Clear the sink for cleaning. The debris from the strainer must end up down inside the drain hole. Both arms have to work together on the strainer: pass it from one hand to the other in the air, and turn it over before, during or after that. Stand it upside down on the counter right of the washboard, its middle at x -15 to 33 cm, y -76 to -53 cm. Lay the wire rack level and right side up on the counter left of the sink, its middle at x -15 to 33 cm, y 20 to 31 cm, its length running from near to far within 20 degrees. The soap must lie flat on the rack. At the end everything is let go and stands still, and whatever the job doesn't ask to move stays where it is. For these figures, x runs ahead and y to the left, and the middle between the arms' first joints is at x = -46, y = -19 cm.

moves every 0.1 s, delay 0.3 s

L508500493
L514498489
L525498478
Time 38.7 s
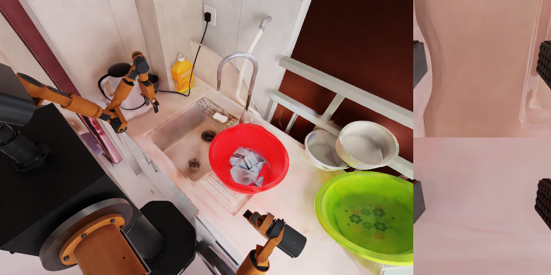C552 R557711300518597518570501428072e527692242 L426705458497600503572504430073e388679424

L535498470500501499500
L542498464
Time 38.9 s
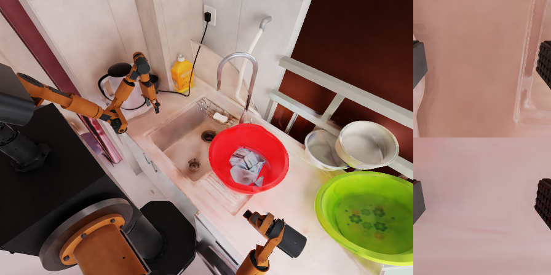C552 R557711300518597518570501428072e527692242 L429705455498600502572503431073e390679422

L545497461
L546497459500501499500
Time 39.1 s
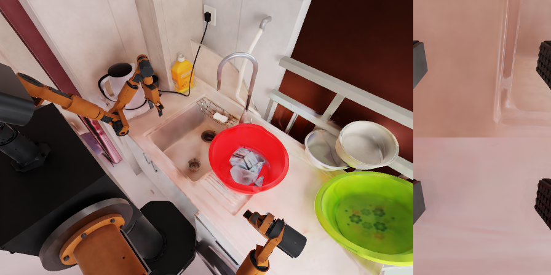C552 R557711300518597518570501428072e527692242 L437706448498600502571503430073e396679418

L547498459
L547498459e524489485
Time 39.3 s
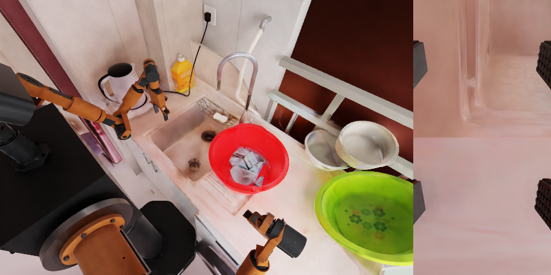C552 R557711300518597518570501428072e527692242 L444706441497600501572503430073e401678413

L547498459500501499500e521487490
L546504461
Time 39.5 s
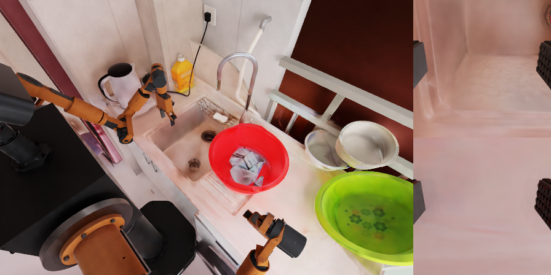C552 R557711300518597518570501428072e527692242 L454706431498600501571502430073e407677408

L545510461499501499500
L539525466e508496492
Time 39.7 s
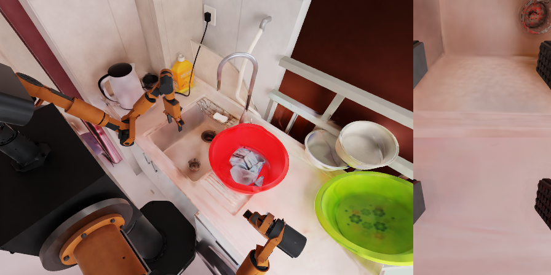C552 R557711300518597518570501428072e527692242 L465706422498600501572502430073e413675403

L533539473e500501500
L518551487
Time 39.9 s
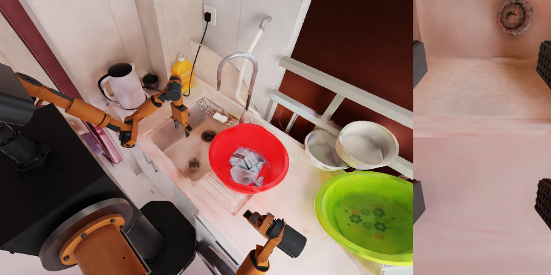C552 R557711300518597518570501428072e527692242 L475707413499600500571501429073e417672400

L507558497
L501555501501500500494e481513511
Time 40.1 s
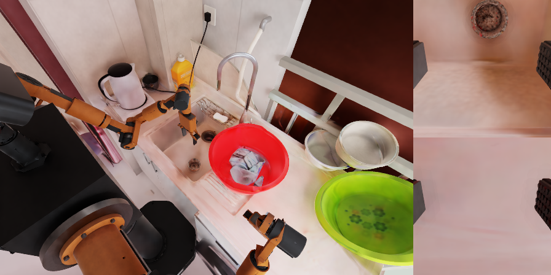C552 R557711300518597518570501428072e527692242 L484714405500600499571500429073e419672397

L499548503501500499494e483509516
L498533505501501500495
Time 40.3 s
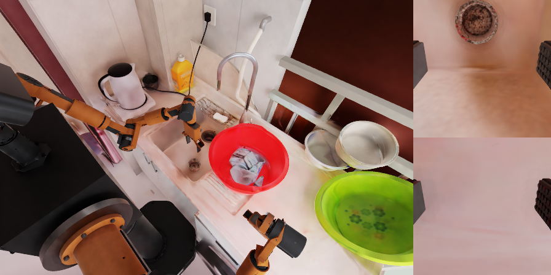C552 R557711300518597518570501428072e527692242 L487726402500600499571499429073e417674397

L499521504
L500509504
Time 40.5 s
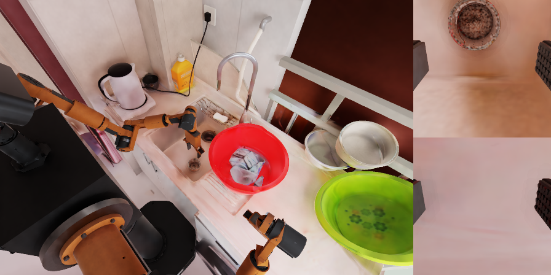C552 R557711300518597518570501428072e527692242 L487740402501600499571499429067e413677399

L500501504e498498509
L501499504e498498509
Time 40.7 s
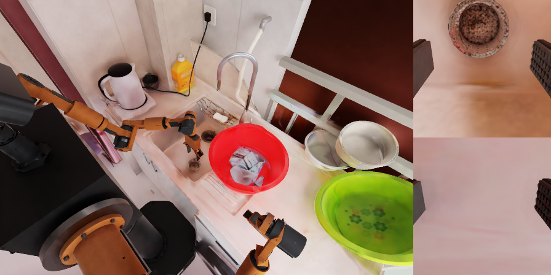C552 R557711300518597518570501428072e527692242 L486746402499600499571500429066e412678400

L501498505
L500498504
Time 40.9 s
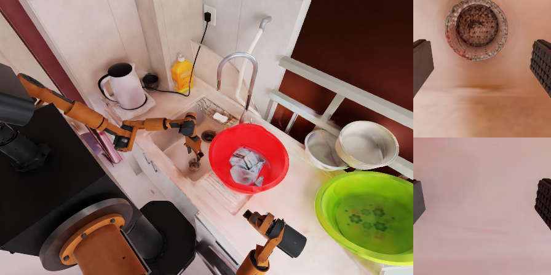C552 R557711300518597518570501428072e527692242 L486746401499600499570500429066e411678400

L500499504
L501499502
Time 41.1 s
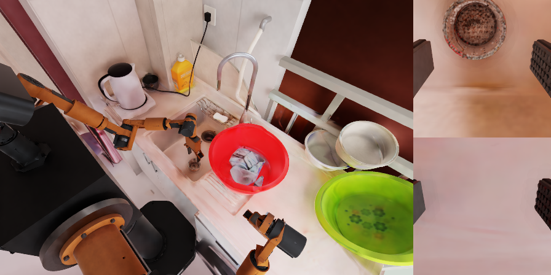C552 R557711300518597518570501428072e527692242 L486746401499600499570500429066e411678401

hold
hold
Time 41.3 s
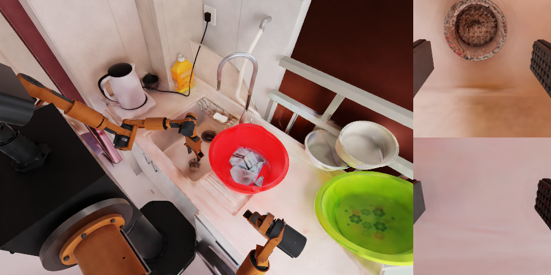C552 R557711300518597518570501428072e527692242 L486746402499600499570500429066e411678401

hold
hold
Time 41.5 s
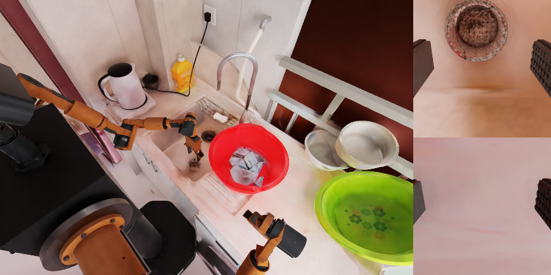C552 R557711300518597518570501428072e527692242 L487746402500600500570500429066e411678401

L500502500500504500500
L500504501500508499500
L499508501499514500492
L498510501500519500492e497494517
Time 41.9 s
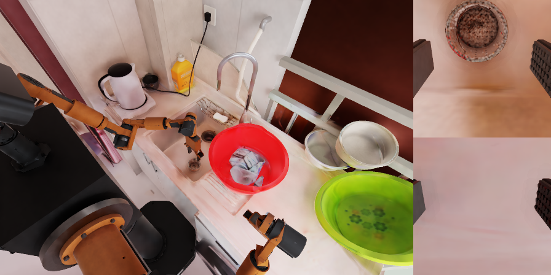C552 R557711300518597518570501428072e527692242 L487746402500600500568500427066e411678402

L499511501500523500488e496494518
L499513503500527500494
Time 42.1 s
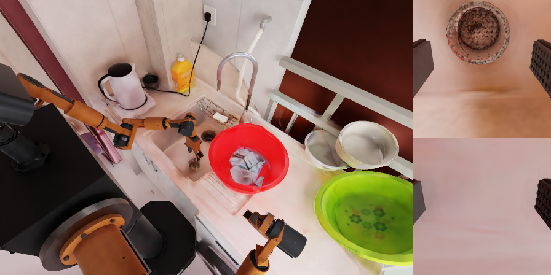C552 R557711300518597518570501428072e527692242 L487747402500600500563500422065e411678403

L499514502500527500490
L498514502500527500493
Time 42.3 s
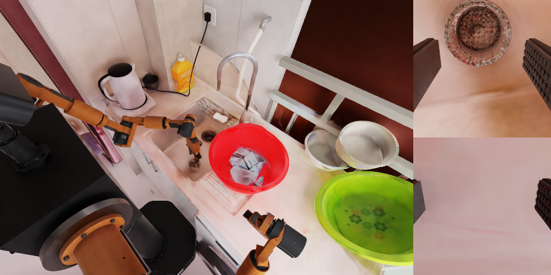C552 R557711300518597518570501428072e527692242 L486750403500600499544499410055e410676407

L499514502500527500489
L499514502500527500494e499503497
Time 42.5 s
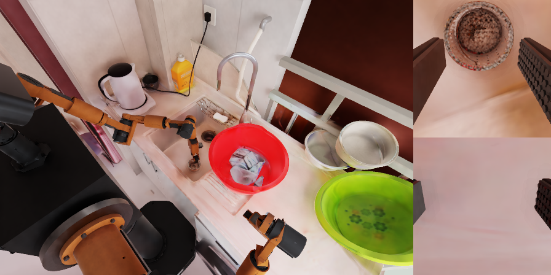C552 R557711300518597518570501428072e527692242 L486752403500600499529499404051e409676409

L499513501500526500490e498506493
L498514501500526500493
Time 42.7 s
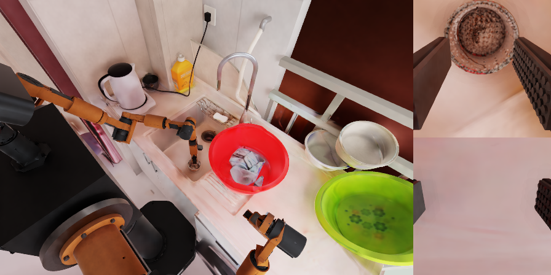C552 R557711300518597518570501428072e527692242 L486756403500600499502499400042e409675410

L499512501500522500491
L500509501500518500500
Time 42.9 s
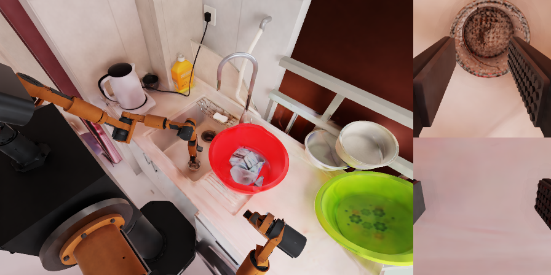C552 R557711300518597518570501428072e527692242 L486759404500600500481500402036e409675410

L500506501500513500500e499506491
L499504500500508500500e498508488
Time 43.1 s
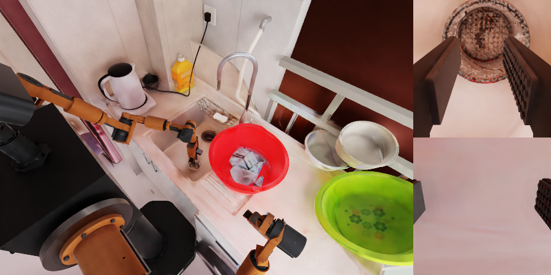C552 R557711300518597518570501428072e527692242 L486761404500600499467499406030e409676410

L499503498500504500500
hold
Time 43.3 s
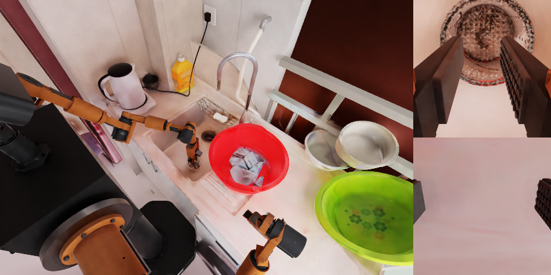C552 R557711300518597518570501428072e527692242 L486763405500600500455500411027e408676410

hold
hold
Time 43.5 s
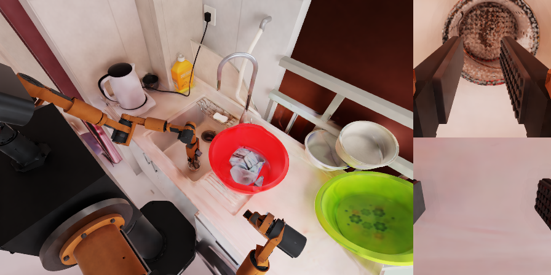C552 R557711300518597518570501428072e527692242 L485764404500600499451500413027e408677409

L500507498
L500514495
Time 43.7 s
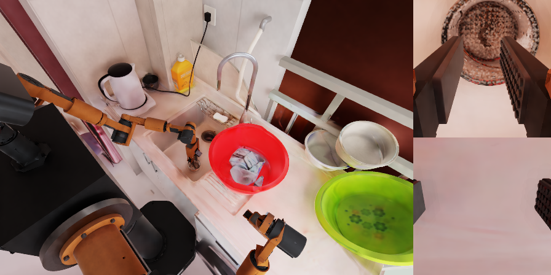C552 R557711300518597518570501428072e527692242 L485764404500600500450500413027e408677408

L500519496
L500520499
L500517500e502504488
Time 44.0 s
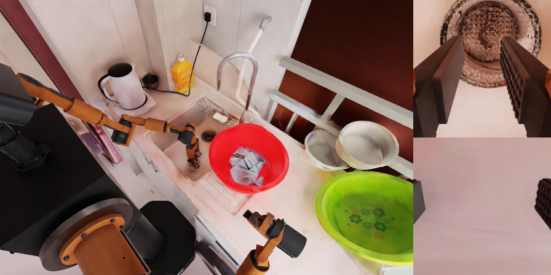C552 R557711300518597518570501428072e527692242 L485767404500600500451500413027e408677407

L501515499e503504488
L500512498
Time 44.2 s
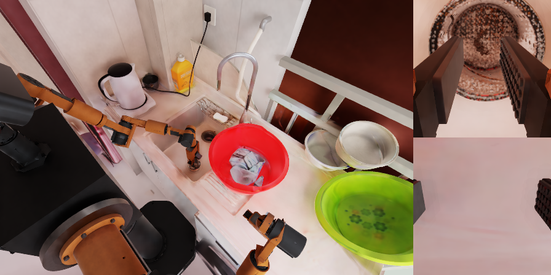C552 R557711300518597518570501428072e527692242 L485770404500600500450500413027e408678406

L500509499
L500505500500500500483
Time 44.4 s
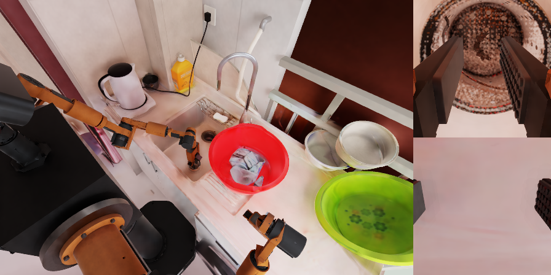C552 R557711300518597518570501428072e527692242 L485774404500600500450500413027e409679404

L501501500500500500483
L500500500500500500490
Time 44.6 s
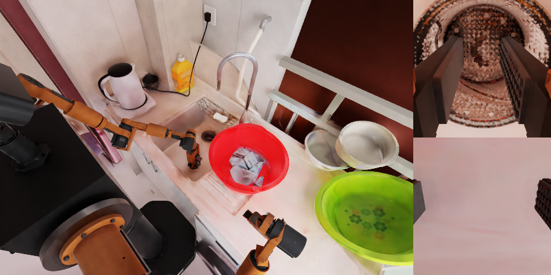C552 R557711300518597518570501428072e527692242 L485776403500600500450500413027e409679403

hold
hold
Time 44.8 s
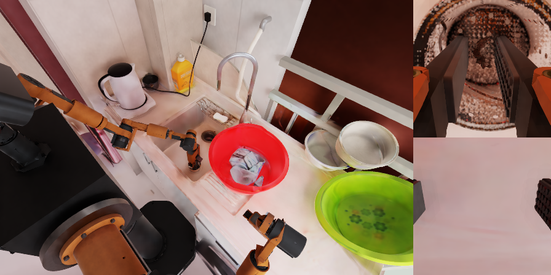C552 R557711300518597518570501428072e527692242 L486776403501600500450500413007e410679402

hold
hold
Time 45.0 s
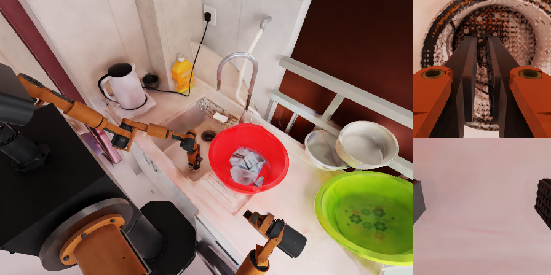C552 R557711300518597518570501428072e527692242 L486776403501600500450500413008e410679402

hold
L500492499
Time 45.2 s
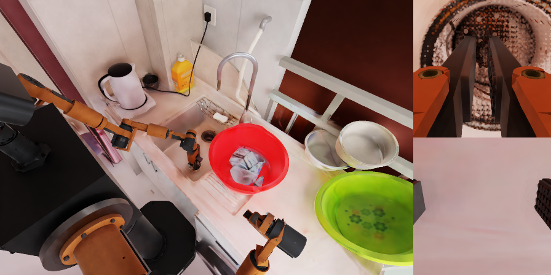C552 R557711300518597518570501428072e527692242 L486776403501600500450500413009e409679403

L500483500
L499474501
L500467500
L500474500
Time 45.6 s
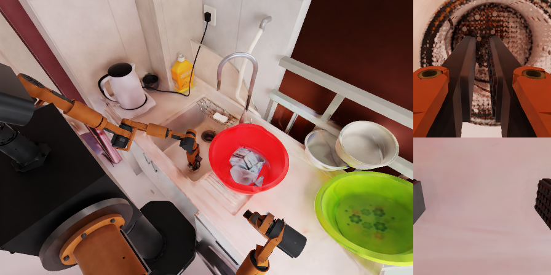C552 R557711300518597518570501428072e527692242 L485775403500600500450500413009e409679403

L500482500
L500491500
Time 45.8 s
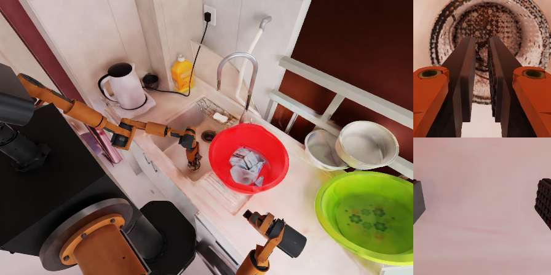C552 R557711300518597518570501428072e527692242 L485767403500600499450499413009e408679405

hold
hold
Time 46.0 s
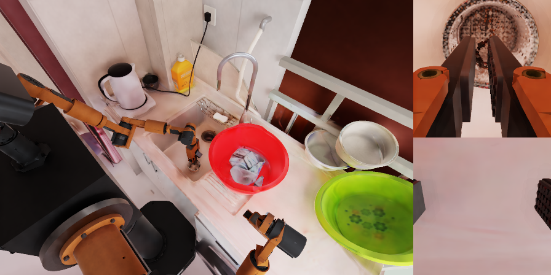C552 R557711300518597518570501428072e527692242 L486763403500600500450500413009e408678405

hold
L502500508500496498500
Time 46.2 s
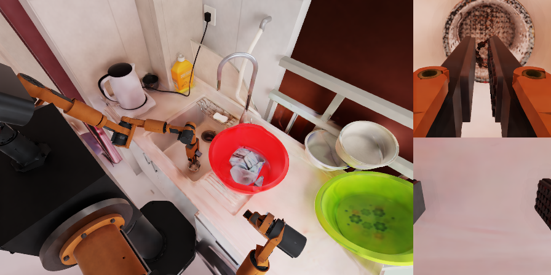C552 R557711300518597518570501428072e527692242 L485762403500600500450500413009e408678406

L505500515500492495500
L507501526500487492500
L509501535500483489500
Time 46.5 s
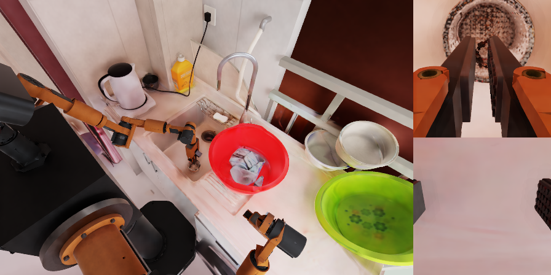C552 R557711300518597518570501428072e527692242 L485762403501600499451500413009e408678406

L511501544501479487500
L513501547501476485500
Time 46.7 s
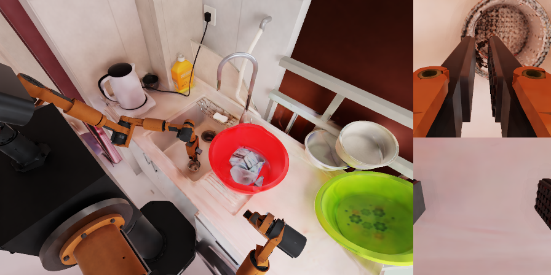C552 R557711300518597518570501428072e527692242 L487761408506600500458502409009e405679408

L513500549501476485500
L512501549501476485500
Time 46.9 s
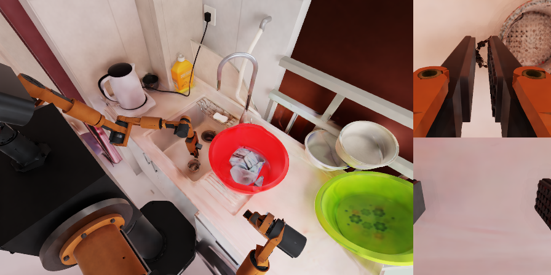C552 R557711300518597518570501428072e527692242 L490762418517598502477506403009e399682410

L513501549501476485500
L512501548500476485500
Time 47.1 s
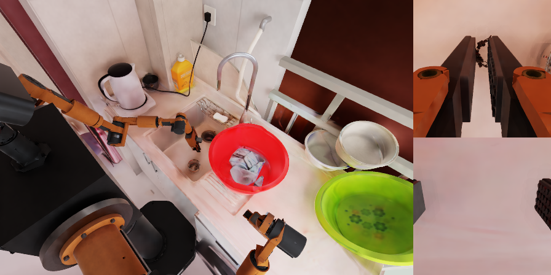C552 R557711300518597518570501428072e527692242 L493761426525597506492508401009e395684411

L514505547501477485500
L514510545501478486500
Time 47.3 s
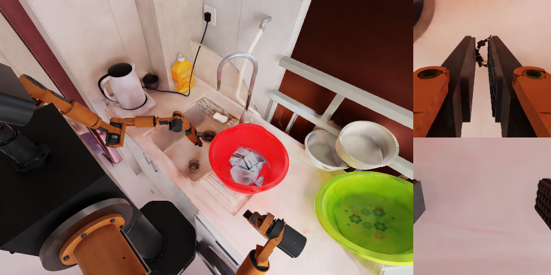C552 R557711300518597518570501428072e527692242 L497761440537592514517508402009e391687410

L514522534501483490500
L515532524501489493500
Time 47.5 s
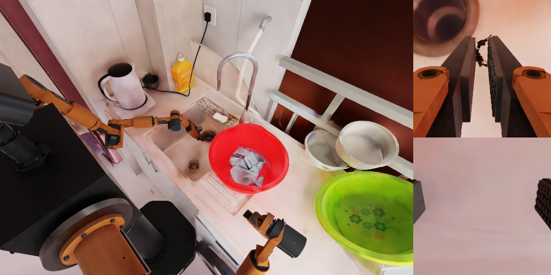C552 R557711300518597518570501428072e527692242 L499762449543588520532506405009e389688409

L515531517500493494500
L513530513500495496500
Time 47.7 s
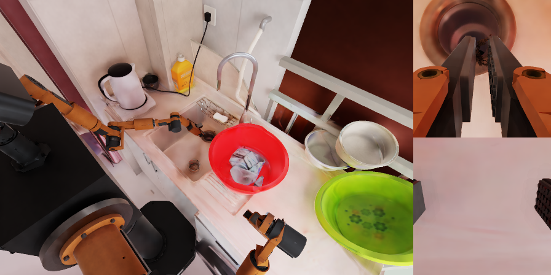C552 R557711300518597518570501428072e527692242 L502767460547583530550503413009e392688406

L512520510501497498500
L511512506
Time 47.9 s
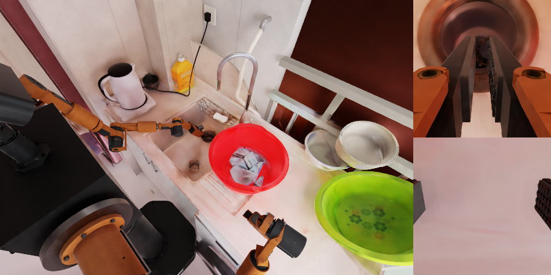C552 R557711300518597518570501428072e527692242 L504774462549582531554501416009e395687404

L506505503e513487509
L503499501e502496506
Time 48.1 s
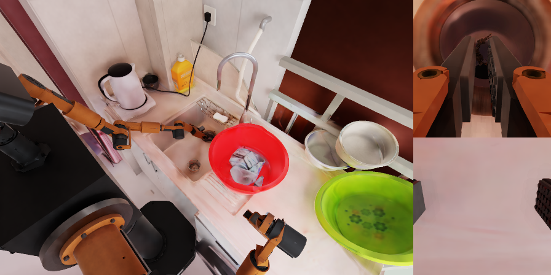C552 R557711300518597518570501428072e527692242 L506781465549580534557500418009e402682405

hold
hold
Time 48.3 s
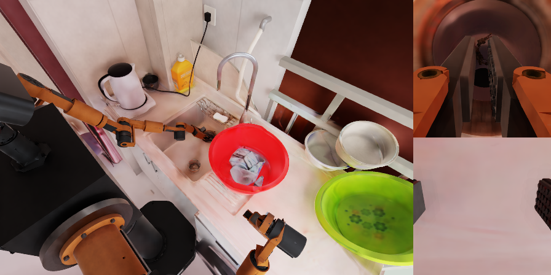C552 R557711300518597518570501428072e527692242 L509781465550580534557499418009e405679406

hold
hold
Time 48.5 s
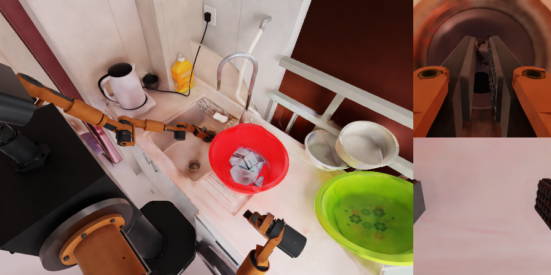C552 R557711300518597518570501428072e527692242 L509781465550580534556500417009e406679407

L500500500500500500512
L500500500499500500512
L500500500500500500509
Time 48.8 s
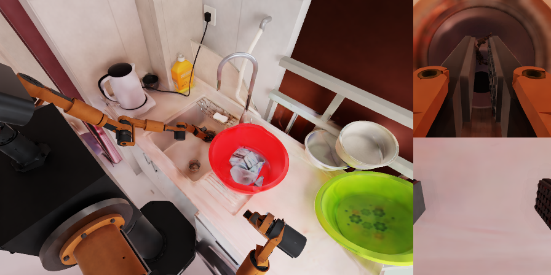C552 R557711300518597518570501428072e527692242 L509781465550580534557500418009e406679407

hold
hold
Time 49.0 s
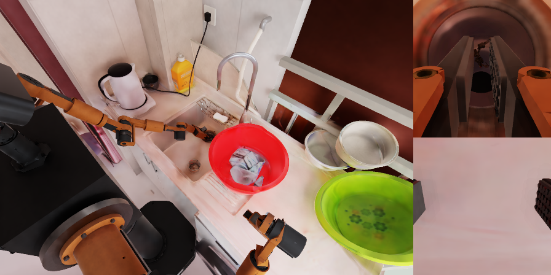C552 R557711300518597518570501428072e527692242 L509781465550580534557499418015e406679407

hold
hold
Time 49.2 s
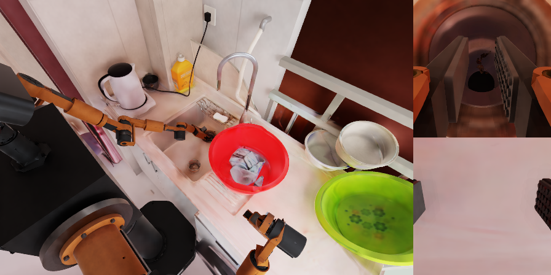C552 R557711300518597518570501428072e527692242 L509781466550580534557500418019e406679407

L497491496
L494482493
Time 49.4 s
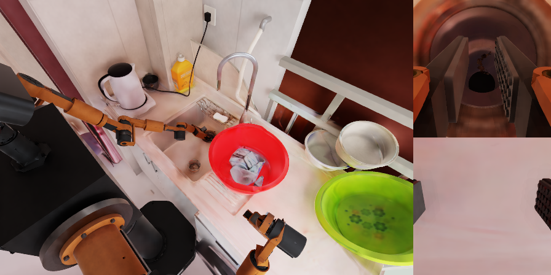C552 R557711300518597518570501428072e527692242 L509781466550580534557500418019e405679407

L487471488
L483459484
L481466467496498504500
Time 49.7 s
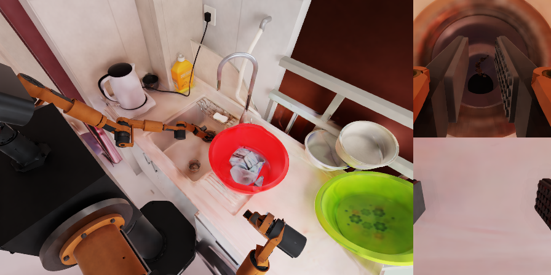C552 R557711300518597518570501428072e527692242 L509776464550579534557499418019e400683406

L482473453492497509500e494507491
L489486442490496512506e512498490
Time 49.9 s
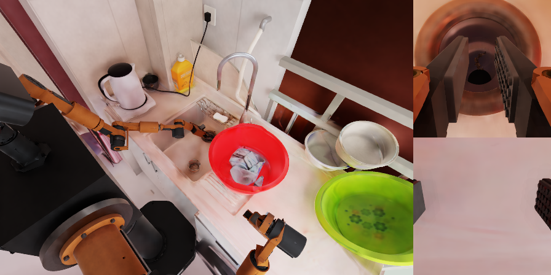C552 R557711300518597518570501428072e527692242 L506770462550580534557500418019e395687404

L492497438489495513506
L495499436489495513508
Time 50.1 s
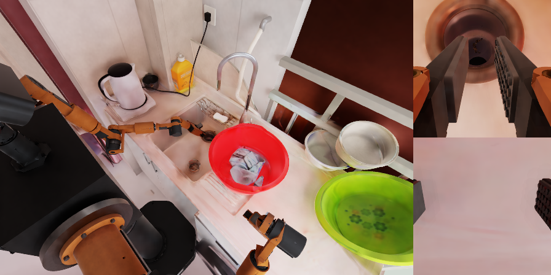C552 R557711300518597518570501428072e527692242 L501763455545583532559499419019e391690402

L495499435488495514505
L496498435488495514506e533481492
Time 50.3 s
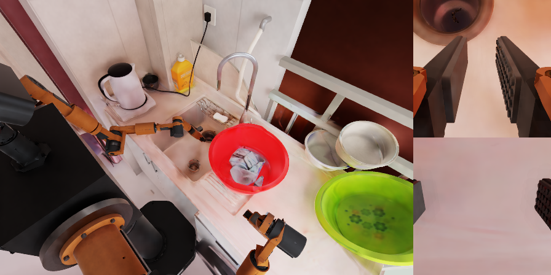C552 R557711300518597518570501428072e527692242 L499761442536589526561499421022e394689399

L496498436488495514505e532478496
L492501447491497513505
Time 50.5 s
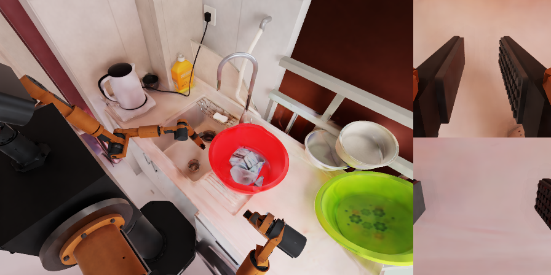C552 R557711300518597518570501428072e527692242 L497761427525595519565498424026e401687394

L489504454494497512500
L489507470497498509500
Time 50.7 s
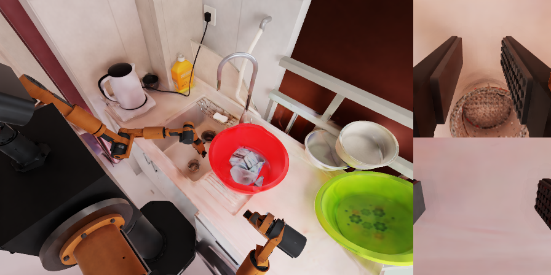C552 R557711300518597518570501428072e527692242 L496762410511599509569499427030e410682391

L490508484499500506500e506493509
L494505494e501496514
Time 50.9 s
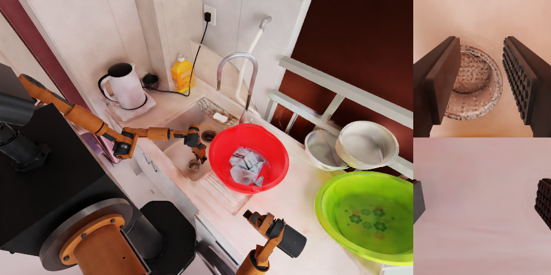C552 R557711300518597518570501428072e527692242 L494762402504600505570501429031e414680389

hold
hold
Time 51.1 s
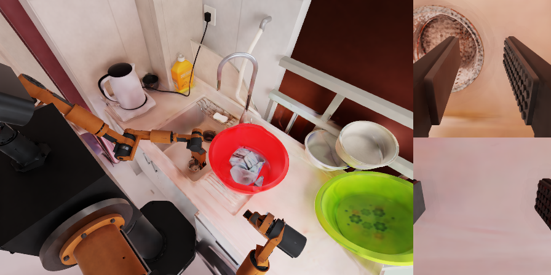C552 R557711300518597518570501428072e527692242 L491764394497600502571504429032e417678388

hold
hold
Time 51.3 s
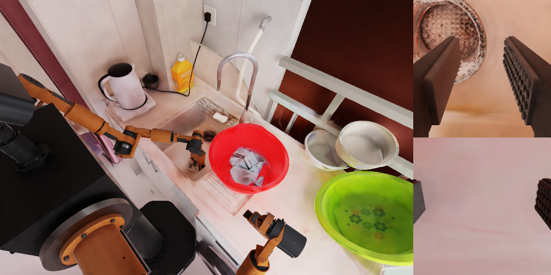C552 R557711300518597518570501428072e527692242 L491764395496600503570505429032e417677390

L499506502
L499512503501499499500
L499515502
L499516501e502495511
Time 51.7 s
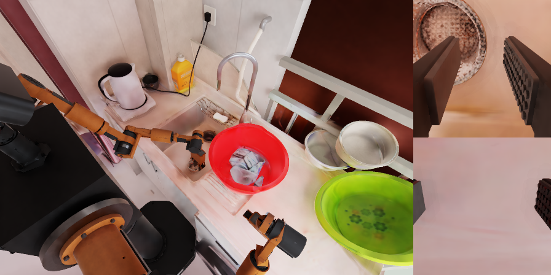C552 R557711300518597518570501428072e527692242 L491765395496600503570505429032e417677390

L499514501500500501494e503493514
L499512503500501501494
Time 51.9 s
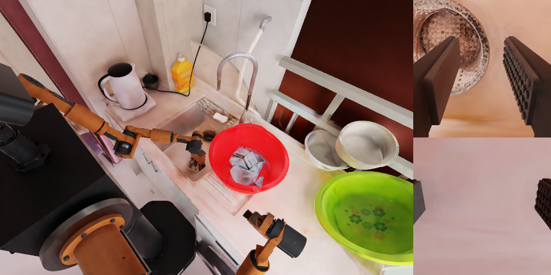C552 R557711300518597518570501428072e527692242 L491768396497600504571504430032e417677391

L501506501500500500470
L500501499500500500475
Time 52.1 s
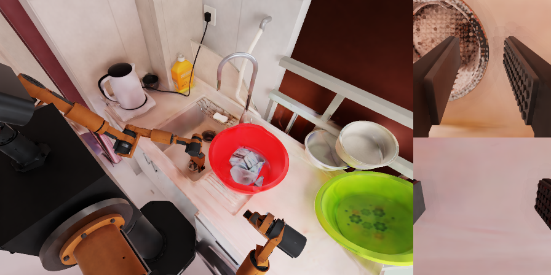C552 R557711300518597518570501428072e527692242 L490771396496600503571505430031e417677392

L500500500500500500488
L500500500500500500493
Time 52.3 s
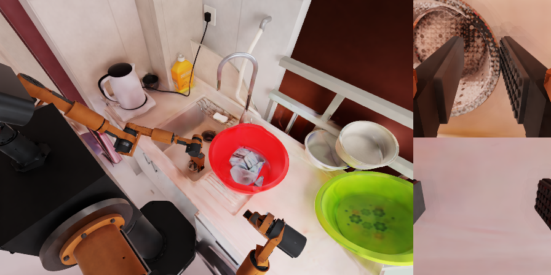C552 R557711300518597518570501428072e527692242 L490774397496600504571505430020e417676393

L500500500500500500493
L500500500500500500493
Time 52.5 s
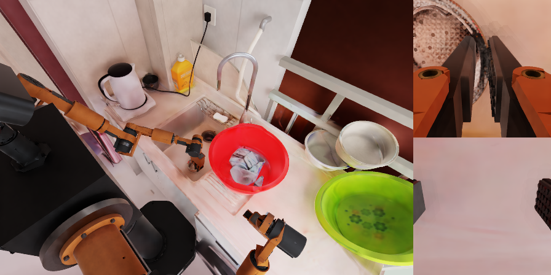C552 R557711300518597518570501428072e527692242 L490774396496600504571505430008e417676393

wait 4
R504493502501502504500 L500491501499500499493
R507487505502504507500 L500482501
R512476509503508512500 L499469502499501498493
R516469512505510516500 L498458504498501496493e486505520
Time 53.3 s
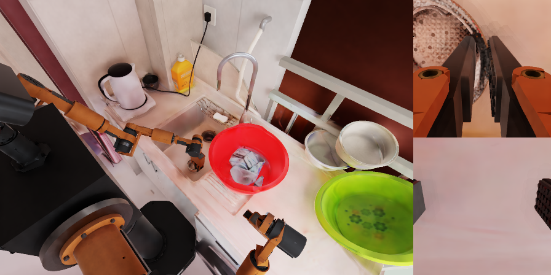C552 R557711300516597518569502428072e527692243 L490773396496600503571505429008e417676393

R521461515506512519500 L497450505497501496493e487501523
R523455517506514523500 L497445506497501496493
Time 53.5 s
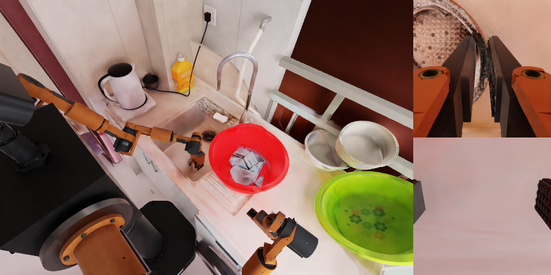C552 R559707300511598519566507425072e531689247 L490767396498600502570503429008e415677395

R520454520507514523500e536460526 L498442506498501496493
R518455521507514523500e530461519 L498442505498501496493
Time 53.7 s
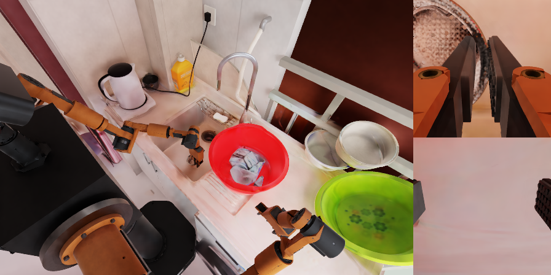C552 R563700303499598522557519420072e537684254 L490758397501600500570500429008e412678399

R510458524507514523500 L500441504496502494493
R502461528507514523500 L501441503494503492493e497488525
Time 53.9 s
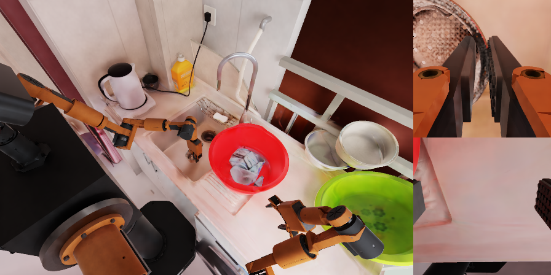C552 R567691307484595528543532416072e545675262 L489745398504600498569496428008e411677403

R489465534507514523500 L503441500492503488493e492490526
R480468540507514522500 L505441499491504486493
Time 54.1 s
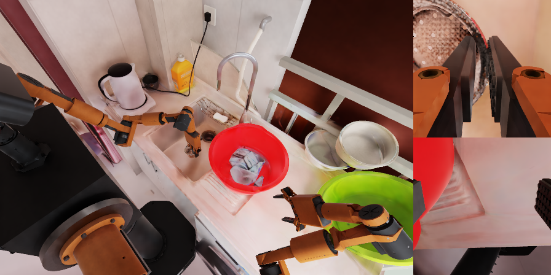C552 R571679313469587537521545413072e551666268 L489729399509599495568490427008e411675408

R471475542506511520500e484499527 L508442496488505482493
R465480542506510519500e477507526 L510443493486506479493
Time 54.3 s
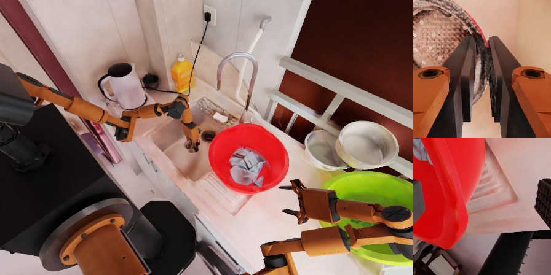C552 R570673318460581543508550414072e552662272 L490719399515598490566483426008e410673411

R462484541506510517500 L511449491485506478493
R460486542505510517500 L512454489484506477493
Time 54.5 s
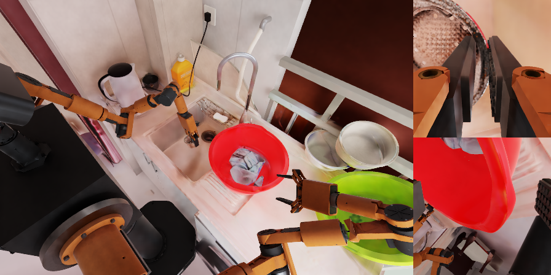C552 R563665329451569553486554417072e548661280 L492702398530593479558465427008e407673415

R459487542505509516500 L512456489483506477493
R459487541505509516500 L512457489483507477493
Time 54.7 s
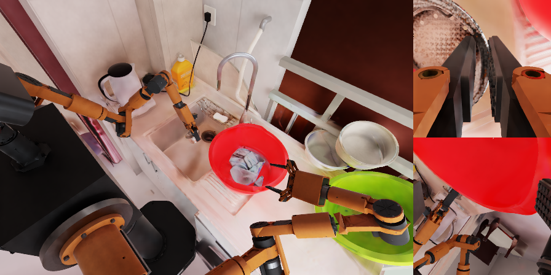C552 R557663336448562558475554420072e544662285 L494693397540587470550452428009e404674417

R459487542505509516500e455513521 L512457489484506477493
R460487542505509516500e453514516 L512456489484506477493
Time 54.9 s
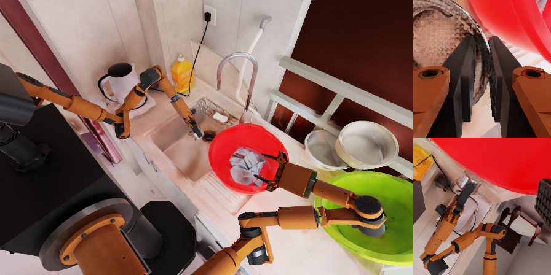C552 R548660345445553565462553424072e535664292 L497683394553574458536435433009e401677416

R460490541504507513500 L512456489483506478493e493509490
R459492541503506510500 L511456489483506478493e496507489
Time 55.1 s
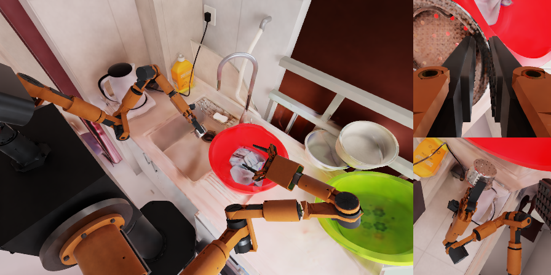C552 R540657354444544571449550429072e525666298 L499674392562557447520422440009e398680414

R465497536502503506500 L509463491486506481493
R471501530e476509499 L508468492488505484493
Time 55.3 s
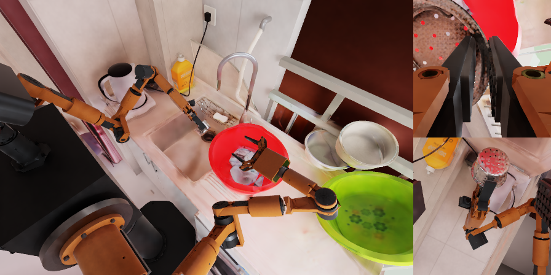C552 R529654366445533577438545436072e512670303 L503661389569533436498412452009e396683411

R481501522e489511493 L506477494491503488493
R488502513 L504485496494502492493e498501501
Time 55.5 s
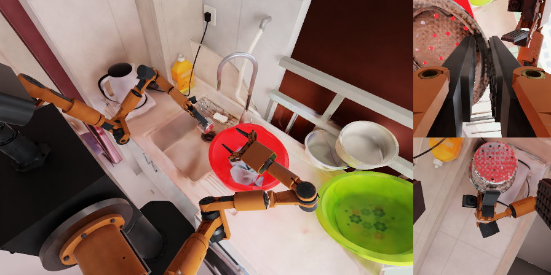C552 R523653372446530579434543438072e505670305 L504655388570519431485410460009e396684409

R494501506 L502493498497501497493e495500506
R498500502
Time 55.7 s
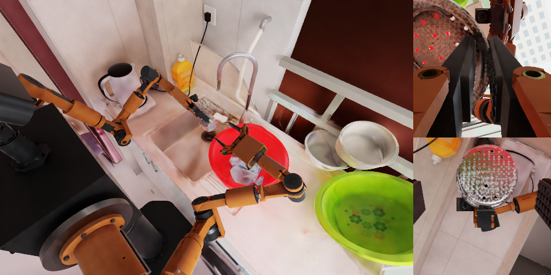C552 R518653378445529579434542438072e501672305 L506649386569506428474409468009e397684407

hold
hold
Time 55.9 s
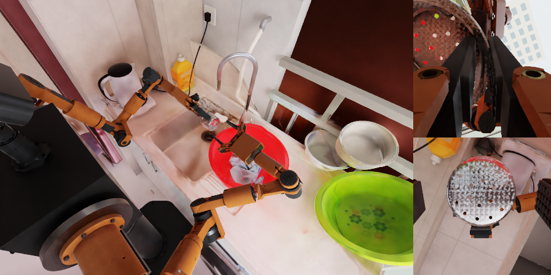C552 R516653380446529579434543439072e500673305 L507646385568500427469409472009e397684406

hold
R494501507
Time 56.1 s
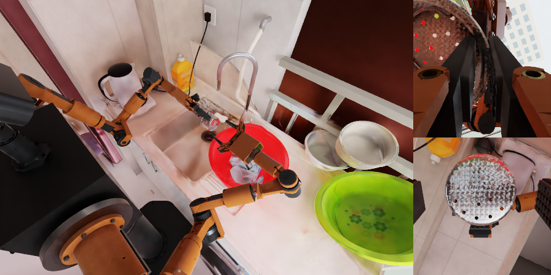C552 R516653380446529579434543439072e499673305 L507646385568499427469409472009e396684407

R487502515
R484502518
R483502518e496511491
R485501516e501513487
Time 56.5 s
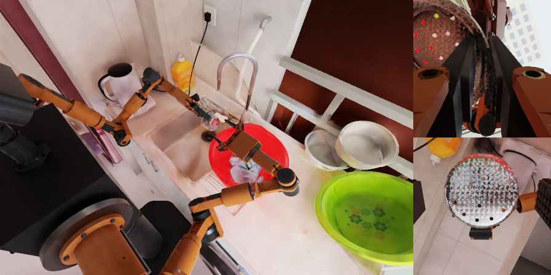C552 R513654384446529579433542439072e497673306 L507646385568499427469409472009e396684407

R489503512
R494501506500501500471
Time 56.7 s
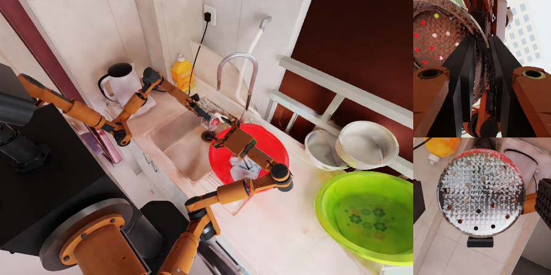C552 R510654387446529579433542439072e495673305 L507646385568499427469409472009e396684407

R499500501500501500471
R500500501500500500479e504502497
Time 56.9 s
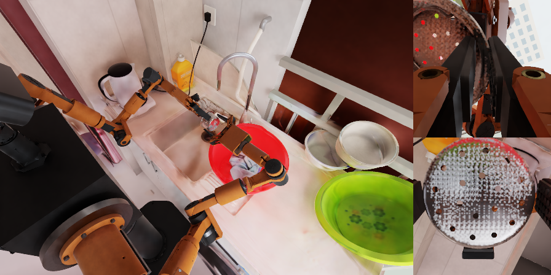C552 R507654390446529579434542439072e495676303 L507646385568499427469409472009e396684407

R499500501500500500479e504502497
R500500500500500500479
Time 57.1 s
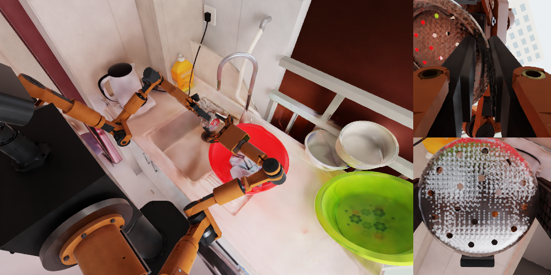C552 R507654391446529579433542439065e495676303 L507646385568499427469409472009e396684407

hold
hold
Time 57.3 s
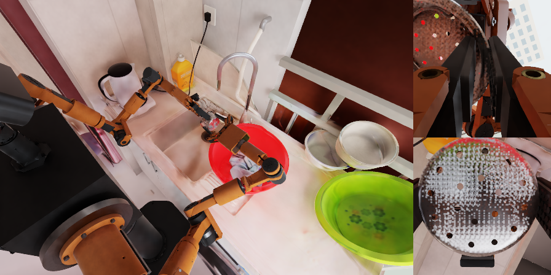C552 R507654391446529579433542439065e495676303 L507646386568499427469409472009e396684407

hold
hold
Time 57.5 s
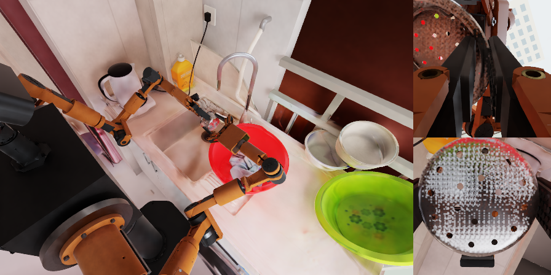C552 R507654391446529579433543439065e495677302 L507646386568499427469409472009e396684407

L500500500500500500519
L500500500500500500519
L500500500500500500516
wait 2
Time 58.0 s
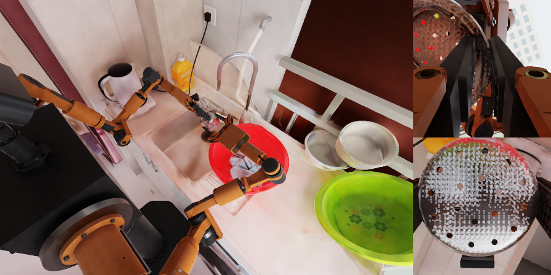C552 R506654391446529579433542439065e495677302 L507646386568499427470409472016e396684407

hold
hold
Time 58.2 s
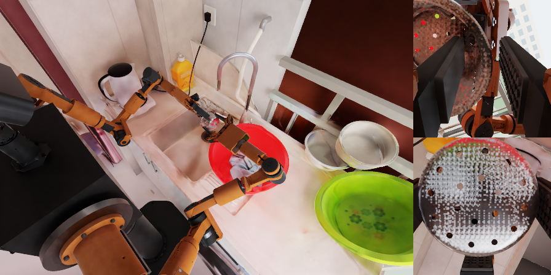C552 R506654391446529579433542439065e495677302 L507646386568499427470409472025e396684407

R506499492 L495500506
R513499484 L490501511
R524500473499499499490e531506484 L484503519
R530500463499498497490e541506479 L480504526501501500500
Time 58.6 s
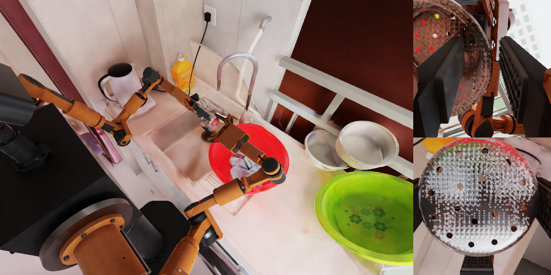C552 R507654391446529579433542439065e495677302 L506646386568499427469409472025e396684407

R535504454498495490490 L483515533510504501506e490484536
R536506448496492486490 L487524538517506502506
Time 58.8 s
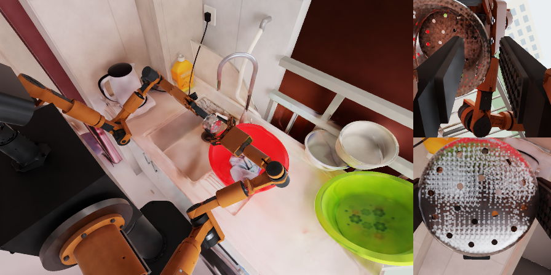C552 R510654386446529579433542438065e499678300 L504646389568499427469409473025e394684409

R537507447495490484490 L491529540521508504509
R536508447495490483490 L495531539523509504506
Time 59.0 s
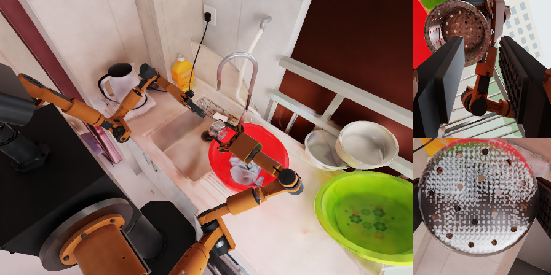C552 R517655377445533577437544436065e509678296 L500648395567502426469410470026e392683414

R536508446496490483490 L496531539523509504509
R536508446496490483490 L495532539523509504507
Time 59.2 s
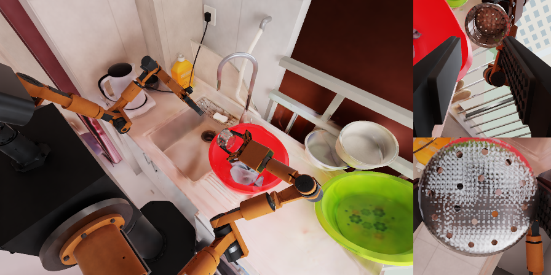C552 R524656366444541572447549431065e520676292 L497654403563514423468415459031e391676424

R536508446495490483490 L496531539523509504509
R536508446495490483490 L497531539523508504506
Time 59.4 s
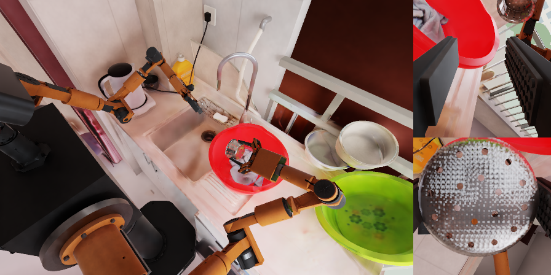C552 R532658354444551566460553425065e530673287 L496662411556529423467422446035e393667433

R536509446495490482490 L498530539524508504508
R536511447495490482490e535487452 L498529538524509504506
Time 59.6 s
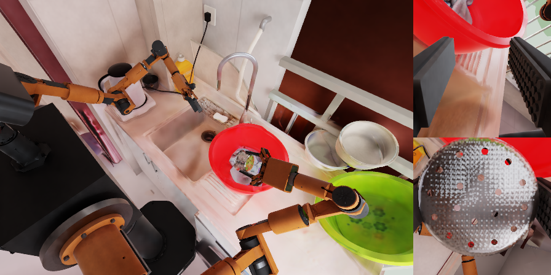C552 R540660343446560560473555421065e539670281 L495669420550544426465432436040e395658439

R536518448494489480490e530490446 L499528538523509504507
R535525449493487477490 L500528538523508504500
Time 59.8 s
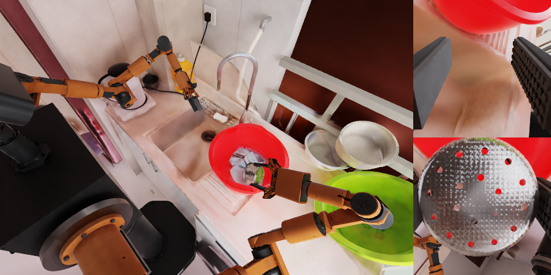C552 R549662328452571551492555417065e549666272 L494678430542562434461447425045e399648443

R530534456492486475490 L501527537524508504505
R525540464492486475490 L501526536523509504500
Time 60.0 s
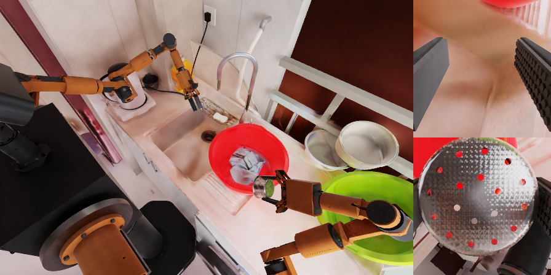C552 R555665319457578546503552415065e554665264 L493683436537572441458457421048e401643444

R520547473492485475490e497511451 L502526536523509504500e513494493
R516551480493485474490e491515452 L503526536524509503500e511501492
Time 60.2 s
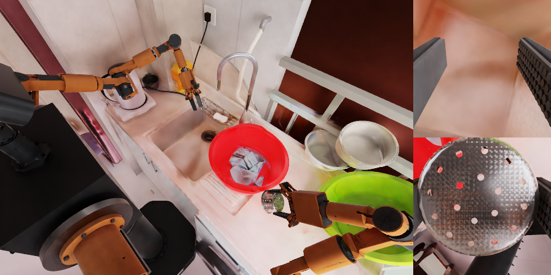C552 R562671309467587537523546414065e558664254 L493690445531583453453470417051e404638445

R513553482493485474490 L504525535524509503505
R512554484492485475490 L503526535523509504505
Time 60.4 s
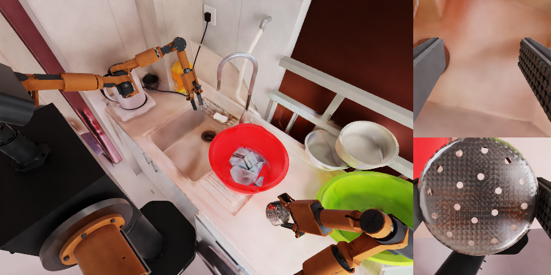C552 R567680303481594529541535416065e558666244 L493696453526591466448484416052e406636444

R508551489494490482490 L503526535522509504505
R504548493497494490490 L503527533522508503500
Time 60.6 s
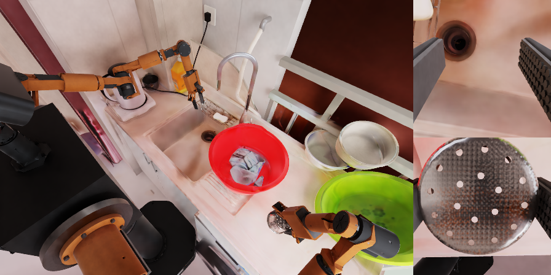C552 R570691299498597524557521420065e556669234 L494701461522596482442498418053e408636443

R502535496499497496490 L503528523514505502500
R500523498 L504530513507503501500
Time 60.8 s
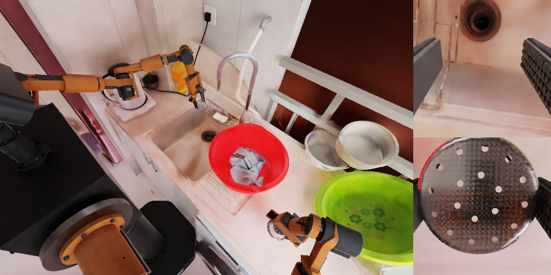C552 R573702296513597519567506426065e551673225 L495706469518598498437510423056e409637442

R500516499 L504522507503501501500
R500512499 L502515503
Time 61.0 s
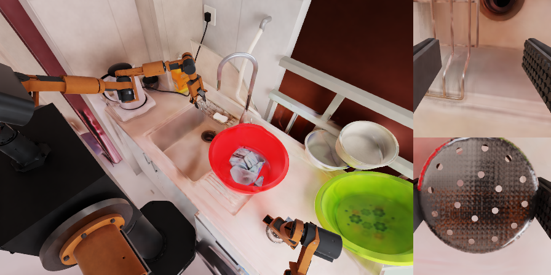C552 R573712295517597518570501428065e548675219 L496713475516598511432519429057e410639440

R500506500 L502506500e503505495
Le500505497
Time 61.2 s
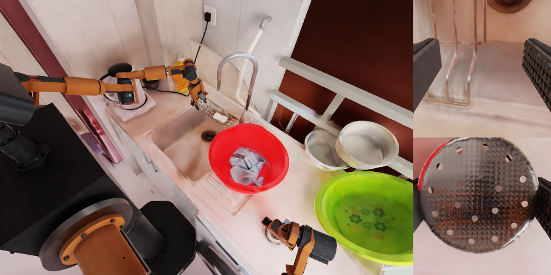C552 R574716295518597518570501428065e546676217 L496719478516598515431522431057e411641439

hold
hold
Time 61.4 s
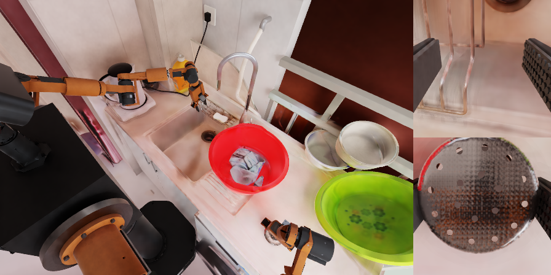C552 R574718295518597518570501428065e545677216 L497721478516598516431522431057e412641438

hold
R500500500500500500514 L502504498500500500492
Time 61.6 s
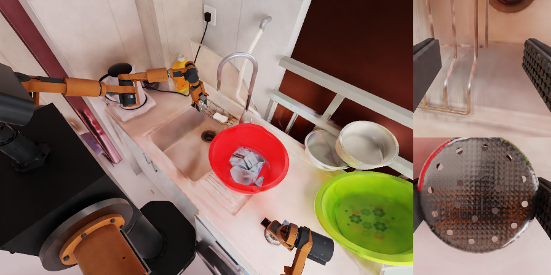C552 R574718295518597518570501428065e545677216 L497721478516598516431522431057e412642437

R500500500500500500508 L505507495500500499492
R500500500500500500507 L506508493500500499483
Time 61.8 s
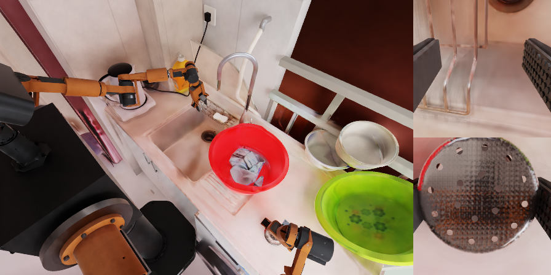C552 R574718295518597518570501428065e545677216 L497721478516598516431522431057e413642437

L506509493500500500490
R500493499 L507509493500500500484
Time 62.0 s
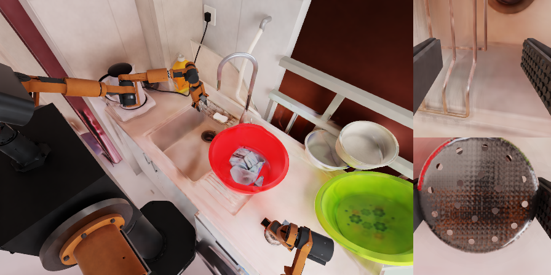C552 R574718295518597518570500428069e545677216 L498723477516598515431522431049e413642436

R500486500 L507508493500500500490
R500477500 L506508494500500500488
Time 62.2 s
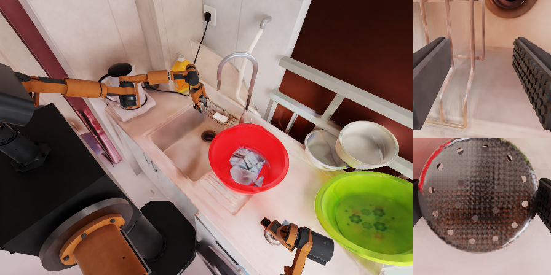C552 R574718295518597518570500428070e545677216 L499724476516597515431522431041e413643436

R499471500 L505508496500500500495
R496471497 L503508499500500500495
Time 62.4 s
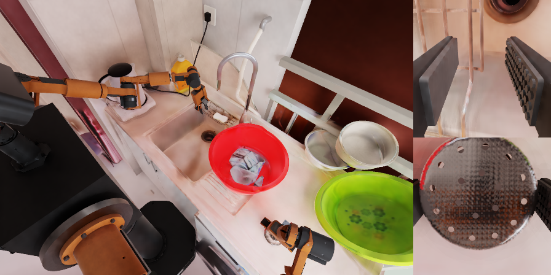C552 R574716295518597518570500429071e546676217 L501726474516597515431522431027e415643434

R494471494 L502507500
R495479494 L501507501
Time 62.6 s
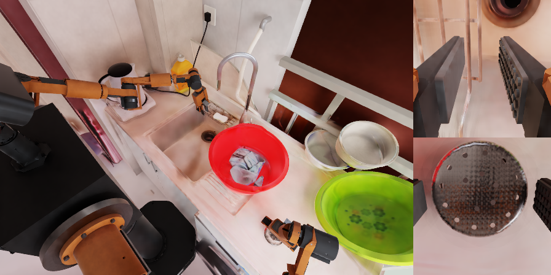C552 R573711295518597518570500429071e547675218 L502727473516597515431522431024e416643433

R496486496 L501506501
R498493498 L501503500500500500481
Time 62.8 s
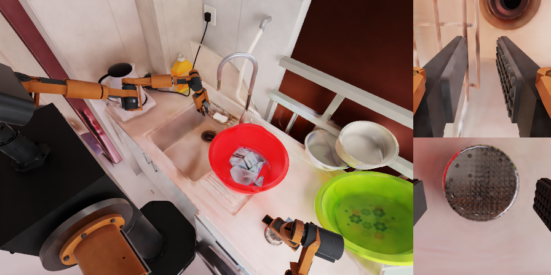C552 R572703293518597518570500429071e550673221 L502730473516597515431522431020e417643432

L501501500500500500481
L500500500500500500492
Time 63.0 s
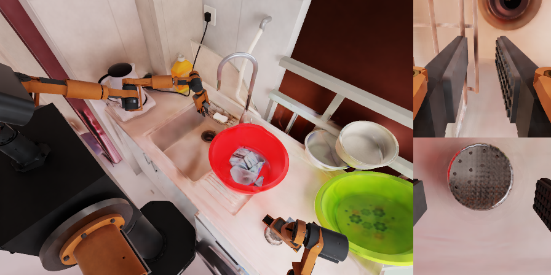C552 R571701293518597518570500429071e551672222 L502731473516598515431522431020e418643431

hold
hold
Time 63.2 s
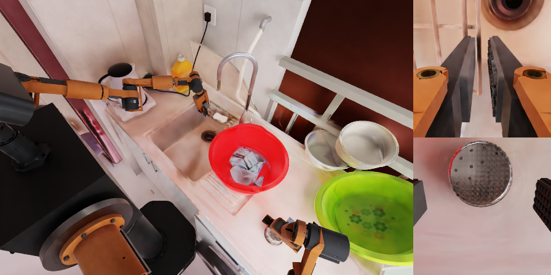C552 R571700292518597518570500429071e552672222 L503731474516597516431523431007e418643431

hold
hold
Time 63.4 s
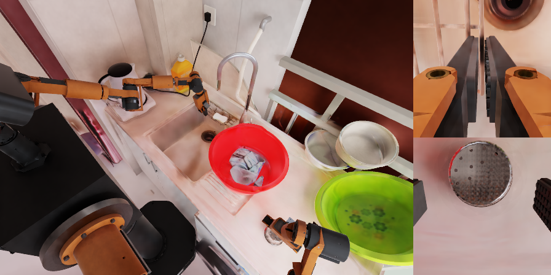C552 R571700292518597518570500429071e552672222 L503731474516597516431523431005e418643431

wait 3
L498491498
L496482496
L492476493500499500497
L489470491500498500497
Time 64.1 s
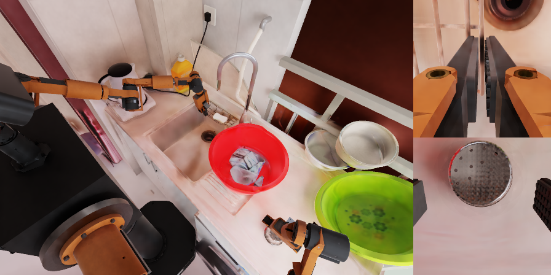C552 R571700292518597518570500429071e552672222 L502731473516598515431522431005e418643431

L477470484500491500497
L468470478500484500497
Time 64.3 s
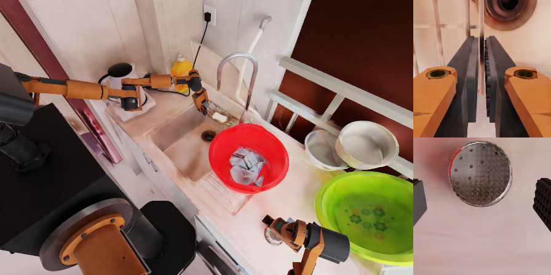C552 R571700292518597518570500429071e552672222 L501725471516598515431522431005e415644434

L459482480500480501497
L455491483501476501497
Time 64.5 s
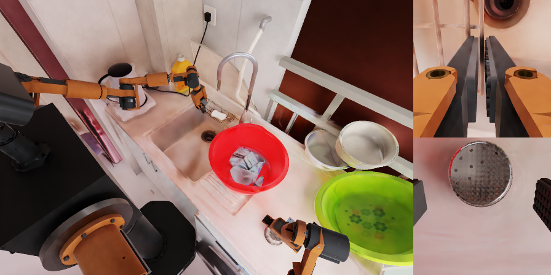C552 R571700292518597518570500429071e552672222 L499719469516597516434522428005e411646436

L456496484501475500497
L455499485500475500497
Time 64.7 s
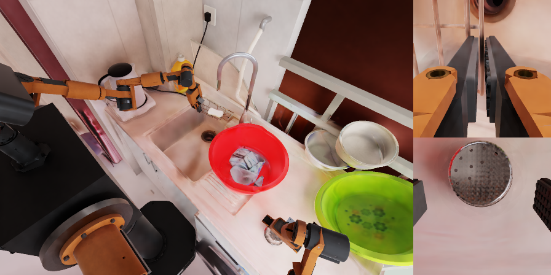C552 R571700292518597518570500429071e552672222 L489712463512598518449522417005e405652438

L455499485500475500497
L455500486500474501497
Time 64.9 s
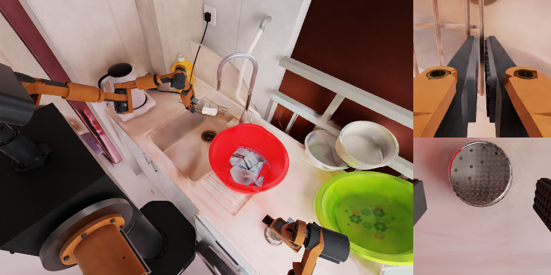C552 R571700292518597518570500429071e552672222 L481712460509597520462522410005e401656438

L457500487500474501497e489526484
L458500487500475500497e490525482
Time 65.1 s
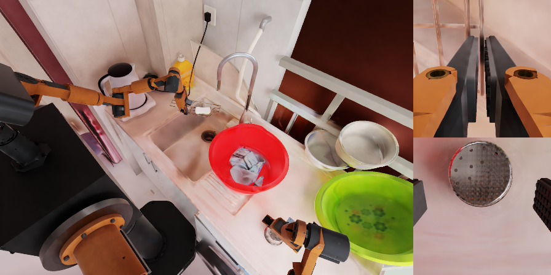C552 R571700292518597518570500429071e552672222 L471711456505598522481522404005e397661436

L461502490499475500497
L462502493500475500497
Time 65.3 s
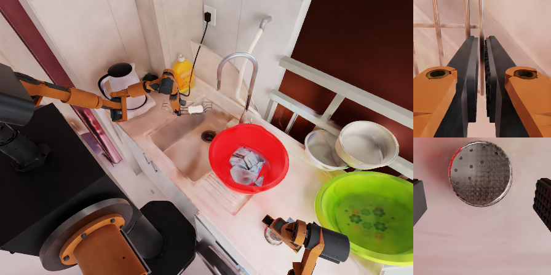C552 R571700292518597518570500429071e552672222 L461711454499597522501522403005e394666434

L466503498500474500497
L470505502500474500497
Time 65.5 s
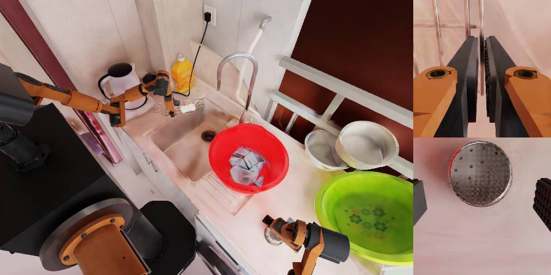C552 R571700292518597518570500429071e552672222 L452711451495597522520522405005e392671430

L474506504500476500497
L477507506500478500497
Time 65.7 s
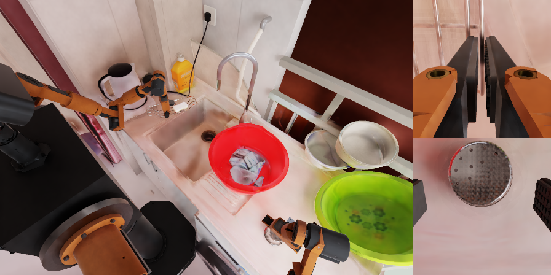C552 R571700292518597518570500429071e552672222 L443712450490597520544522413005e390676427

L486514504500487500497
L494520501500495500497
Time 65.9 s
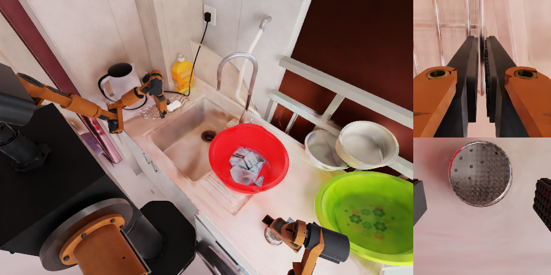C552 R571700292518597518570500429071e552672222 L438712451487597518556523420005e389678425

L498516500
L499511500
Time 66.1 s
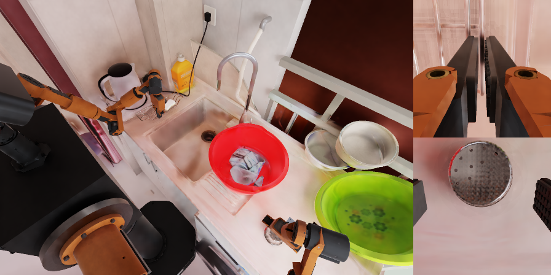C552 R571700292518597518570500429071e552672222 L434715453485597516568522430005e387680423

L500505500
hold
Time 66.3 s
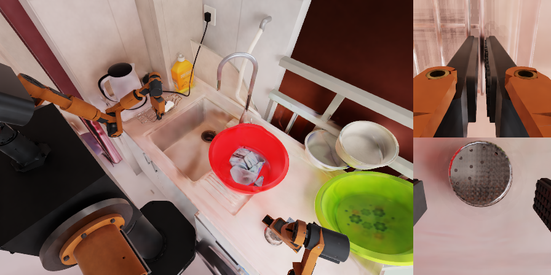C552 R571700292518597518570500429071e552672222 L433718452484598516569522431005e386681422

hold
hold
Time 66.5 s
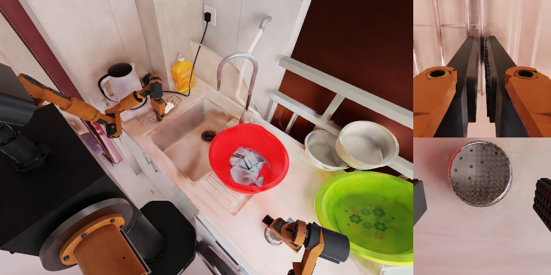C552 R571700292518597518570500429071e552672222 L433720452484598516569522431005e385682422

L500500501500500500514
L500500500500500500511
L500500500500500500509
hold
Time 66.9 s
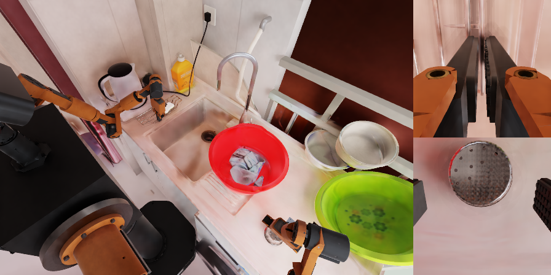C552 R571700292518597518570500429071e552672222 L433720452484598516569522431005e385682422

hold
hold
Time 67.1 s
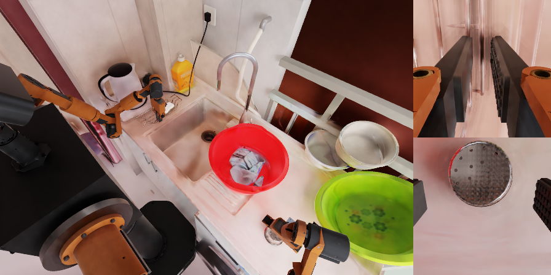C552 R571700292518597518570500429071e552672222 L433720452484597516569522431014e385682422

L502490498
L503480497
L505469495500500500516
L507461493500500500516
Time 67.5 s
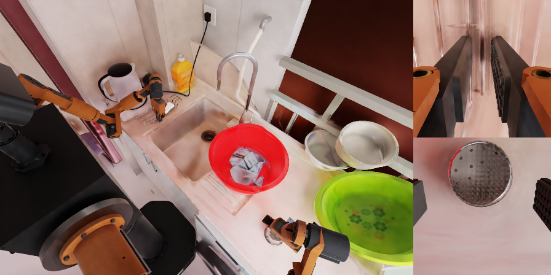C552 R571700292518597518570500429071e552672222 L433720452484597516569523431014e386682422

L506468495500500500518
L504477497500500500510
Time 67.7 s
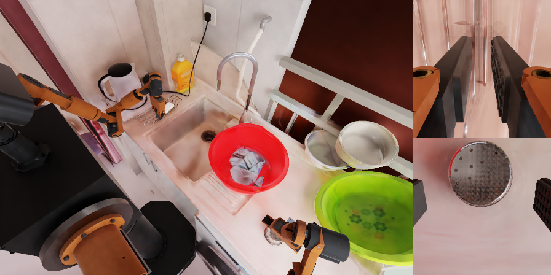C552 R571700292518597518570500429071e552672222 L434713451483597516569523431019e390679423

L502489498500500500506
L501498499
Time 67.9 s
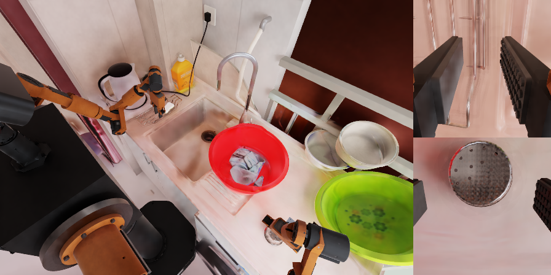C552 R571700292518597518570500429071e552672222 L435706450484597516569523431029e393677423

hold
hold
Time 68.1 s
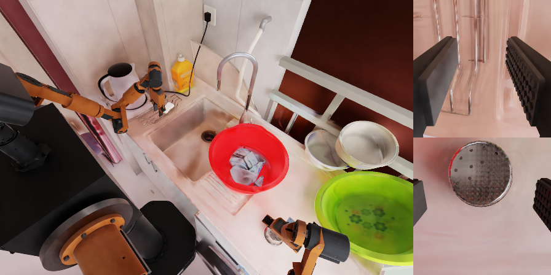C552 R571700292518597518570500429071e552672222 L436702450484597516569523431036e396675424

hold
hold
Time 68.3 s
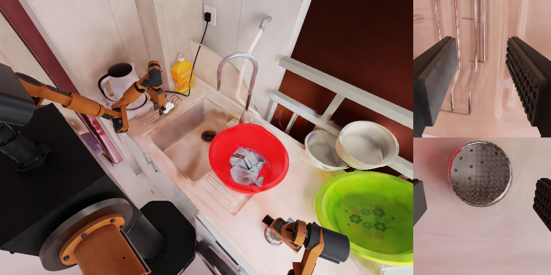C552 R571700292518597518570500429071e552672222 L436702450484597516569523431036e396674424

hold
hold
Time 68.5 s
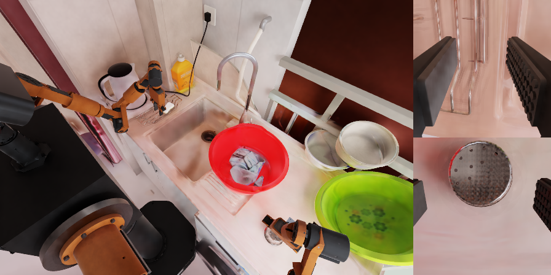C552 R571700292518597518570500429071e552672222 L436702450484597516569523431036e396674424

hold
hold
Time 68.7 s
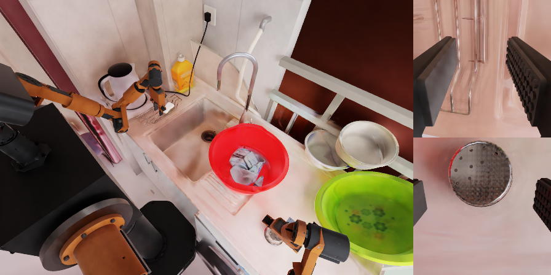C552 R571700292518597518570500429071e552672222 L436702450484597516569523431036e396674424

hold
hold
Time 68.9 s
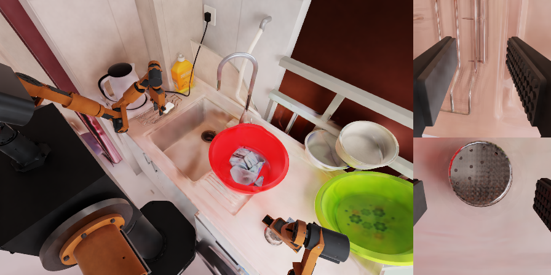C552 R571700292518597518570500429071e552672222 L436702450484597516569523431036e396674424

hold
hold
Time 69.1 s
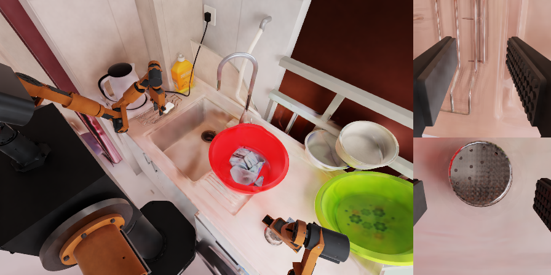C552 R571700292518597518570500429071e552672222 L436702450484597516569523431036e396674424

done
